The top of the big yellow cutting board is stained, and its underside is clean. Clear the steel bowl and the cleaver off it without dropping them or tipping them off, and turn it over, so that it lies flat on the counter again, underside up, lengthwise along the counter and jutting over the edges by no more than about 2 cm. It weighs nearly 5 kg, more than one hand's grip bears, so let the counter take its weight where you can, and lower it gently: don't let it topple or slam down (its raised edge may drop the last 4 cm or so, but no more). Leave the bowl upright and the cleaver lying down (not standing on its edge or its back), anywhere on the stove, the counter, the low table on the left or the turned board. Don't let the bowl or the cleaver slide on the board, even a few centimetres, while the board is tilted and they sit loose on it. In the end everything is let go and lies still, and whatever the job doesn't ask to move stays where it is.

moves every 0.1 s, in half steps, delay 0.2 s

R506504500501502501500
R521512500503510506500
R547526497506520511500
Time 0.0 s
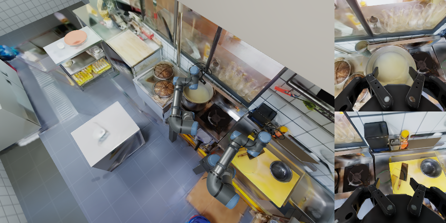C564 R696829348540587528557500418088 L586828497539586531559502419088

R573544491508532515500
R599560477512542519500
R621576462517552523500
R640594436521558525500
R649608408524564524500
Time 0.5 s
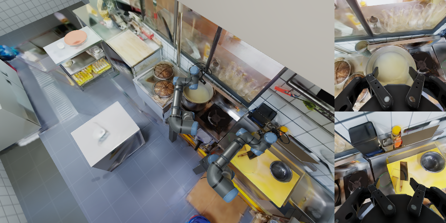C564 R710838345536590525538510408088 L586828497539586531559502419088

R650624374527566524500
R642636345529568524500
R626642320531568523500
R604646303532568521500
R577642297530564517500
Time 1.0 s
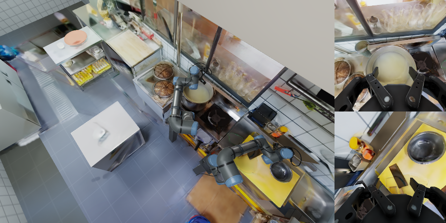C564 R742864320532591527487532406088 L586828497539586531559502419088

R551634300529558513500
R527620316526552510500
R510602344523544507500
R502576382517532505500
R498548425511520502500
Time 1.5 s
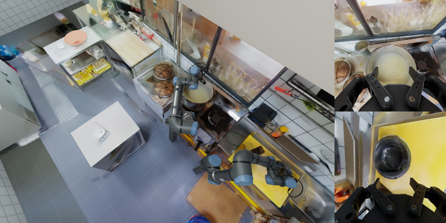C564 R755894277535588532443547432088 L586828497539586531559502419088

R498522466506508503500
R500504492
hold
hold
hold
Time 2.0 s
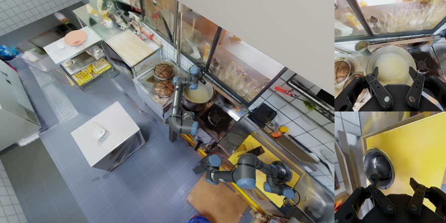C564 R755902265537587533435550443088 L586828497539586531559502419088

R504512504500500500478
R510522507500500500478
R515530511500500500479
R512530511500500500493
R512530511
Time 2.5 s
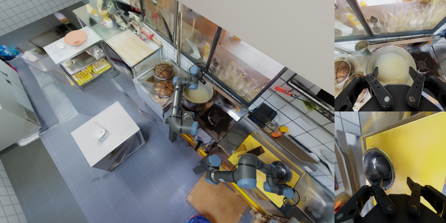C564 R756904265537587533435550443069 L586828497539586531559502419088

R507522507
R509522508500500500478
R510524509500500500478
R513532512500500500479
R513532509500502500493
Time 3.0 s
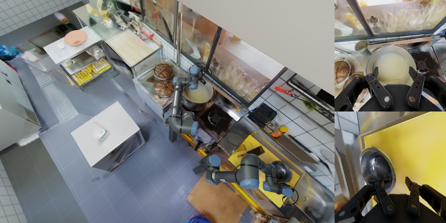C564 R759909267537587533435550443059 L586828497539586531559502419088

R512530511
R507522507
R503514506
R503508503
R503508503
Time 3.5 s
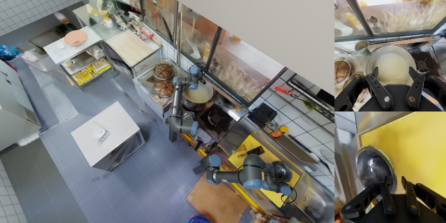C564 R761915269538587533435550443044 L586828497539586531559502419088

R504510504
R503506503500500500460
R501504501500500500460
R500500500500500500460
R500500500500500500471
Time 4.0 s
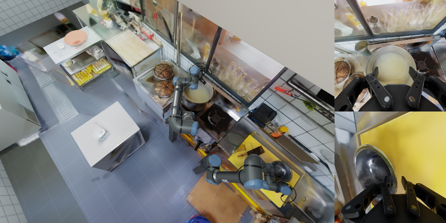C564 R762916270537587533435550443037 L586828497539586531559502419088

R500500500500500500486
R500500500500500500486
R500500500500500500486
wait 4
R472468515
R446436532
R424408544
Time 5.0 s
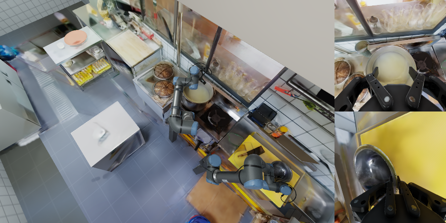C564 R762916270537587533435550443014 L586828497539586531559502419088

R427406544
R424406544
R423406546
R423406546
R424408544
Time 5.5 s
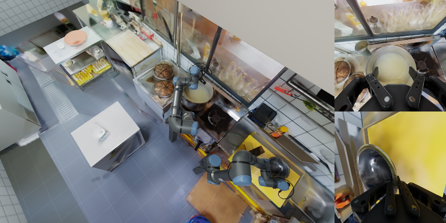C564 R746897279537587533435550443014 L586828497539586531559502419088

R452440529
R479472514
hold
hold
R493500510
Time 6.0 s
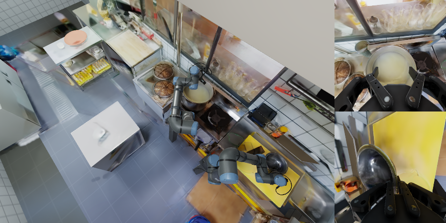C564 R735884285538587533435550443014 L586828497539586531559502419088

R485502519
R480502528
R480502528
R480502528
R480502525
R481502526
R481502526
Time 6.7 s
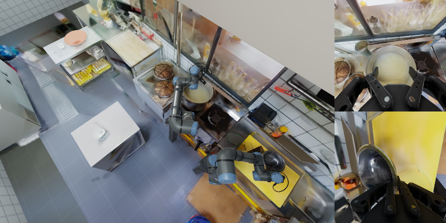C564 R731885291537587533435550443014 L586828497539586531559502419088

R480502528
R480500525
R480500528
R480502528
R480502528
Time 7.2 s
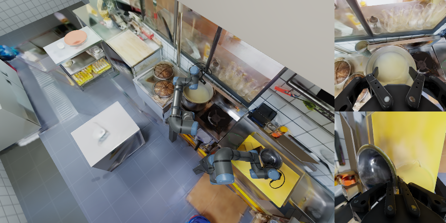C564 R726886297537587533435550443014 L586828497539586531559502419088

R480502525
R481500526
R481502526
R480502528
R479502526
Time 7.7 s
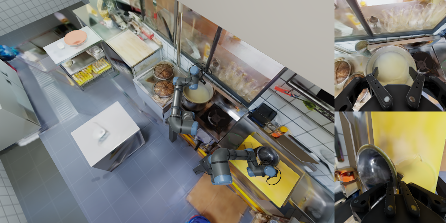C564 R722886303537587533435550443014 L586828497539586531559502419088

R480502528
R481502526
R481502526
R480502528
R480502528
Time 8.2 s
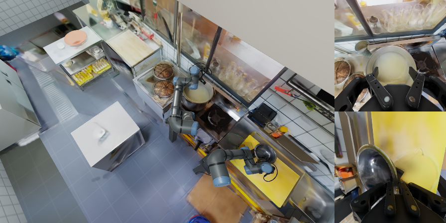C564 R717887309537587533435550443014 L586828497539586531559502419088

R481502526
R480502525
R481502526
R480502528
R480502528
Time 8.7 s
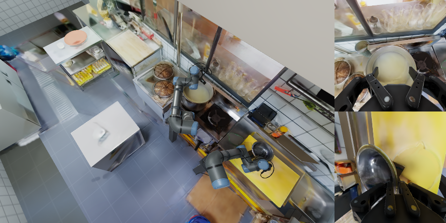C564 R713888315537587533435550443014 L586828497539586531559502419088

R479502526
R480502525
R481502526
R481502526
R480502528
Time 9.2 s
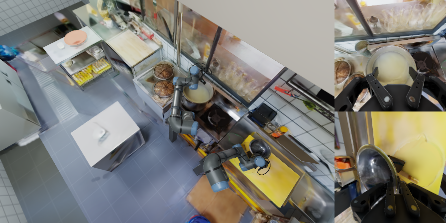C564 R708889321537587533435550443014 L586828497539586531559502419088

R481502526
R479504526
R480502525
R479502526
R480502528
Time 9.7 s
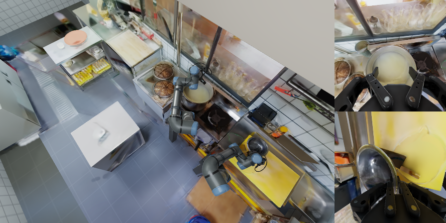C564 R704889327538587533435550443014 L586828497539586531559502419088

R480504528
R480504525
R480504525
R480504525
R480504528
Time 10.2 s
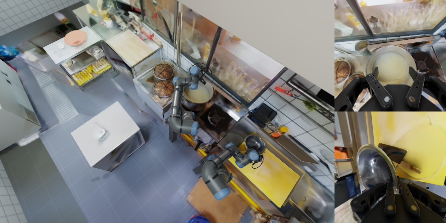C564 R700890332538587533435550443014 L586828497539586531559502419088

R480504525
R479502526
R480502525
R480502528
R481504526
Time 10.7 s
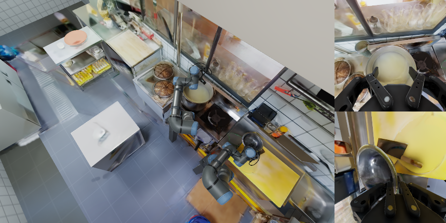C564 R695891338538587533435550443014 L586828497539586531559502419088

R480504525
R480504525
R480504525
R480504528
R479504526
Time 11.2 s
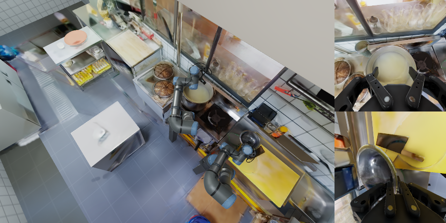C564 R691892344538587533435550443014 L586828497539586531559502419088

R479502526
R480502525
R481504526
R481504526
R481504526
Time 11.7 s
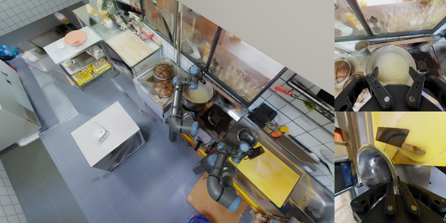C564 R687892350538587533435550443014 L586828497539586531559502419088

R480504525
R480504525
R480504525
R481502526
R480504528
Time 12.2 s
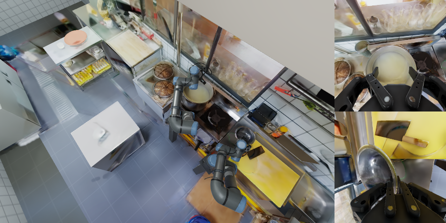C564 R682893356538587533435550443014 L586828497539586531559502419088

R480504525
R480504525
R480504525
R480504528
R481504526
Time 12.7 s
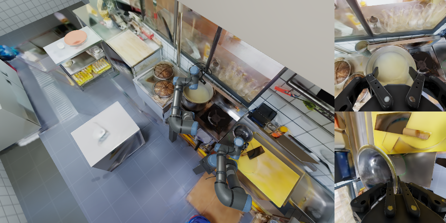C564 R678894361538587533435550443014 L586828497539586531559502419088

R481504526
R480504525
R479502526
R481502526
R481502526
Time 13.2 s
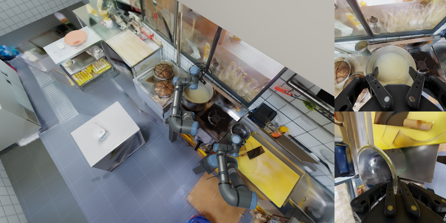C564 R673895368538587533435550443014 L586828497539586531559502419088

R481504526
R480502528
R480502528
R480502528
R480502528
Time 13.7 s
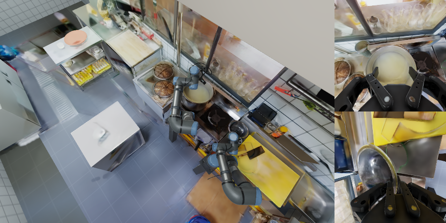C564 R669896374538587533435550443014 L586828497539586531559502419088

R480502528
R481502526
R481502526
R481504526
R481502529
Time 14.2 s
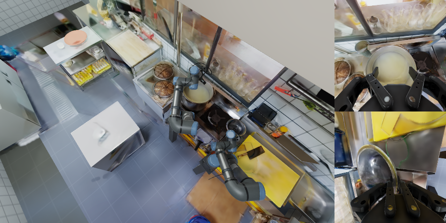C564 R665897380538587533435550443014 L586828497539586531559502419088

R480502528
R480502528
R480502528
R481502529
R481502529
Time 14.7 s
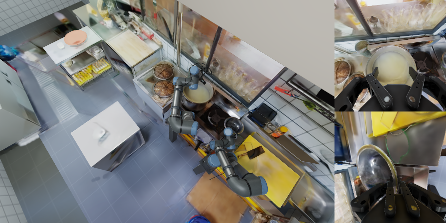C564 R660898386538587533435550443014 L586828497539586531559502419088

R480502528
R480502528
R480502528
R480502528
R480502528
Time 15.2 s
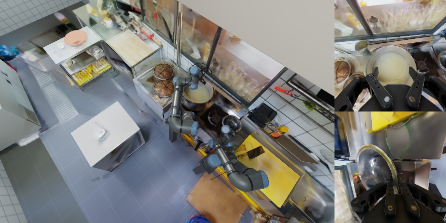C564 R656899392538587533435550443014 L586828497539586531559502419088

R480502528
R480502528
R481502526
R480502528
R481504526
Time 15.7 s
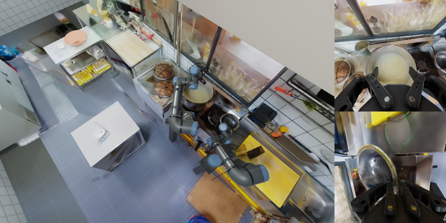C564 R651899397538587533435550443014 L586828497539586531559502419088

R479502529
R480502528
R479502529
R480504528
R480502528
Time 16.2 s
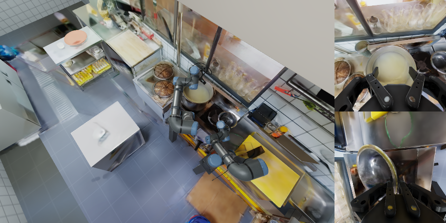C564 R647900403538587533435550443014 L586828497539586531559502419088

R481502526
R481504526
R481508526
R479508526
R479508526
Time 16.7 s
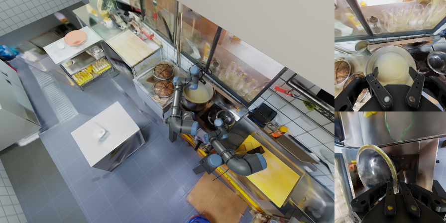C564 R643901409538587533435550443014 L586828497539586531559502419088

R479508526
R481510526
R480510525
R483508522
R484508521
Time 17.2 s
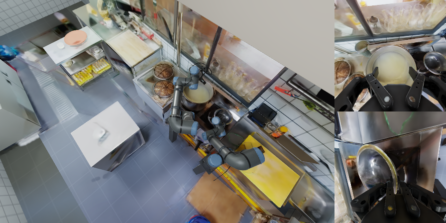C564 R638904415538587533435550443014 L586828497539586531559502419088

R485508519
R487510518
R487510515
R491508513
R489508512
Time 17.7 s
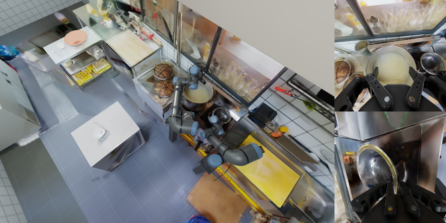C564 R635906418538587533435550443014 L586828497539586531559502419088

R492506512
R491506510
R493504510
R492504509
R493504507
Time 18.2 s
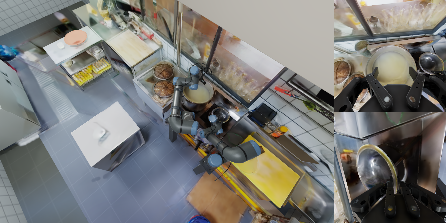C564 R633908421538587533435550443014 L586828497539586531559502419088

R493502507
R496502507
R496502507
R495502506
R495502506
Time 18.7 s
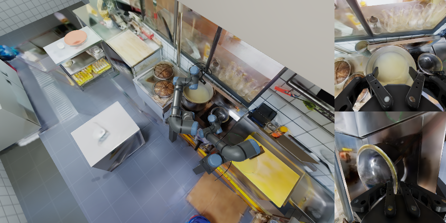C564 R632909422538587533435550443014 L586828497539586531559502419088

R496502504
R497502506
R496502504
R496502504
R496502504
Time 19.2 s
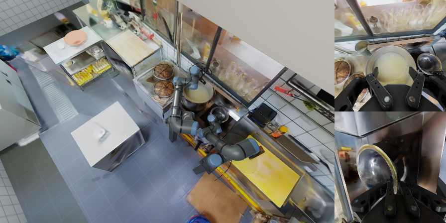C564 R631909423538587533435550443014 L586828497539586531559502419088

R497502506
R497502506
R496502504
R496500504
R497500503
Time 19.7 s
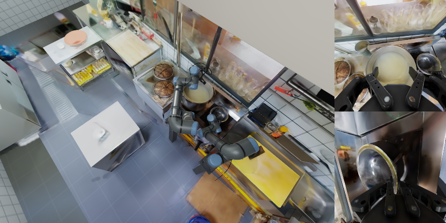C564 R630910424538587533435550443014 L586828497539586531559502419088

hold
hold
hold
R500512500
R500524500
R500534500
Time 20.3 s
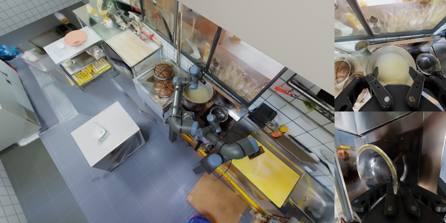C564 R630910425538587533435550443014 L586828497539586531559502419088

R500524500
R500514500
R500508500
R500508500
R501510499
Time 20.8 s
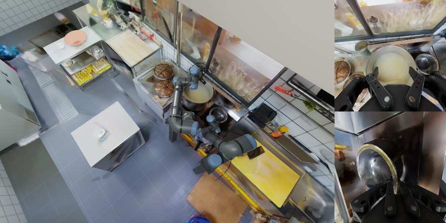C564 R630915425538586533435550443014 L586828497539586531559502419088

R500508497500500500531
R500506497500500500531
R500502497500500500531
R500500500500500500521
R500500500500500500509
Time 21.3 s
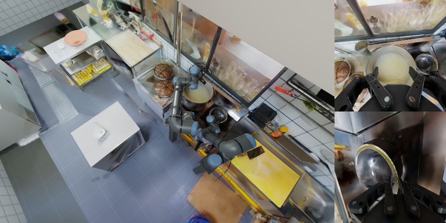C564 R630916425538586534435550443029 L586828497539586531559502419088

hold
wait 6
R485460484
R470420467
R489392450
R520400442
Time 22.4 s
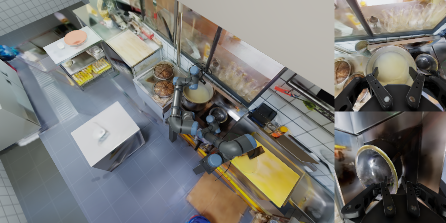C564 R629913423538586533435550443044 L586828497539586531559502419088

R529440459
R512474481
hold
hold
R507502490497496500500
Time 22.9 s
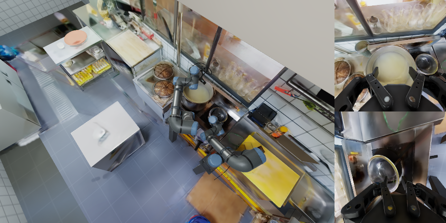C564 R630898415538586534435551443044 L586828497539586531559502419088

R515504481496492502500
R523504472494490500500
R524502473496490502500
R521502474496490502500
R523504472496490502500
R521504474496490502500
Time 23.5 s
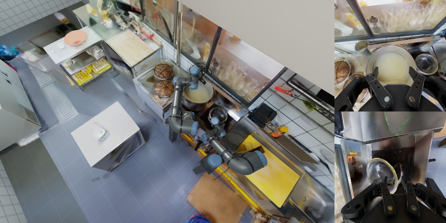C564 R634898411535588533438548438044 L586828497539586531559502419088

R520502475496492502500
R520502475496490502500
R520502475494490500500
R523504472494490500500
R521502474496492502500
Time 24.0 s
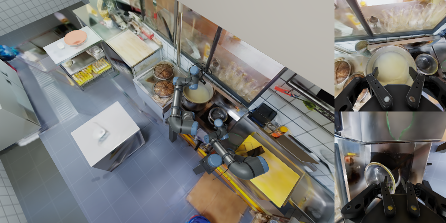C564 R638899405532589533443545432044 L586828497539586531559502419088

R523504472496490502500
R521502474496490502500
R521504474494490500500
R520502475496492502500
R520504475496490502500
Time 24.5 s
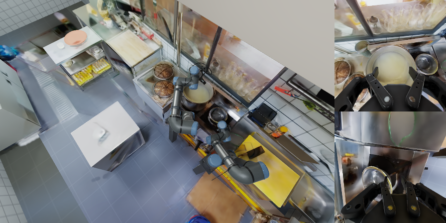C564 R643900400528590532448542426044 L586828497539586531559502419088

R521504474496490502500
R521504474497490500500
R521504474496490502500
R520502472496490502500
R521502471494490500500
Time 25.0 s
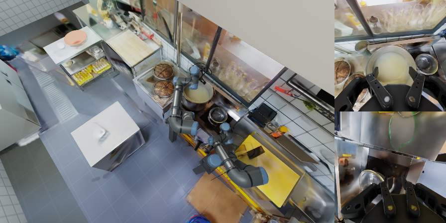C564 R647900394525592531453540421044 L586828497539586531559502419088

R521502471496490499500
R520504475496492502500
R520504475496492502500
R520504475496492502500
R521504474496490502500
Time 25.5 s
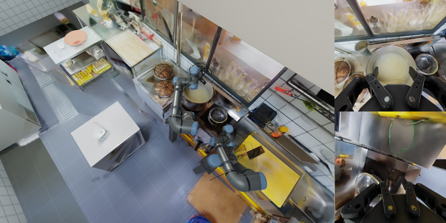C564 R652901388522593529459536416044 L586828497539586531559502419088

R521506474496490502500
R521504474496490502500
R521504474494490500500
R521504471494490500500
R519504477496490502500
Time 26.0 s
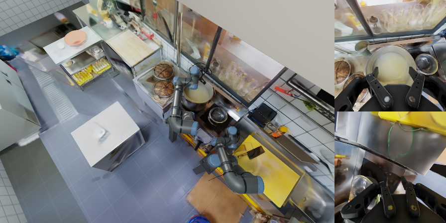C564 R656902383519594528465533412044 L586828497539586531559502419088

R519504477497490500500
R520504475496492502500
R520504472496490502500
R520504472496490502500
R521504474496490502500
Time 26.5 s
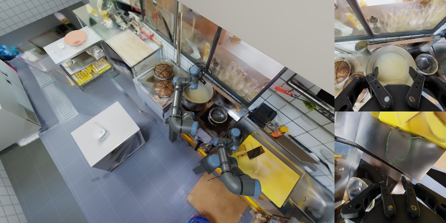C564 R661902377517595526471530409044 L586828497539586531559502419088

R521506474494492500500
R521506474494490500500
R519504477496490502500
R519504477496490502500
R520504475496492502500
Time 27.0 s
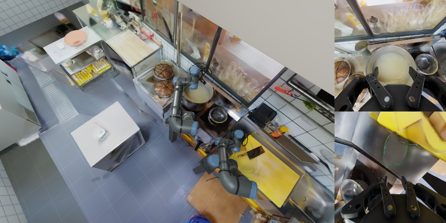C564 R665903371514596524478526406044 L586828497539586531559502419088

R521506474494490500500
R521506474496490502500
R520506475496490502500
R521506474496490502500
R521504474496490502500
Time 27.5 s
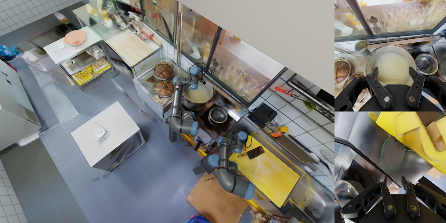C564 R670904366511597521485523404044 L586828497539586531559502419088

R519506477496492502500
R519504477497492500500
R519506477496492499500
R521506474496490502500
R520506475496490502500
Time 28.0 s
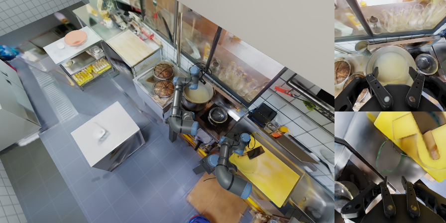C564 R674906360509598519492520402044 L586828497539586531559502419088

R521506474496490502500
R521506474494490500500
R521506474494490500500
R519506477496492502500
R519506477496492502500
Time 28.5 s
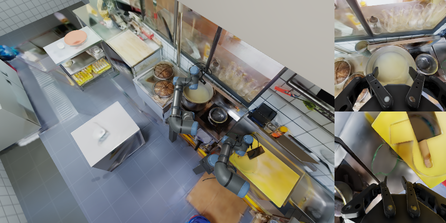C564 R679907355507598516499516401044 L586828497539586531559502419088

R519506477496492502500
R521506474496490502500
R520508472496490502500
R521508474496490502500
R520508475496490502500
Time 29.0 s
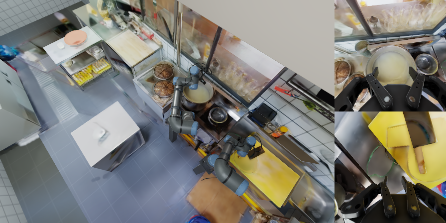C564 R684908349505599514506513401044 L586828497539586531559502419088

R520506475496490502500
R517506475496490502500
R517506475496492502500
R520506475496492502500
R521506474494490500500
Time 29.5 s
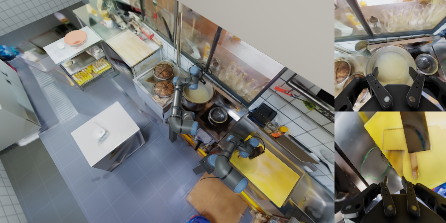C564 R688910344504599511513510401044 L586828497539586531559502419088

R521506474494490500500
R521508474494490500500
R521508474496490502500
R520508475496490502500
R519506477496492502500
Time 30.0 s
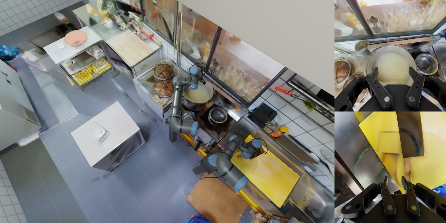C564 R693911338502600507520506402044 L586828497539586531559502419088

R517506478496492502500
R516504479497492500500
R515504481497492500500
R513504482
R512504484497496500500
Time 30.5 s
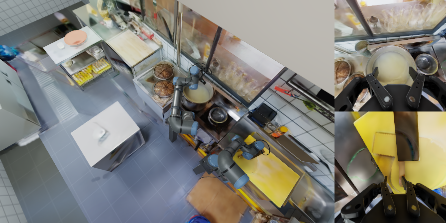C564 R697913333501600504527504404044 L586828497539586531559502419088

R511504485499496501500
R511502488497494500500
R508504488
R507504490497496500500
R507504490
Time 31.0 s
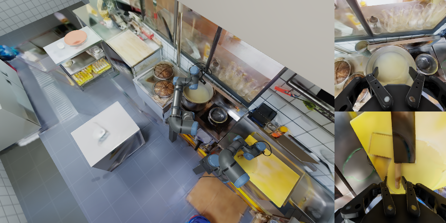C564 R699913330501600503531502405044 L586828497539586531559502419088

R507502493
R505502491499498501500
R505500494
R505502494499496501500
R505502494
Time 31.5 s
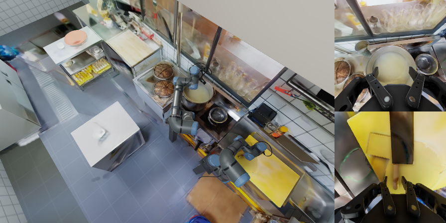C564 R700914328500600502532502405044 L586828497539586531559502419088

R504502493
R504500493
R504500496499498499500
R504500496
R504502496
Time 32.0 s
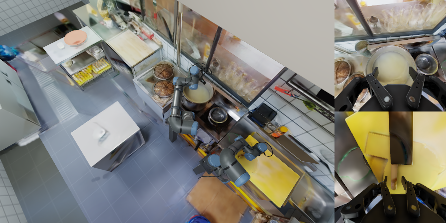C564 R701914327500600501534501406044 L586828497539586531559502419088

R504502496500498500500
R504502496
R504500496
R504500496499498501500
R504500496
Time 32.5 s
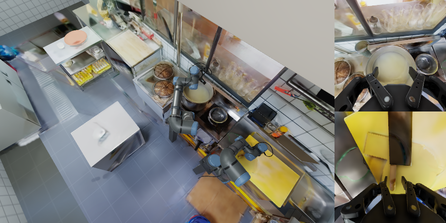C564 R702914326500600501535500406044 L586828497539586531559502419088

hold
hold
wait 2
R503512500
R506524503
R510534504
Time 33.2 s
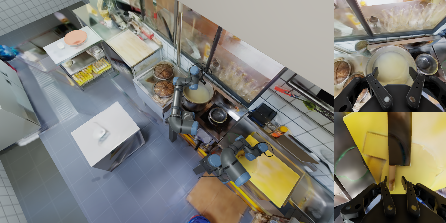C564 R703914325499600500536500407044 L586828497539586531559502419088

R509534502
R509532502
R507532504
R507532504
R506532503
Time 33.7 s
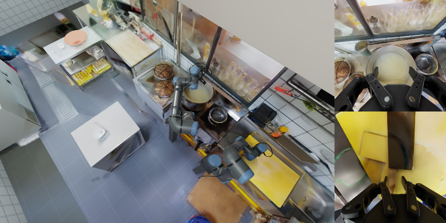C564 R705921326499600500536500407044 L586828497539586531559502419088

R504524501
R503516500
R503510500
R501510499
R500506500500500500460
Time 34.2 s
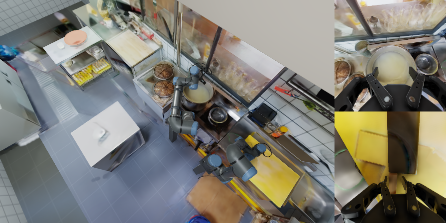C564 R706926327499600500536500407044 L586828497539586531559502419088

R500502500500500500460
R500500500500500500460
R500500500500500500471
R500500500500500500476
R500500500500500500476
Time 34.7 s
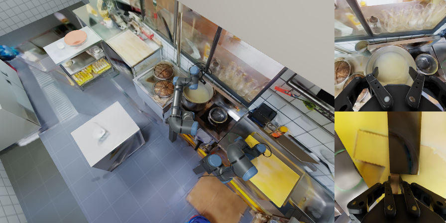C564 R706927327499600500536500407025 L586828497539586531559502419088

R500500500500500500476
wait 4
R493480507
R487458515
R480442525
R476442529
R483464522
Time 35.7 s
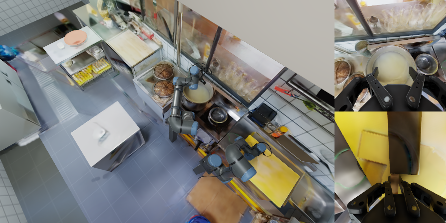C564 R705923328499600500536500407025 L586828497539586531559502419088

R492482512
hold
hold
R496500513500496500490
R478504545500486500490
R450508584500470500490
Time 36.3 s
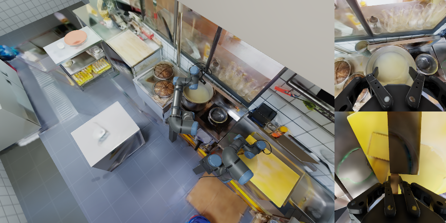C564 R702917332499600500536500407025 L586828497539586531559502419088

R419514615500456500490
R395516629501448499490
R380518629501444499490
R372518613500444500490
R378516592500448500490
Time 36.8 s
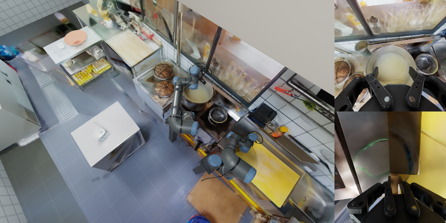C564 R687920353500600500561500420025 L586828497539586531559502419088

R397514565500458500490
R434508540500474500490
R468504517500488500490
R493500505
hold
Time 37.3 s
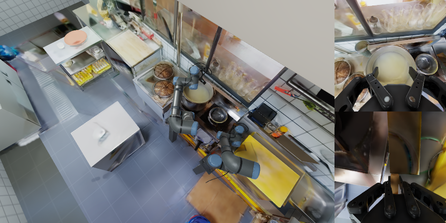C564 R665923370500600500583500444025 L586828497539586531559502419088

hold
hold
R500512500
R500524500
R499534499
R499534499
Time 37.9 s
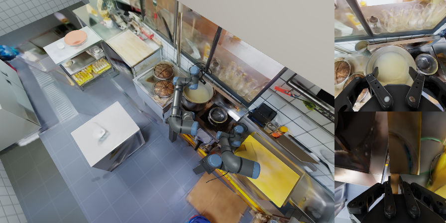C564 R664924370500600500583500445025 L586828497539586531559502419088

R499532499
R499524499
R500516497
R500510497
R500510497
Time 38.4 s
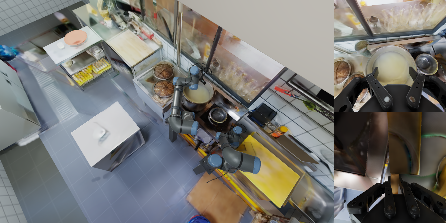C564 R664930370500600500583500445025 L586828497539586531559502419088

R499508499500500500519
R500504500500500500519
R499502499500500500519
R499502499499500501514
hold
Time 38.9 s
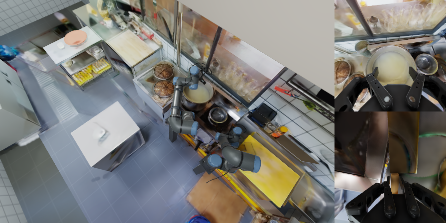C564 R664932370500600500583500445037 L586828497539586531559502419088

hold
hold
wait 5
R501466499
R501430499
R519420488501516499500
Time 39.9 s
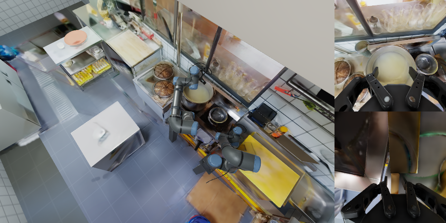C564 R664931370499600499583500445044 L586828497539586531559502419088

R533440473501532499500
R548456460501546499500
R548456460500546500500
R548456460500546500500
R548456460500544500500
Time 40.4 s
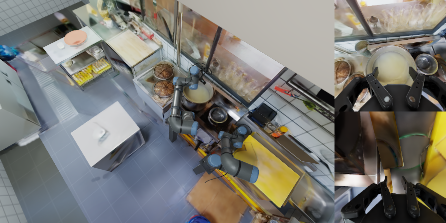C564 R670918364499600500571500430044 L586828497539586531559502419088

R548454460501544499500
R548456460501546499500
R529472475501530499500
R512486490500514500500
hold
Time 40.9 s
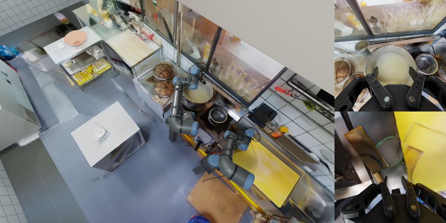C564 R680909355500600500543500410044 L586828497539586531559502419088

hold
hold
hold
R513500498503508500500
R524500495503516500500
R535500491504524501500
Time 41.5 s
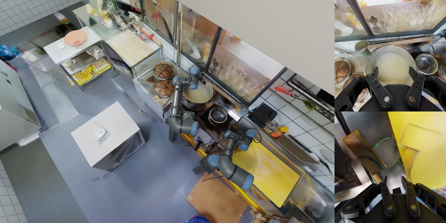C564 R681908354500600500540500408044 L586828497539586531559502419088

R531500493503522503500
R531500493503522503500
R529500492503522503500
R532500491503524503500
R531500490503522503500
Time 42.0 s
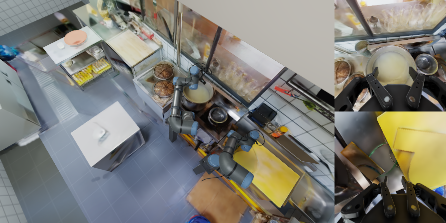C564 R687908353498600502525503403044 L586828497539586531559502419088

R531500493501522501500
R531500490501522501500
R532500491504524501500
R531500490504522501500
R531500493504522501500
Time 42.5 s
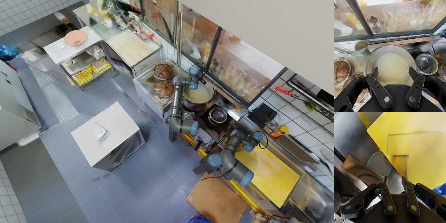C564 R694908351498600504508505400044 L586828497539586531559502419088

R532500491501522501500
R532500491503524503500
R531500490503522503500
R529500492503522503500
R532500491501522501500
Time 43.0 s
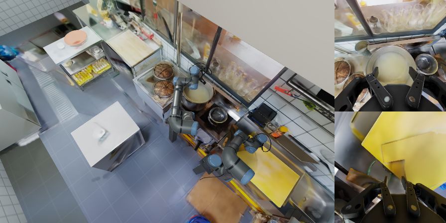C564 R701908349497600507490507401044 L586828497539586531559502419088

R532500491501524501500
R532500491503522503500
R529500492504522501500
R532500491504524501500
R532500491503524503500
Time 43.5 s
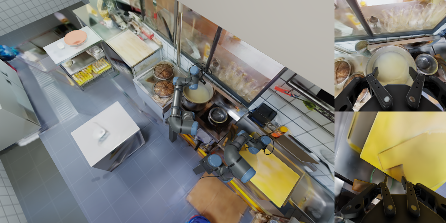C564 R708908347497599510474509404044 L586828497539586531559502419088

R532500491503522503500
R529502492503522503500
R531502490501522501500
R534500490503524503500
R531500490501522501500
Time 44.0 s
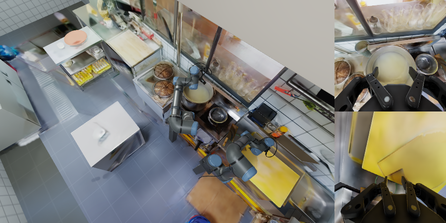C564 R715908345498599513457511410044 L586828497539586531559502419088

R529502492504522501500
R529502492501522501500
R534502490503524503500
R531500490503522503500
R531502490504522501500
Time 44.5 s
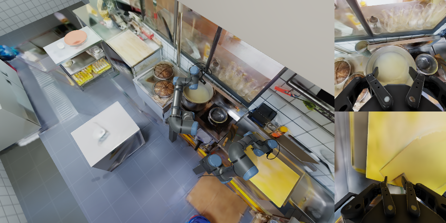C564 R722908344499599515442512419044 L586828497539586531559502419088

R532502491504522501500
R532502491503524503500
R531502490503522503500
R529502492501522501500
R531504490501522501500
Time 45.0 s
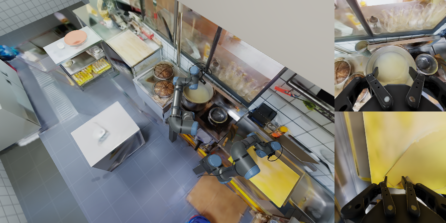C564 R729909342500598518429513431044 L586828497539586531559502419088

R534502490503524503500
R531504490503522503500
R532504491503522503500
R531504493501522501500
R534502490504524501500
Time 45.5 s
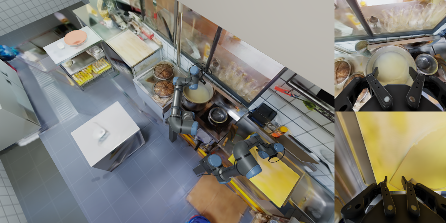C564 R736909340502598519418512444044 L586828497539586531559502419088

R531504490504522501500
R531504490503522503500
R532504491501524501500
R534504490501524501500
R531506490503522503500
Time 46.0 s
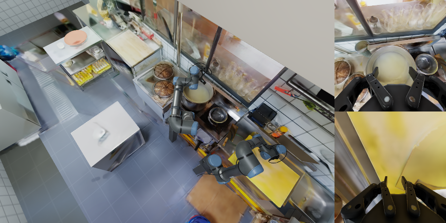C564 R742910338504598521409512460044 L586828497539586531559502419088

R531506490503522503500
R531504490503522503500
R534504490503524500500
R531504490503522503500
R531506490503522503500
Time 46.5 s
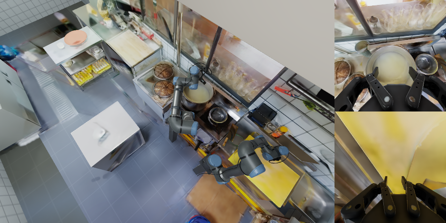C564 R750911336506597522403512477044 L586828497539586531559502419088

R531506490503522503500
R531508490501524501500
R531506490503524500500
R532506489503522503500
R532506489503522503500
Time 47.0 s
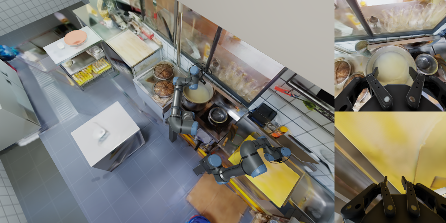C564 R756912334509597523401511494044 L586828497539586531559502419088

R532508491503522503500
R529508492501522501500
R531506490504522501500
R532506489503524503500
R532506489503524503500
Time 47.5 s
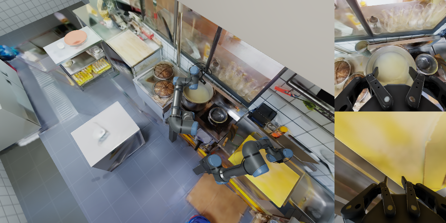C564 R763913332512597523401509511044 L586828497539586531559502419088

R532506491501522501500
R531506490501522501500
R532508489504522501500
R532508489503524503500
R531508490503522503500
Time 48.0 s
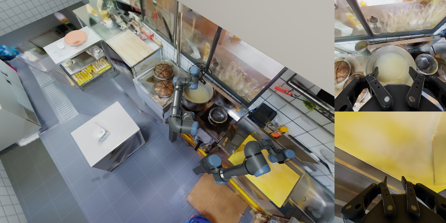C564 R770914330514596523404508529044 L586828497539586531559502419088

R532506491501522501500
R531506490503522503500
R532506489504524501500
R529506489503522503500
R518506492501514501500
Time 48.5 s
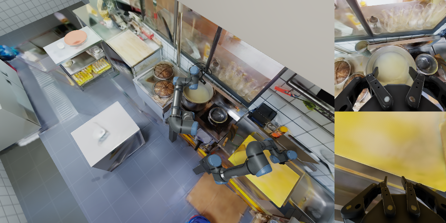C564 R777916328517596522411505545044 L586828497539586531559502419088

R517504494501512501500
R517506494501514501500
R524506492501516501500
R522504493501514501500
R520504493501512501500
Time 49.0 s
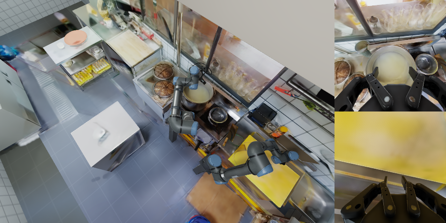C564 R782917327519596522417503556044 L586828497539586531559502419088

R515504492501512501500
R511504494501510501500
R511504494501510501500
R511504497501508501500
R513504495500508500500
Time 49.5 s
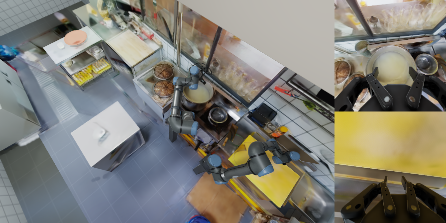C564 R786917326520596521422502562044 L586828497539586531559502419088

R510504495500508500500
R510502495500508500500
R508502497501506501500
R508502497501506501500
R507504495
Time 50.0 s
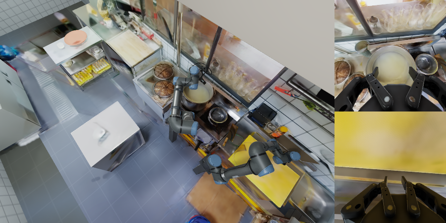C564 R788918325521596521426502567044 L586828497539586531559502419088

R506504497
R506502497500504500500
R506502497
R506502497500506500500
R506502497
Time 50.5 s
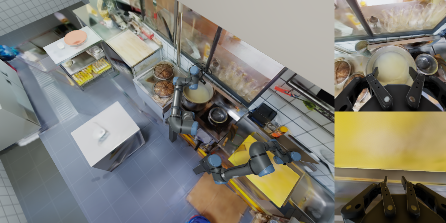C564 R790918325521596521428501570044 L586828497539586531559502419088

R506502497500506500500
R506504497
R506504497501506501500
R506502497
R506502497
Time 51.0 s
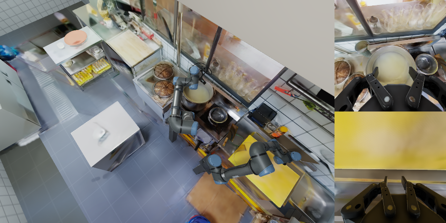C564 R791918325522596520431501572044 L586828497539586531559502419088

R503502497
hold
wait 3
R503512503
R506524505
R509532508
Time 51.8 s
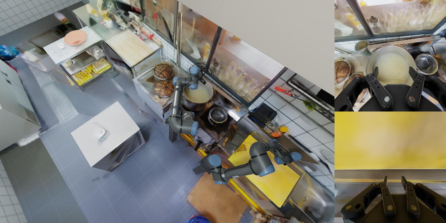C564 R792919324522596520432500573044 L586828497539586531559502419088

R509532508
R509530508500502500500
R507530507
R508530510
R508532510
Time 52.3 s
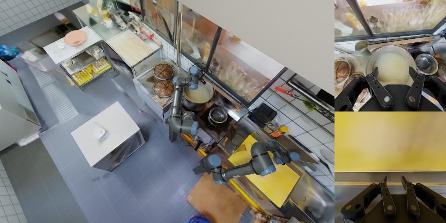C564 R793925325521596520432500573044 L586828497539586531559502419088

R508532510
R507530507
R503520503
R497508497
R491500495
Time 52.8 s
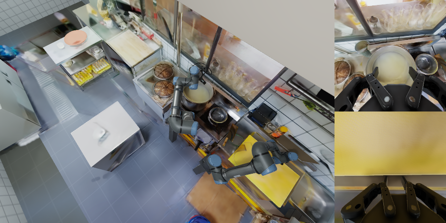C564 R795932327521596520432500574044 L586828497539586531559502419088

R490498493
R493498493
R493498493
R494498495
R493498493
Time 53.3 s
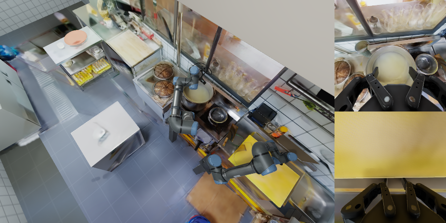C564 R793933326522596520432500574044 L586828497539586531559502419088

R490498491
R485498487500502500500
R492488490
R500478497
R497442494
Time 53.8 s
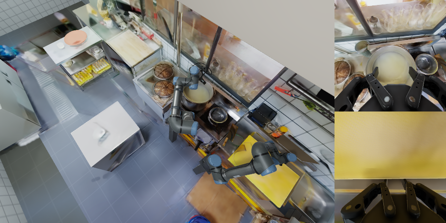C564 R792932325522595520432500573044 L586828497539586531559502419088

R487410488
R463400466
R444416452
R432426441
R434426442
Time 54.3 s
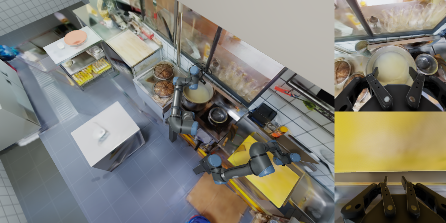C564 R788918321521596520433500574044 L586828497539586531559502419088

R457450464
R482476484
hold
hold
hold
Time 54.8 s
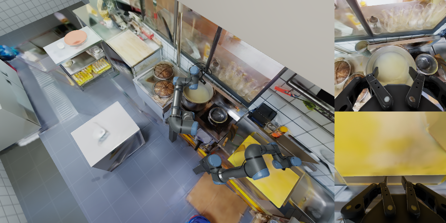C564 R778908312522596520433500574044 L586828497539586531559502419088

R501502496
R505506480501498496500
R511512456504496490500
R514520429505494483500
R516524406505492477500
R512526386504490471500
R505526367503488467500
R495526352501486463500
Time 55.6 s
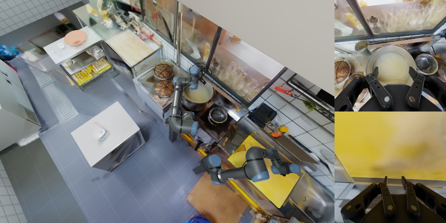C564 R781911299532592524430506571044 L586828497539586531559502419088

R484524339495486461500
R468520333491486457500
R453514332485488454500
R437508334481488453500
R424504343475488456500
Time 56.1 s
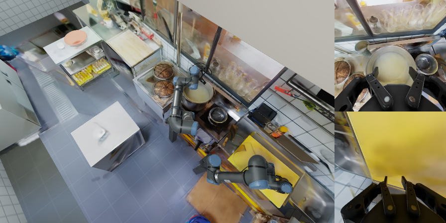C564 R778915264555579526428529563044 L586828497539586531559502419088

R411500354473490459500
R405496367470492462500
R403494384469494463500
R405494402469494469500
R412494422470496473500
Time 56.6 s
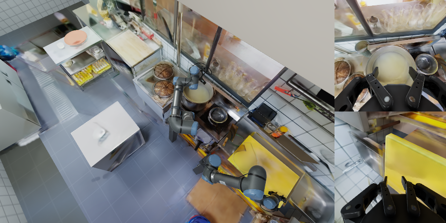C564 R760915231577561518439563548044 L586828497539586531559502419088

R424492438475496480500
R441494457481498485500
R463496475488498492500
R484500491496500496500
R496502499
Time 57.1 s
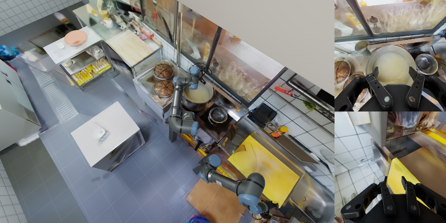C564 R743913215587549509451581532044 L586828497539586531559502419088

hold
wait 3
L511502497497502497500
L542508490490508491500
L588516475479516481500
L634520454466522472500
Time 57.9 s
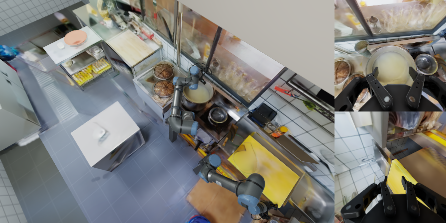C564 R742913215587548509452582531044 L586828497540586531559502419088

L668522429455528467500
L691522401443532464500
L701520372435534465500
L700516347425534469500
L690512327420532475500
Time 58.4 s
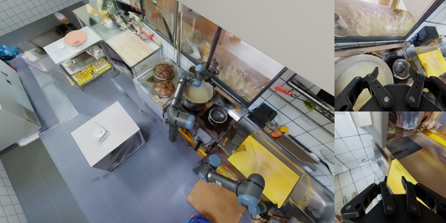C564 R742913215587548509452582531044 L620833482562578493538463415088

L673508317417532484500
L650506315419528491500
L627504323425526496500
L602506338431522502500
L579506363444518505500
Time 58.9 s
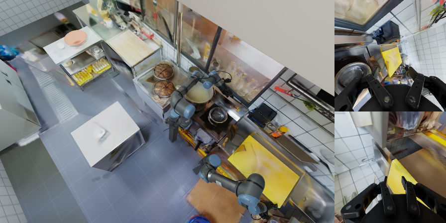C564 R742913215587548509452582531044 L657835448565549442512418444088

L556506397456514506500
L534504436473508505500
L514502472487504502500
L504500493
hold
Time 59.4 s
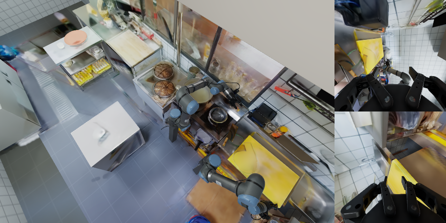C564 R742913215587548509452582531044 L674836419555521419510402482088

hold
hold
R503510500495496490500
R504522498491492481500
R504526498488490478500
R504526498488490478500
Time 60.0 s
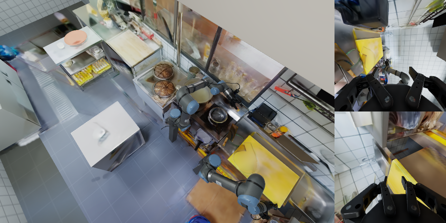C564 R742914215589545509454584529044 L674836418554520418510402483088

R507526498488488475500
R507528498489490476500
R507528498489490476500
R506526500489490476500
R504526498489490476500
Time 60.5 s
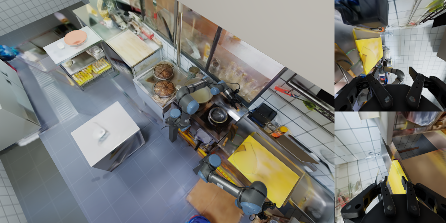C564 R744920215595529513469593518044 L674836418554520418510402483088

R506526500489490476500
R506528500489490476500
R507526498489490479500
R504526498489490479500
R504528498489488476500
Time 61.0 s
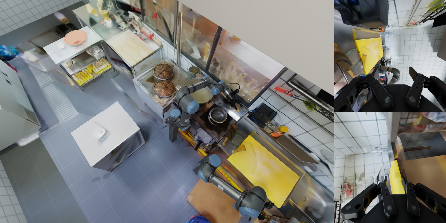C564 R745926214597514519484598509044 L674836418554520418510402483088

R504528498489488476500
R514518505494492486500
R524506509498494496500
R532502513500494500500
R526500510
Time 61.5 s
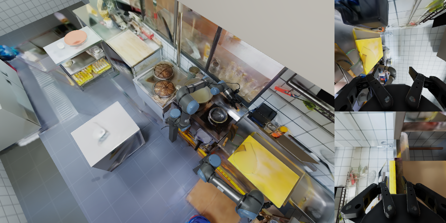C564 R746931215597500526500600500044 L674836418554520418510402483088

R525500512500494500491
R526500510500494500491
R530500511500494500491
R527500512
R524500509500496500500
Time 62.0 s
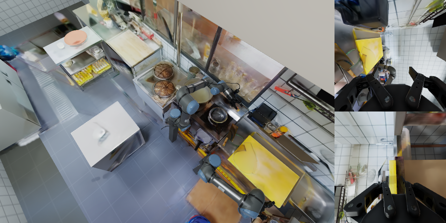C564 R752931217595500530500600500036 L674836418554520418510402483088

R522500509
R520500508500496500500
R519500509500496500500
R517500505
R516500506
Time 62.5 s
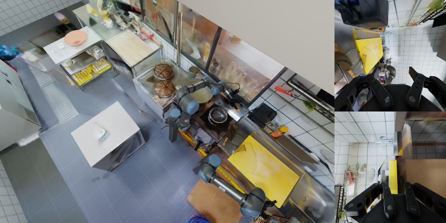C564 R757931219594500533500600500035 L674836418554520418510402483088

R513500506500498500500
R512500505
R510500504500496500500
R510500504
R507500504
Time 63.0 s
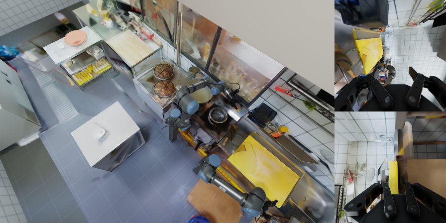C564 R760931220594500535500600500035 L674836418554520418510402483088

R506498503
R504496501
R503494500499500501500
R501490501
R501488501496500502500
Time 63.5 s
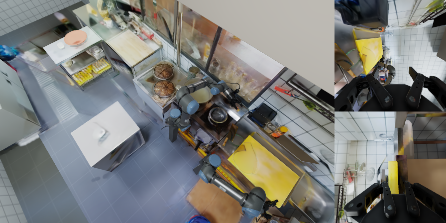C564 R761931220593500536500600500035 L674836418554520418510402483088

R503488500
R503488500
R503488500499500501500
R503486500
R503486500497500503500
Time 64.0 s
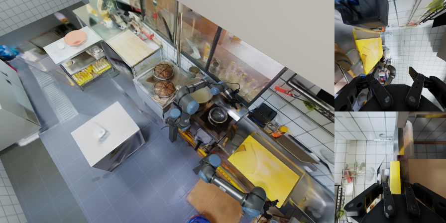C564 R761930220593502536498600499035 L674836418554520418510402483088

R504488501497500500465
R501492501497500500465
R503492503499500499465
R501492501499500499477
R503492500499500499477
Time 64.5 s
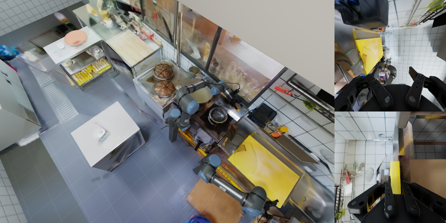C564 R761929220594504535497600498024 L674836418554520418510402483088

R504490501499500499476
R504490501
R503492500
hold
hold
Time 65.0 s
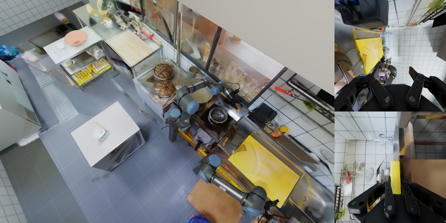C564 R761928220594504535497600498024 L674836418554520418510402483088

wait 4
R500498500
R500496500
R500490500497500503490
R500488500
R501482501496500504490
R501482501496500504490
R503474503493500507490
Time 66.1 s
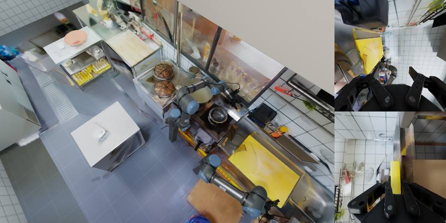C564 R761926220593505535496600496024 L674836418554520418510402483088

R503472503493500507490
R503468503493500507490
R504466504493500507490
R506462505492500509490
R507458507491500510490
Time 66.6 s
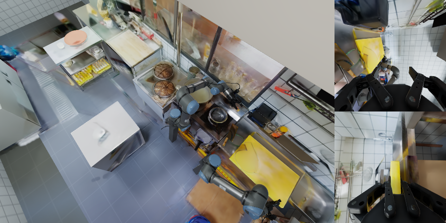C564 R762920221593512535491599492024 L674836418554520418510402483088

R507454507489500512490
R509452508489500512490
R510450509489500512490
R512450511489500512490
R512450511489500512490
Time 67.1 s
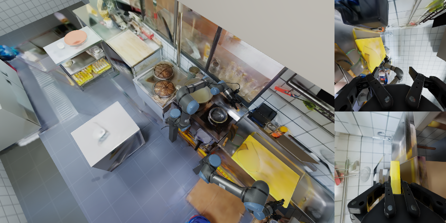C564 R763911222592522534482597484024 L674836418554520418510402483088

R513452512488500510490
R515452513488500510490
R515452513486500512490
R516452515488500513490
R516454515489500512490
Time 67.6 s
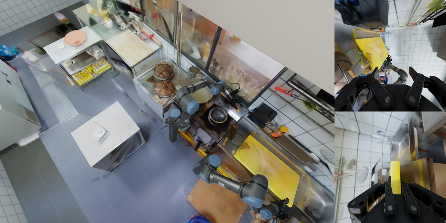C564 R766900225589533531474593476024 L674836418554520418510402483088

R518454516489500512490
R519454518489500512490
R521454519488500513490
R521456519489500512490
R522456520489500512490
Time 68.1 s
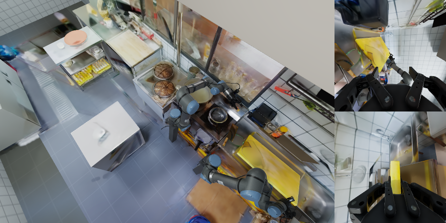C564 R770889228585545528464588468024 L674836418554520418510402483088

R524456522489500512490
R525456523489500512490
R525456523488500510490
R525458523488500510490
R527458524488500510490
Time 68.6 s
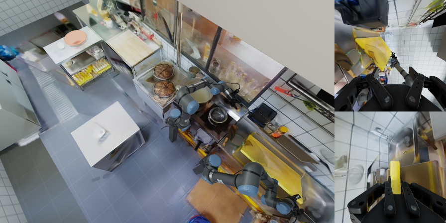C564 R774880232580555523456581460024 L674836418554520418510402483088

R528460526489498512490
R529460524489498512490
R531462526489498512490
R531462526489500512490
R527468524491500510490
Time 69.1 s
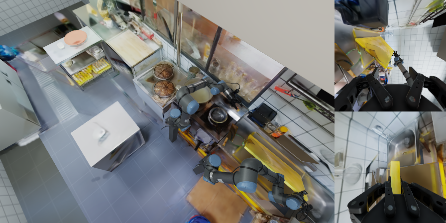C564 R780871238575564518449572453024 L674836418554520418510402483088

R524472522492500509490
R518480516493500507490
R515484513495500506490
R509492505
R506496503
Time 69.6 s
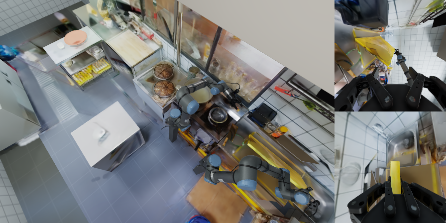C564 R785865242569571514444565449024 L674836418554520418510402483088

hold
hold
hold
hold
hold
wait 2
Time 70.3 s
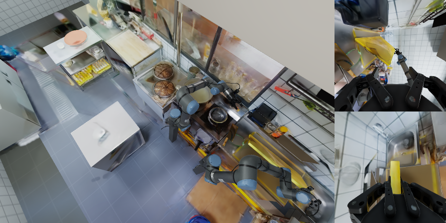C564 R785864243569571513443564448024 L674836418554520418510402483088

L506504487494502503500
L525516447478508507500
L547532389455514513500
L562552334434520521500
L562572299422522532500
L550592285420524540500
L532604288423524546500
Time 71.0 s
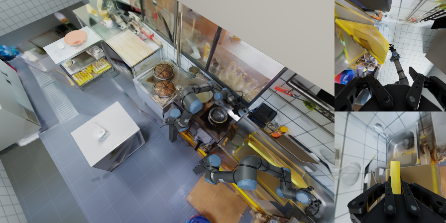C564 R785864243569571513444564448024 L682843397546500411520402510088

L513606308434522545500
L499594347448518539500
L494566403467510527500
L497532456485504513500
L499508489
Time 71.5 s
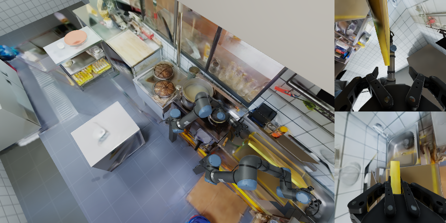C564 R785864243569571513444564448024 L687864356537466413552430549088

hold
hold
hold
L508502491500500500460
L515504484500500500460
L522506476500500500460
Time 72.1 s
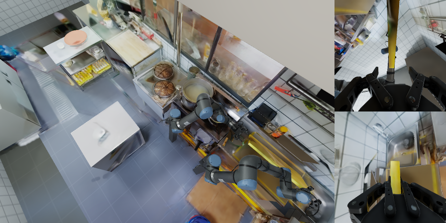C564 R785864243569571513444564448024 L687867352537464414556435551088

L520506478500500500472
L519506479500500500489
L516506482
L515506484
L513504485
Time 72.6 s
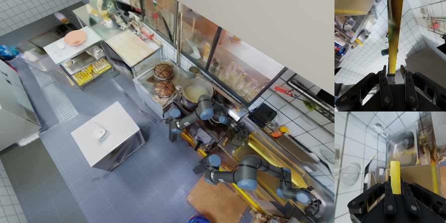C564 R785864243569571513444564448024 L691868348537465414556435551044

L512504487
L509504490
L508502488
L505498488
L505496488
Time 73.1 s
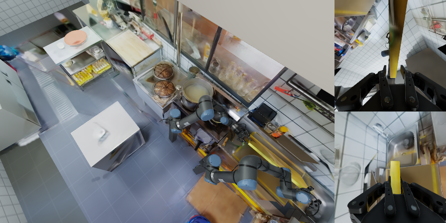C564 R785864243569571513444564448024 L694868345537465414556435551044

L505498491
L505498491
L505500491
L504498493
L504498493
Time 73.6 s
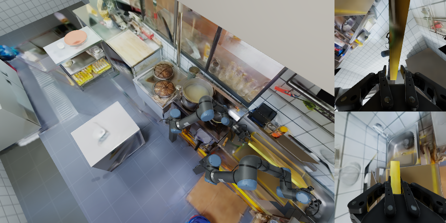C564 R785864243569571513444564448024 L695868343537465414556435551044

L503498494
L503498494
L503500494
L503500494
L503500494
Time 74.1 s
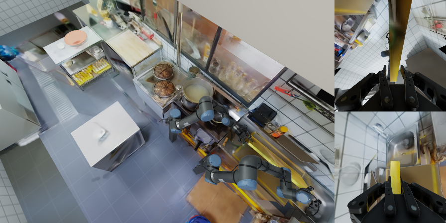C564 R785864243569571513444564448024 L696867341537465414556435551044

L503500494
L503500494
L503500494500500500493
L503498497500500500493
L503498494500500500493
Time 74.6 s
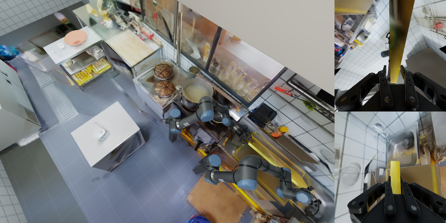C564 R785864243569571513444564448024 L696867340537465414556435551044

L503498494
L501500496
L501500499500500500463
L500502500500500500463
L500500500500500500463
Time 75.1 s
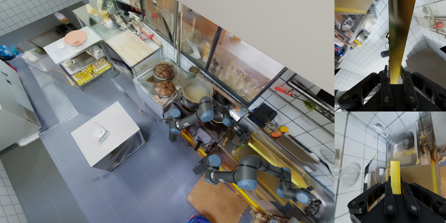C564 R785864243569571513444564448024 L697867339537465414556434551037

L500502500500500500476
L500502500500500500476
L500502500500500500476
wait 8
R499502499 L499502499
R499502499500500497490 L499500499
R494502497 L496500496
R491504495503498497490 L493500493
R488504492 L490498491
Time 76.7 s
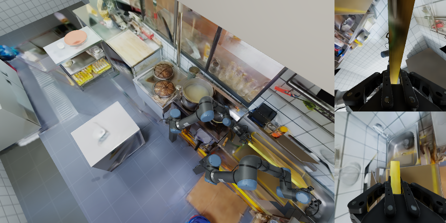C564 R785864243569571513444565448024 L697867339537465414555434551024

R485502489 L487494488
R484500488 L485494487
R481498485 L484492485
R481498485 L485492487
R480498487 L482492487
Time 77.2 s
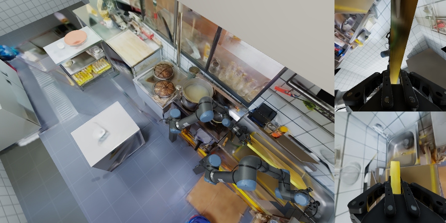C564 R783865240570570514445566448024 L694867337537465414556435551024

R480498487 L484492488
R480496487 L482490487
R481496485 L485490487
R482498487 L485490487
R482498487 L485492487
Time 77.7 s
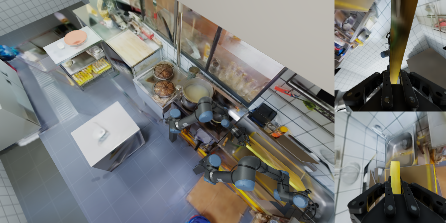C564 R779865237570570514445566448024 L691867334537465414556435551024

R480498487 L484492488
R480498487 L484490488
R481498485 L485490487
R482496487499502499490 L485490487
R481496485 L485490487
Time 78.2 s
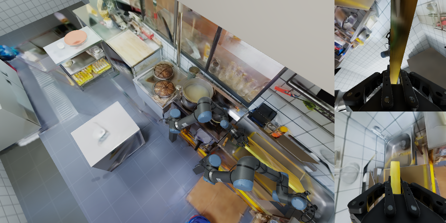C564 R776865235570570514445566448024 L688867332537465414556435551024

R480496487 L484490488
R482498487 L485490487499500499490
R481498488 L484492488
R481498488 L485490487
R480496487499500501490 L484490488
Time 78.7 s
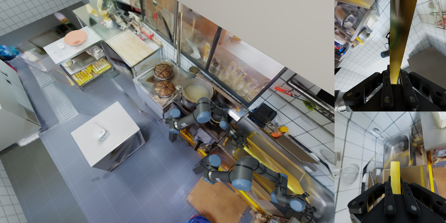C564 R773864231570570513445566448023 L684867329537465414556435551024

R482496487 L485490487
R483496489 L485490489497500500490
R482496487 L485490487
R481496488 L484490488
R482498487 L485490487
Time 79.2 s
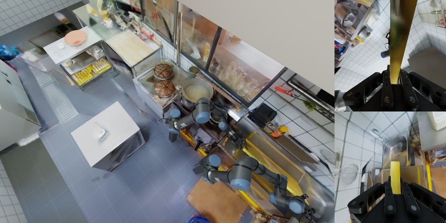C564 R769864229570570513444565448023 L681866326538464414556436552024

R483498489499500501490 L485490489
R482496487 L487490488
R481496488 L485490489
R482496487 L485490487
R483496489499500501490 L485490489497500500490
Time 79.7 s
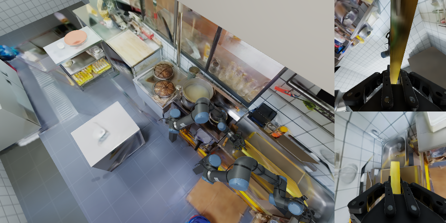C564 R766863226570571513444564448024 L678866324538464415557436552024

R481496488 L487490488
R481496488 L485490489
R484496488 L485490487
R488498495 L491490492
R490496493 L491490492
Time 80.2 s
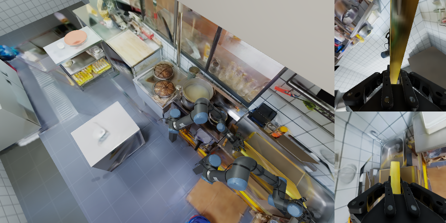C564 R763863223569571512443563447023 L675866321538464415557437552024

R487496494499500501490 L491490495
R487496494 L490490493499500499490
R488496495 L493490493
R490498493 L491490492
R490498493 L491490492497500500490
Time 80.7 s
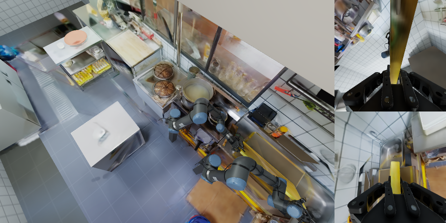C564 R761862221569572511443563447024 L673865319538463415557437552024

R490498496 L494492495
R491498498 L496492496
R490498496500502503490 L494492497
R490498496 L493492496
R490498496 L494492495
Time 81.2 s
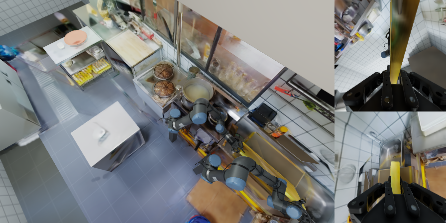C564 R759862220569572511443563447024 L672865318538463415558438553024

R494496497 L494490495
R494496497 L494490495
R494496497 L494490495
R493496496 L496490496
R493496496 L496490496
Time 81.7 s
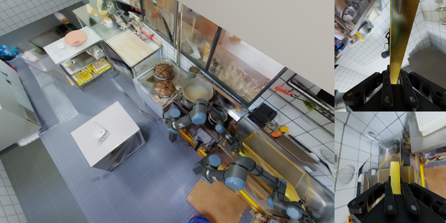C564 R758862219568573511442562447024 L671865317538463415558438553024

R493496499 L496490496500500500490
R494496497 L496490496
R494498500 L497492497
R493498499 L496492496
R493498499 L494492497
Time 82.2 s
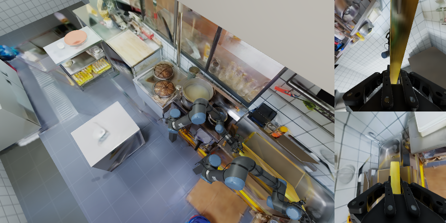C564 R757862218568573511442562447024 L670864317538463415558438553024

R491498498499500501490 L493490496
R496498499 L497492497
R496498499 L497492497
L500492500
L500492500
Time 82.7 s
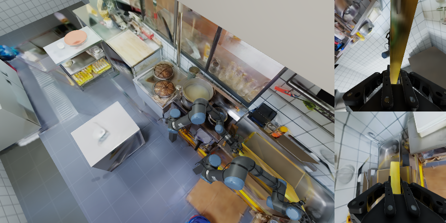C564 R756861218568573510441561447023 L669864316538463415559438553024

L500492500
L500494500
L500496500
L500496500
L500496500
L500496500
R497502500501500499490 L499496499
R496500499 L497496497
R493500496 L494496495
R490500493 L493496493
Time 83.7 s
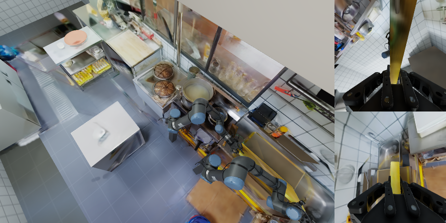C564 R756861218568573510442562447024 L669864316538463415558438553024

R488498492 L491496492
R487498491 L490496491
R487496491 L488496492
R485496489 L487494491
R485496489499500501490 L488494489499500501490
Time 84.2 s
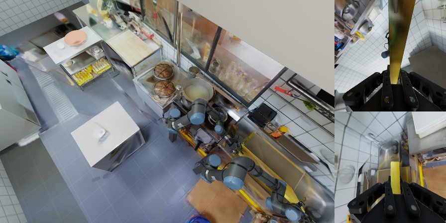C564 R754861216568573510442562447024 L667863314538463415558438553024

R487494488 L488494489
R487496488 L490496491
R487496491499500501490 L488496492499500501490
R485496489 L488496489
R485494489497500503490 L488494489497500503490
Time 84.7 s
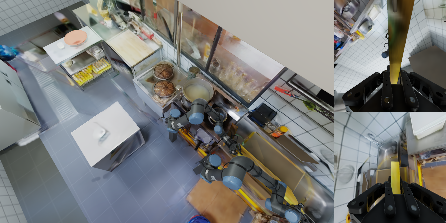C564 R751860214568573510441561447024 L665862312538463415559439553024

R487494488 L488496489
R487494491 L488494492497500503490
R487496491499500501490 L488496492
R487494488 L490496491497500503490
R487496488497502503490 L490496491
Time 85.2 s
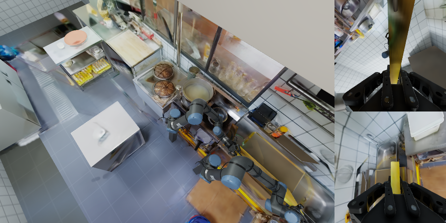C564 R749859212567574509441560446023 L662861310539462416559441554024

R487494488 L490496491497502503490
R487494491497500503490 L488496492
R488494489 L490496491499502504490
R488494489497500503490 L490494491
R488494489 L490494491
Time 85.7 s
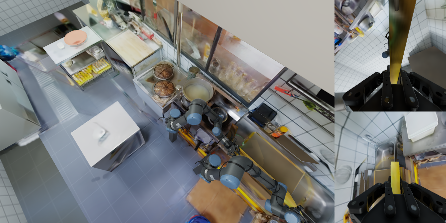C564 R746858209565575507439558445024 L660860308539461416561443555024

R488494489 L490494491499500501490
R488494492499500501490 L488496492
R488494492497500503490 L490496493497500503490
R488494492 L490496493
R488494489497500503490 L490494491497500503490
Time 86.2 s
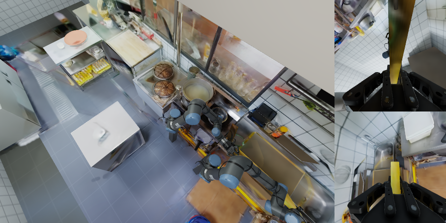C564 R744857207564576506439556445024 L657859306539461417562444555024

R488494489 L490494491
R488492489497502503490 L491494492497500503490
R490494491 L493496493
R490492491497502503490 L491496492496500504490
R490494491 L491496492
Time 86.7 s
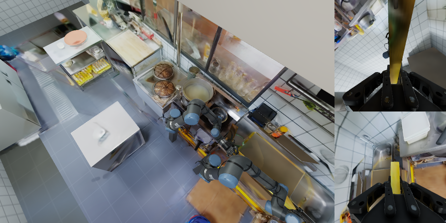C564 R742855205563578505437554444023 L655858304540461417563446556024

R490492491497500503490 L491494492
R490492491 L491496492497500503490
R490492493497500503490 L490494493
R491494495 L493498496
R493494496 L494496497499502501490
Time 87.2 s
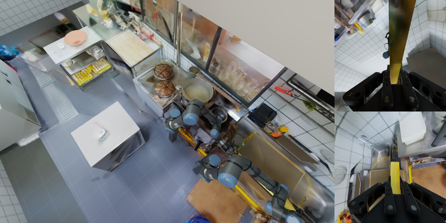C564 R740854203561579503436552443023 L654856302541460418564449557024

R494496495497500503490 L496498496
R494494495 L494498495
R494494495 L494498495499500501490
R496494496 L494496495
R494494495 L494496495
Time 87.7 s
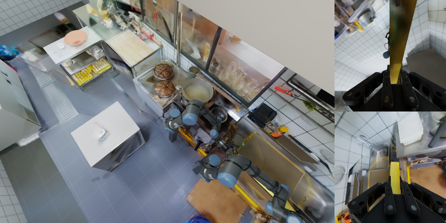C564 R738853202559580502435549442023 L652856301541459418565450557024

R496496496499500501490 L496498496
R496496496 L497498497499500501490
R496496496 L497498497
R496496496 L497498497
R496496496499500501490 L496498496499500501490
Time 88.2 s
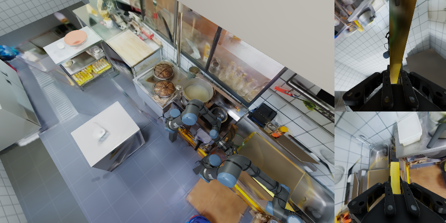C564 R737853201559581501435549442024 L651855300541459419565451558024

R497496497 L497498497
R496496496 L496498499
R496496499499500501490 L497500500500500503490
R494496497 L496498499
R496494496 L496498496497500503490
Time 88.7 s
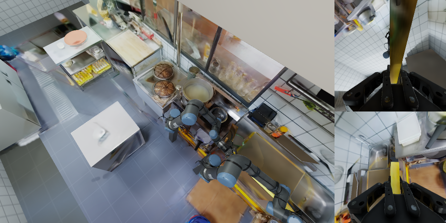C564 R737852201558581501434548442024 L651855300542458419566452559024

R497496497 L497498497
R497496497499500501490 L497498497
R496496496 L497502497
R496498496
hold
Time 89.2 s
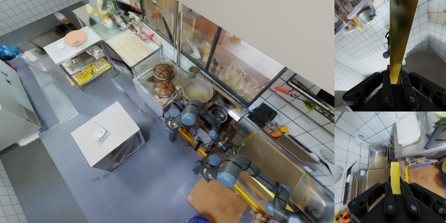C564 R736852200557582500434547441024 L650854299542458420566454559024

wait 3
R501498501 L501500501
R503496503 L503498503
R506496505 L506496505500502503490
R509494508499500501490 L509494508
R512492511 L512492511
R513492512497500503490 L515490513497500503490
R516492515496500504490 L516490515496500504490
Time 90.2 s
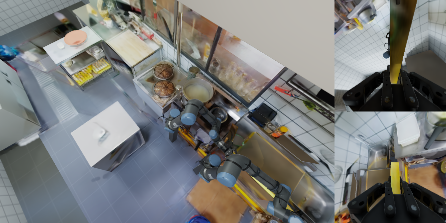C564 R736851201557582500433546441023 L651853300542458419567455559024

R519490518495500506490 L521488516495500506490
R522490517495500509490 L522488517495500506490
R523488519495500509490 L523488519493500507490
R516492515497500506490 L516490515495500506490
R516494515496500504490 L516490515495500506490
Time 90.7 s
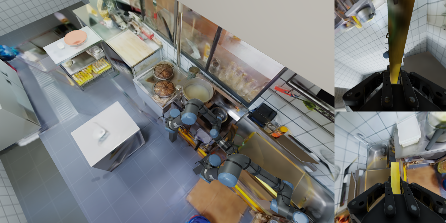C564 R740849204553585497432541439023 L654851303544457421569459560024

R518494516495500506490 L518490516495500506490
R519492518495500506490 L521490516495498506490
R519494518495500506490 L521490516495498506490
R521494519495500506490 L522490517495500506490
R524492522493500507490 L525490520493500507490
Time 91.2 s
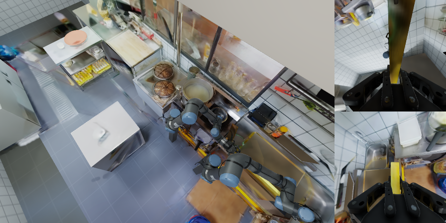C564 R744847207550587493430535438023 L658849306546456423571465562024

R524494522495500509490 L524490522493500507490
R525494520495500509490 L525490520493500507490
R525494520495500509490 L525492520493500507490
R525496520493500507490 L525492520493500507490
R525496520493502507490 L525492520493500507490
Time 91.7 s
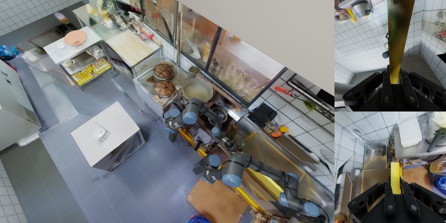C564 R749845212545589489428529436023 L663847311548455425572472563024

R525496520493500507490 L525494520493500507490
R525498520495500509490 L525494520493500507490
R525498520493500507490 L525494520493500507490
R524498522493500507490 L525494520493500507490
R522500520493500507490 L523496519495500506490
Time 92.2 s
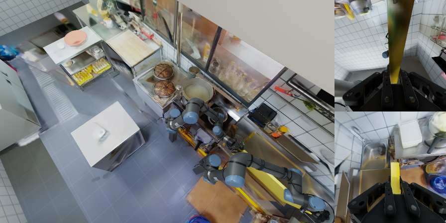C564 R754843216540591485427521435023 L668846315551454427574479564024

R521500519495500509490 L522496517495500506490
R521502519496500507490 L522496517495500506490
R518502516497500506490 L519498515495500506490
R515502513496500504490 L518498513496498504490
R515502513496500504490 L516498512496498504490
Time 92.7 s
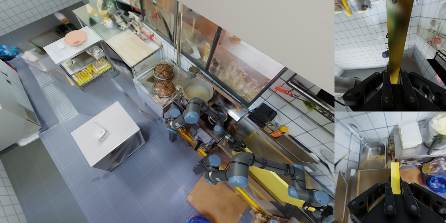C564 R758842220535592481426515434024 L672845319553453429575486565024

R513504512496500504490 L516498512
R512504511497500506490 L512500511497500503490
R510504509 L510500509497500503490
R510504509 L510500509
R510504507497500503490 L510500507497500503490
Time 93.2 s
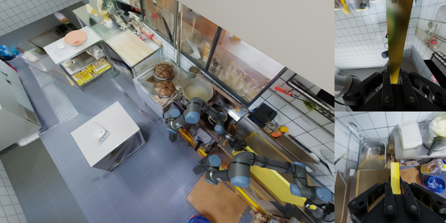C564 R761842222533592478426511434023 L675844321555453430575489566024

R507504504 L509500505
R503504500 L504500501
hold
R500502500
hold
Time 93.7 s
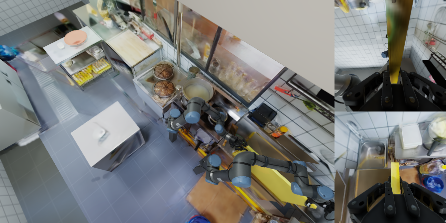C564 R763841224531592477426509434023 L676844322555453431575491566024

hold
R499500499
R496500496500502500490
R494500495 L501500501500502500490
R493500493
R491500495
R493498496
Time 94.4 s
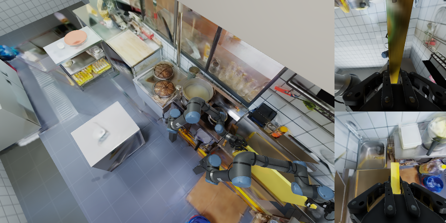C564 R762841223531592477425509434024 L676844322555453431575491566024

R493498496500502500490 L501502501
R493498496 L501502501500502500490
R491498495
R491498495
R493498496
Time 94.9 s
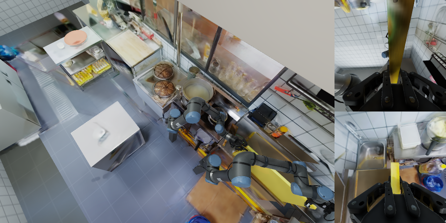C564 R761842222531592477424509435024 L676844322554453430576491565024

R494500497 L500500503
hold
R497502500
R497504500 L500498503
R497504500 L500496503
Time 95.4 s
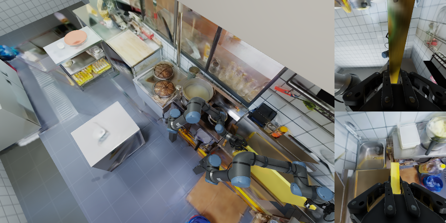C564 R761842222531592477424509435024 L676844322554453430576491564024

R497504500 L500496503
R497504500 L500496503
R497504500 L501496501
R497504500 L501496501
R497504500 L500496503
R497504500 L500496503
R497504500 L500496503
R497504500 L500496503
R497504500 L500496503
R497504500501502501521 L500496503
R497504500501502501521 L500496503
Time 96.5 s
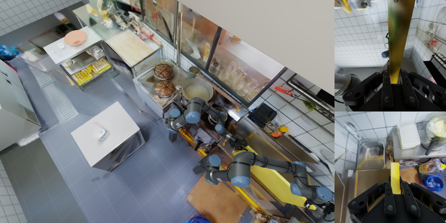C564 R761842222531592476424509435024 L676844322554453430576491564024

R497504500501502501521 L500496503
R500502500500500500514 L500496503
hold
hold
hold
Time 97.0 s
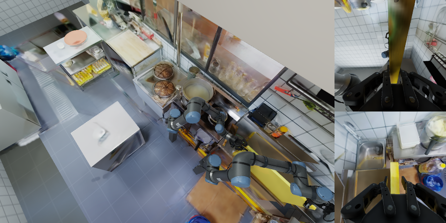C564 R760842222531592477424509436044 L676844322554453430576491564024

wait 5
R497490503
R492478506
R489468509
R489462509
R492464509
R490464508
R493476507
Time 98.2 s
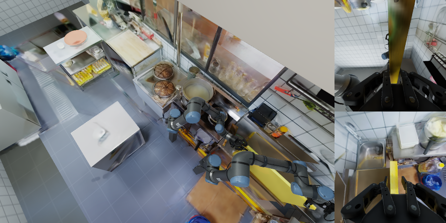C564 R759838223530592477424509436044 L676844322554453430576491564024

R492474503 L503496503499500501490
R492472503 L507496507
R487464502 L510496509497500503490
R487464502 L510496509497500503490
R487464502 L510496509
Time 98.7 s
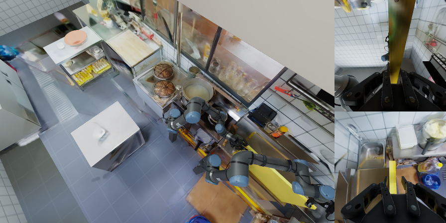C564 R757832224530592477424509436044 L677844323554453430576492564024

R487464502 L510496509497500503490
R486464498 L513498512494500503490
R486464495 L518498513495500506490
R486464495 L521498516495500506490
R486466495 L521498516495500506490
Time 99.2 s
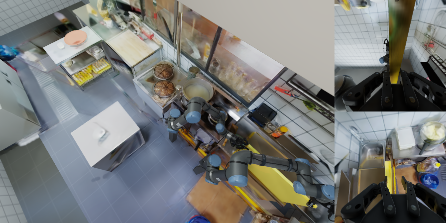C564 R754825224530592477424509436044 L679844325555453431577496564024

R486466495 L518498516495500506490
R486466495 L519498515495500506490
R491474498 L512498511
R496486499 L518500513496500504490
R499494499 L521500516495498506490
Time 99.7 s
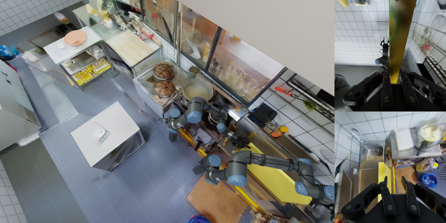C564 R751819223530592477424509436044 L683844328558453433577503564024

L528500523493498507490
L526502521493500507490
L528502523493500507490
L528502523492500509490
L523502519493500507490
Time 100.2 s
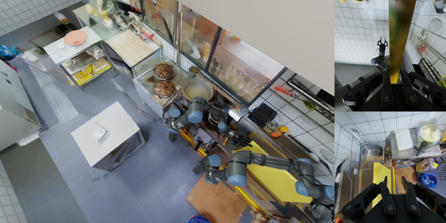C564 R751818223530592477424509436044 L688844332560453435576509564024

L523502519493500507490
L523504519493500507490
L528504520495500509490
L528504520495500509490
L526504519495500509490
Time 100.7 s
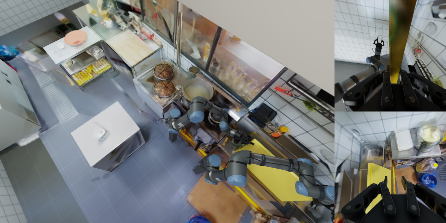C564 R751817223531592477424509436044 L693844337563454438575517564024

L525504520492500509490
L522502517493500507490
L522504517493500507490
L523504516495500506490
L526506519493500507490
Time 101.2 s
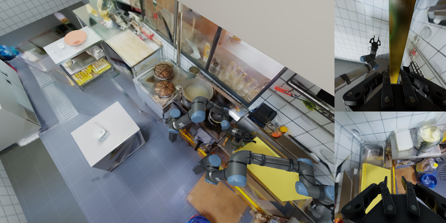C564 R751817223531592477424509436044 L699846341566455440574525563024

L526504519493500507490
L526506521492500509490
L526504521493500507490
L522504517495500506490
L522504515495500506490
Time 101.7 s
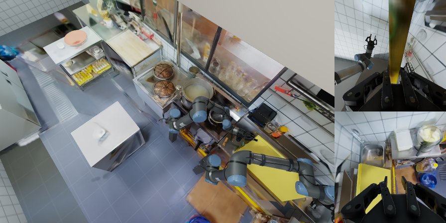C564 R751817223531592477424509436044 L705848346569457442572533561024

L523506516493500507490
L526506519493500507490
L525508520493500507490
L523508519493500507490
L525508520493500507490
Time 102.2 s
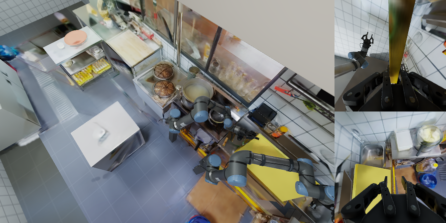C564 R751817223531592477424509436044 L710850350572458445569540560024

L519504515495500506490
L519506515495500506490
L519508515493500507490
L523512519492500509490
L523512519492498509490
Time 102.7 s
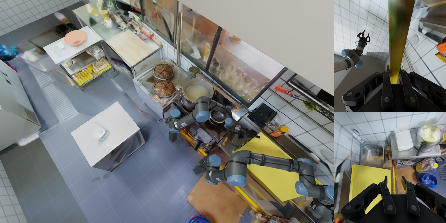C564 R751817223531592477424509436044 L714852354575460447567547558024

L523512519493498507490
L519510515495498506490
L518512516493500507490
L516514515492500509490
L519518518491498510490
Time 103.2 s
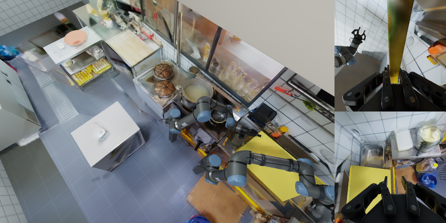C564 R751817223531592477424509436044 L719856358578463450562555556024

L519516518490498508490
L518516516492498506490
L515516516493498507490
L513516515492498509490
L514520518491498510490
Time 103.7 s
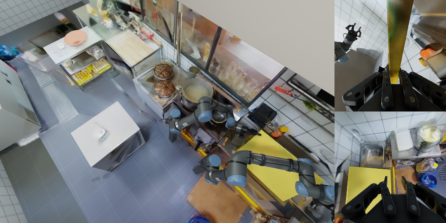C564 R751817223531592477424509436044 L723861362581465453557563552024

L515520516490498508490
L512514514495498506490
L512516514493498507490
L510518512492498509490
L512522516491498510490
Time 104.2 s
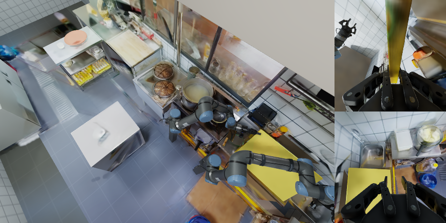C564 R751817223531592477424509436044 L726866365585469457551570549024

L512520514492498509490
L512522514491498510490
L512522514491496510490
L511522515491496510490
L509516511493498507490
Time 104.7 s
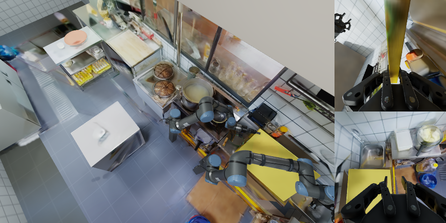C564 R751817223531592477424509436044 L728872369588474460544578545024

L509516511492498509490
L509518511492498509490
L510522512491496510490
L509512508495498506490
L509512508493498507490
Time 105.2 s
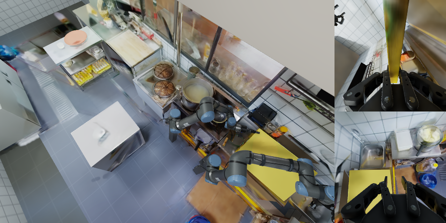C564 R751817223531592477424509436044 L730878372591479464535584541024

L509516508492498509490
L510522512491498510490
L512520511492498512490
L512520511492498512490
L512516508493498510490
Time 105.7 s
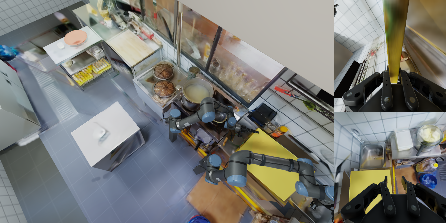C564 R751817223531592477424509436044 L732883374593485467528589536024

L512516508492498509490
L512514508493498510490
L510512507492500509490
L510510507495500509490
L500500500500500500490
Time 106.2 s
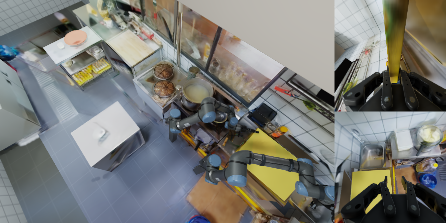C564 R751817223531592477424509436044 L734889377595492470518593531024

L500500500
L491490495
L491476492
L485462487
L488462486
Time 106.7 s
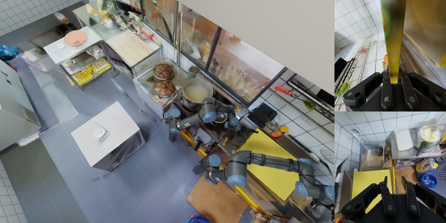C564 R751817223531592477424509436044 L734892377595495470515594530024

L490464488
L488464486
L487464488
L487464488
L488464489
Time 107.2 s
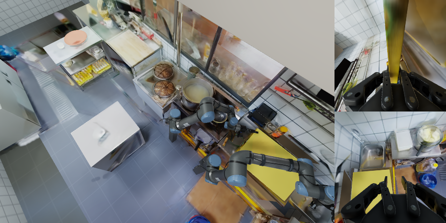C564 R751817223531592477424509436044 L731886375595494470516594531024

L490464488
L488464489
L488462489
L493470493
L498478496
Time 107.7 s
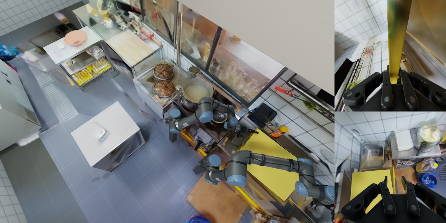C564 R751817223531592477424509436044 L728881372595494470516594531024

L501486499
L501486499
L500486500
L500486500
L501486499
L501486499
L501486499
L501486499503498500490
L501486499506498503490
L501486499507498504490
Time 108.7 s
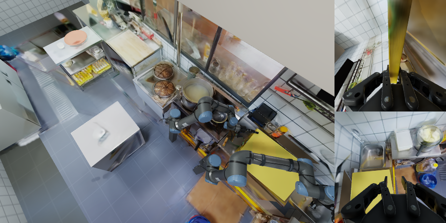C564 R751817223531592477424509436044 L727880372595494470515594531025

L501484499507498501490
L506490503503498500490
L512494505500500500490
L517502511496502502490
L522510515494502503490
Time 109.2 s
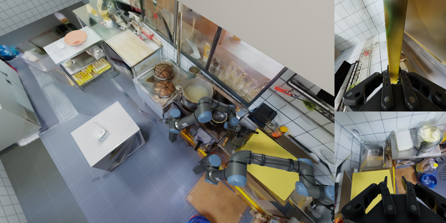C564 R751817223531592477424509436044 L727880372596499471512593535024

L517508511
L520506510494502503490
L520508510494502503490
L525514514493502505490
L517510511
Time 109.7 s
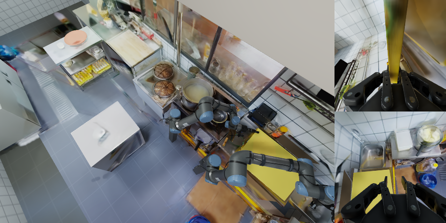C564 R751817223531592477424509436044 L731883374595501470509595531024

L519508509497502503490
L519508509496502504490
L523512510495502506490
L517510508
L517506508496502502490
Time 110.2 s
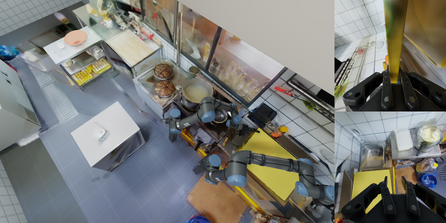C564 R751817223531592477424509436044 L735887377595504469505596527024

L516506506496502502490
L516506506494502503490
L514504505
L513504504497502503490
L511500502
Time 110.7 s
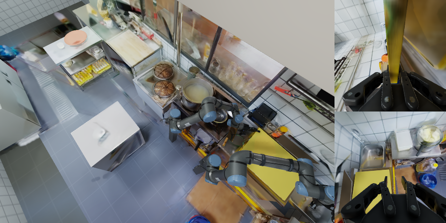C564 R751817223531592477424509436044 L738890379595506468502597524024

L507502504
L504502501499500501490
L503504503
L503504503497498503490
L503502503
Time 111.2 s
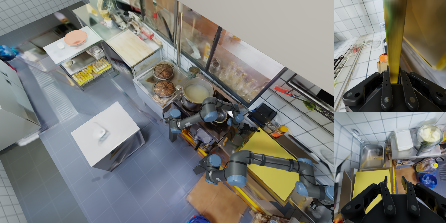C564 R751817223531592477424509436044 L740893380594508468500597523024

L503502503496500502490
L504498501
L504498501497500500490
L504498501
L503498500499500501490
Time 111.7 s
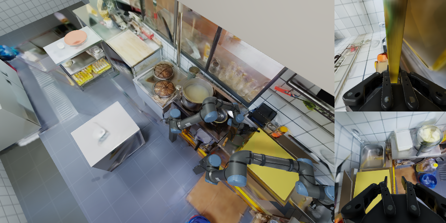C564 R751817223531592477424509436044 L740895380594510468497598521024

L503498500
L503498500
L503498500497500500490
L503498500
L503496500
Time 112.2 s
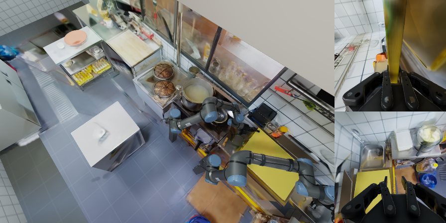C564 R751817223531592477424509436044 L740896380594511468495598520024

L503498500
L503498500500500500490
L503498500
L503498500499500501490
L503496500
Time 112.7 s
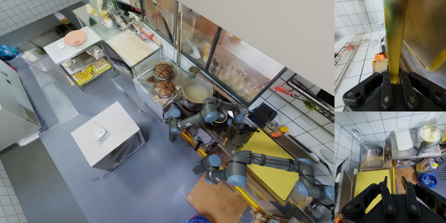C564 R751817223531592477424509436044 L740897381594511468495598519024

L503494500
L503492500
L504492498
L504492498
L503492500
L501492499
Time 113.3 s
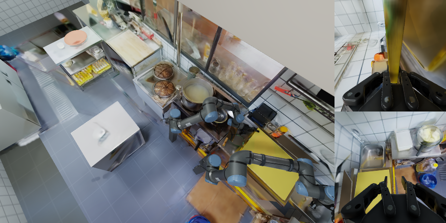C564 R751817223531592477424509436044 L740898381594512468493598518024

L501492499
L501494499
L501496499500500500490
L501498499
L500500500499500501490
hold
L500502500497498503490
L500502500
L501504501
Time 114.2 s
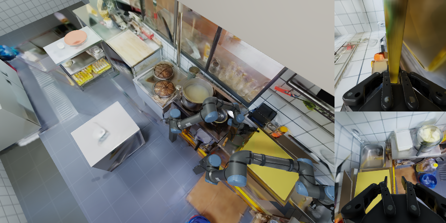C564 R751817223531592477424509436044 L740898381594513468493598517024

L501504501499500501490
L501504501
L500504500499500504490
L500504500
L500506500
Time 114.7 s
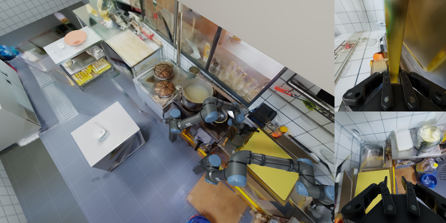C564 R751817223531592477424509436044 L740898381594514469491598516024

L500506500499500501490
L500506500
L500506500497500503490
hold
hold
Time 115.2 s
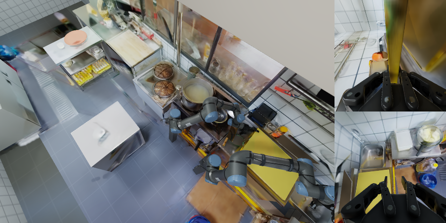C564 R751817223531592477424509436044 L740899381594515469489598515024

hold
hold
L500500500500500500528
L500500500500500500528
L500500500500500500528
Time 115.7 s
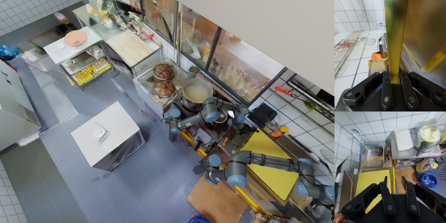C564 R751817223531592477424509436044 L740899381594516469488598515024

L500500500500500500520
L501500501500500500507
hold
hold
hold
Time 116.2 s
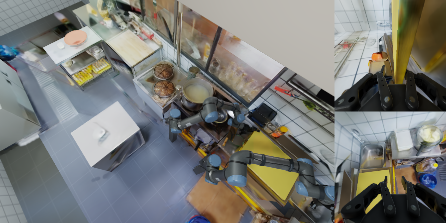C564 R751817223531592477424509436044 L740899381594516469489598515053

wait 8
L499514501507498507500
L499526501513498512500
L500526500513500512500
L500500500500500500500
L500500500500500500500
L496494499490500493500
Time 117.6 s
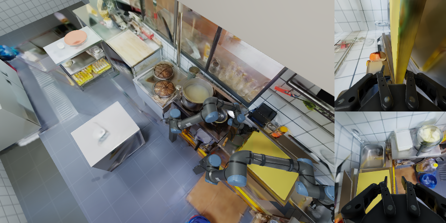C564 R751817223531592477424509436044 L740901382593518469487598516052

L499508499
L499518499
L499526499
L499530499
L497530500
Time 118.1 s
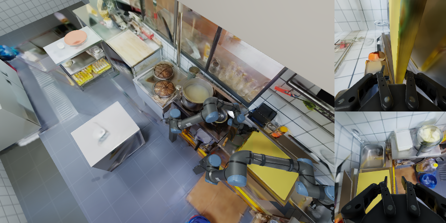C564 R751817223531592477424509436044 L740903382593518469486598516052

L496530502
L496530502
L496530502
L499532501
L499532499
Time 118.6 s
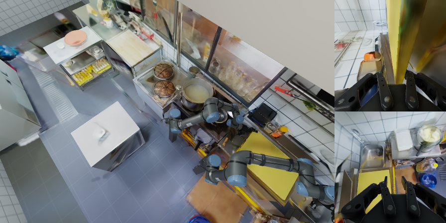C564 R751817223531592477424509436044 L740909383593518469486598516052

L499530499
L497518497
L498510496
L498504496
L498502496
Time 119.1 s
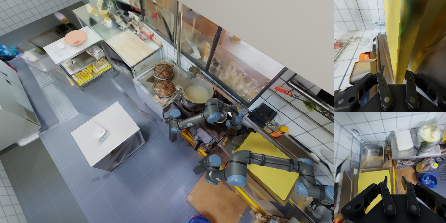C564 R751817223531592477424509436044 L740915383593518469486598516052

L498500496
L498500496
L498500496
L498500496
L500508494507500507500
L500516494513500512500
L501524493519502518500
L501526493518502519500
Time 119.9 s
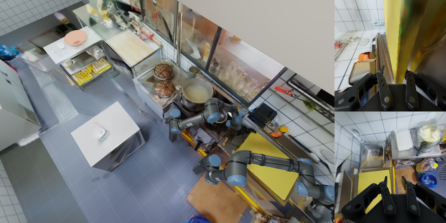C564 R751817223531592477424509436044 L740916383593521470484597518052

L503524494518502519500
L503524494518500519500
L501524493518502519500
L501526493518500519500
L501524493518502519500
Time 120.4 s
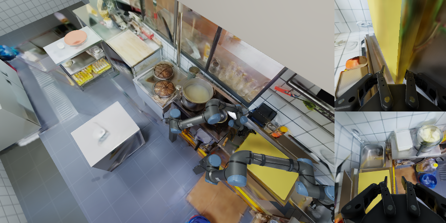C564 R751817223531592477424509436044 L741921383589538474471590531052

L501526493519502518500
L497514500512502511500
L490508505504500504500
L485498511
L500500500
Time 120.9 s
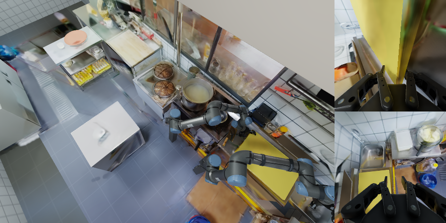C564 R751817223531592477424509436044 L741925383583551479461582542052

L500500500
L499504501
L499518501
L497522500
L496524499
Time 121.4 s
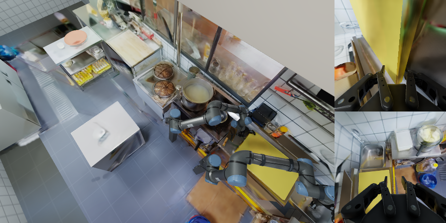C564 R751817223531592477424509436044 L741927384584551479461582542052

L493526499
L490524499
L494530489
L490520491
L487540488500500506500
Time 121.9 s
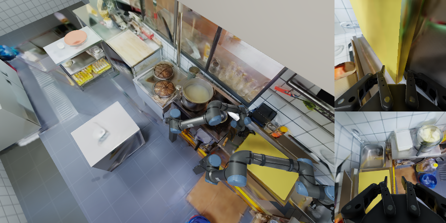C564 R751817223531592477424509436044 L742927385585549479462583542052

L481524491
L485526472500502506500
L480528465500504506500
L479526464499504507500
L482526478499504507500
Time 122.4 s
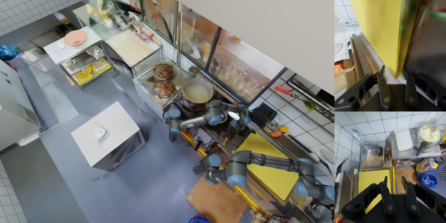C564 R751817223531592477424509436044 L743927386585549481462583542052

L482526475499504507500
L475534469498504509500
L484526485
L479534481499502507500
L485520492
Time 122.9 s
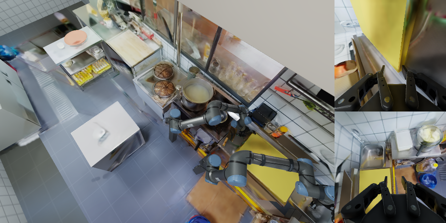C564 R751817223531592477424509436044 L742926385585549480462583542052

L485520492
L485520492
L487520494
L487520494
L483518498
L480516504
L478514509
L479512514
L451484512
L423456511
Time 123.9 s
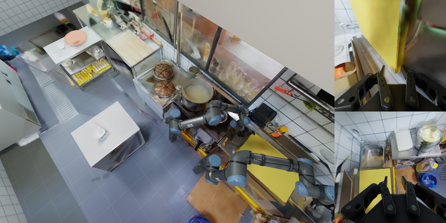C564 R751817223531592477424509436044 L740927385584550479462582542052

L411420500
L423408489
L453440487
L476480491
L493512496
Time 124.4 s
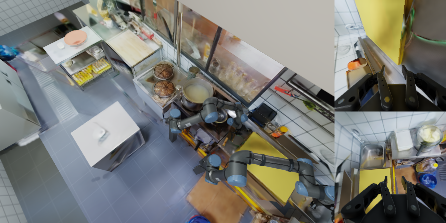C564 R751817223531592477424509436044 L726913386584550479461582542052

L491514498
L491514498
L491514498
L496510499
L497508497
L499504499
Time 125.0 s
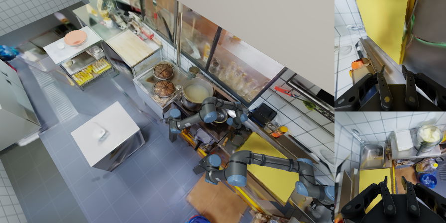C564 R751817223531592477424509436044 L725911385584551479461582542052

hold
hold
hold
hold
hold
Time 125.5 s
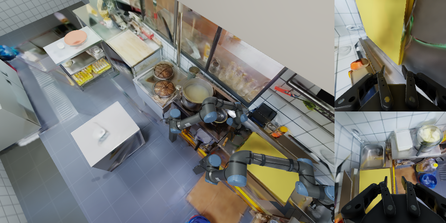C564 R751817223531592477424509436044 L724912385583551479460582542052

hold
hold
hold
hold
hold
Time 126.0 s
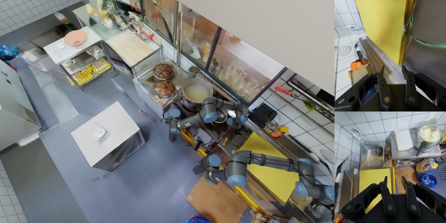C564 R751817223531592477424509436044 L724912385583551479460582542052

hold
hold
hold
hold
hold
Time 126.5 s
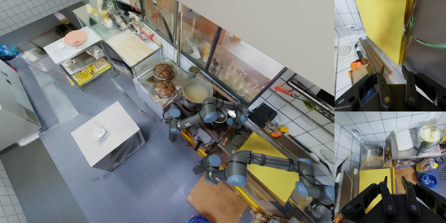C564 R751817223531592477424509436044 L724912385583551479460582542052

done
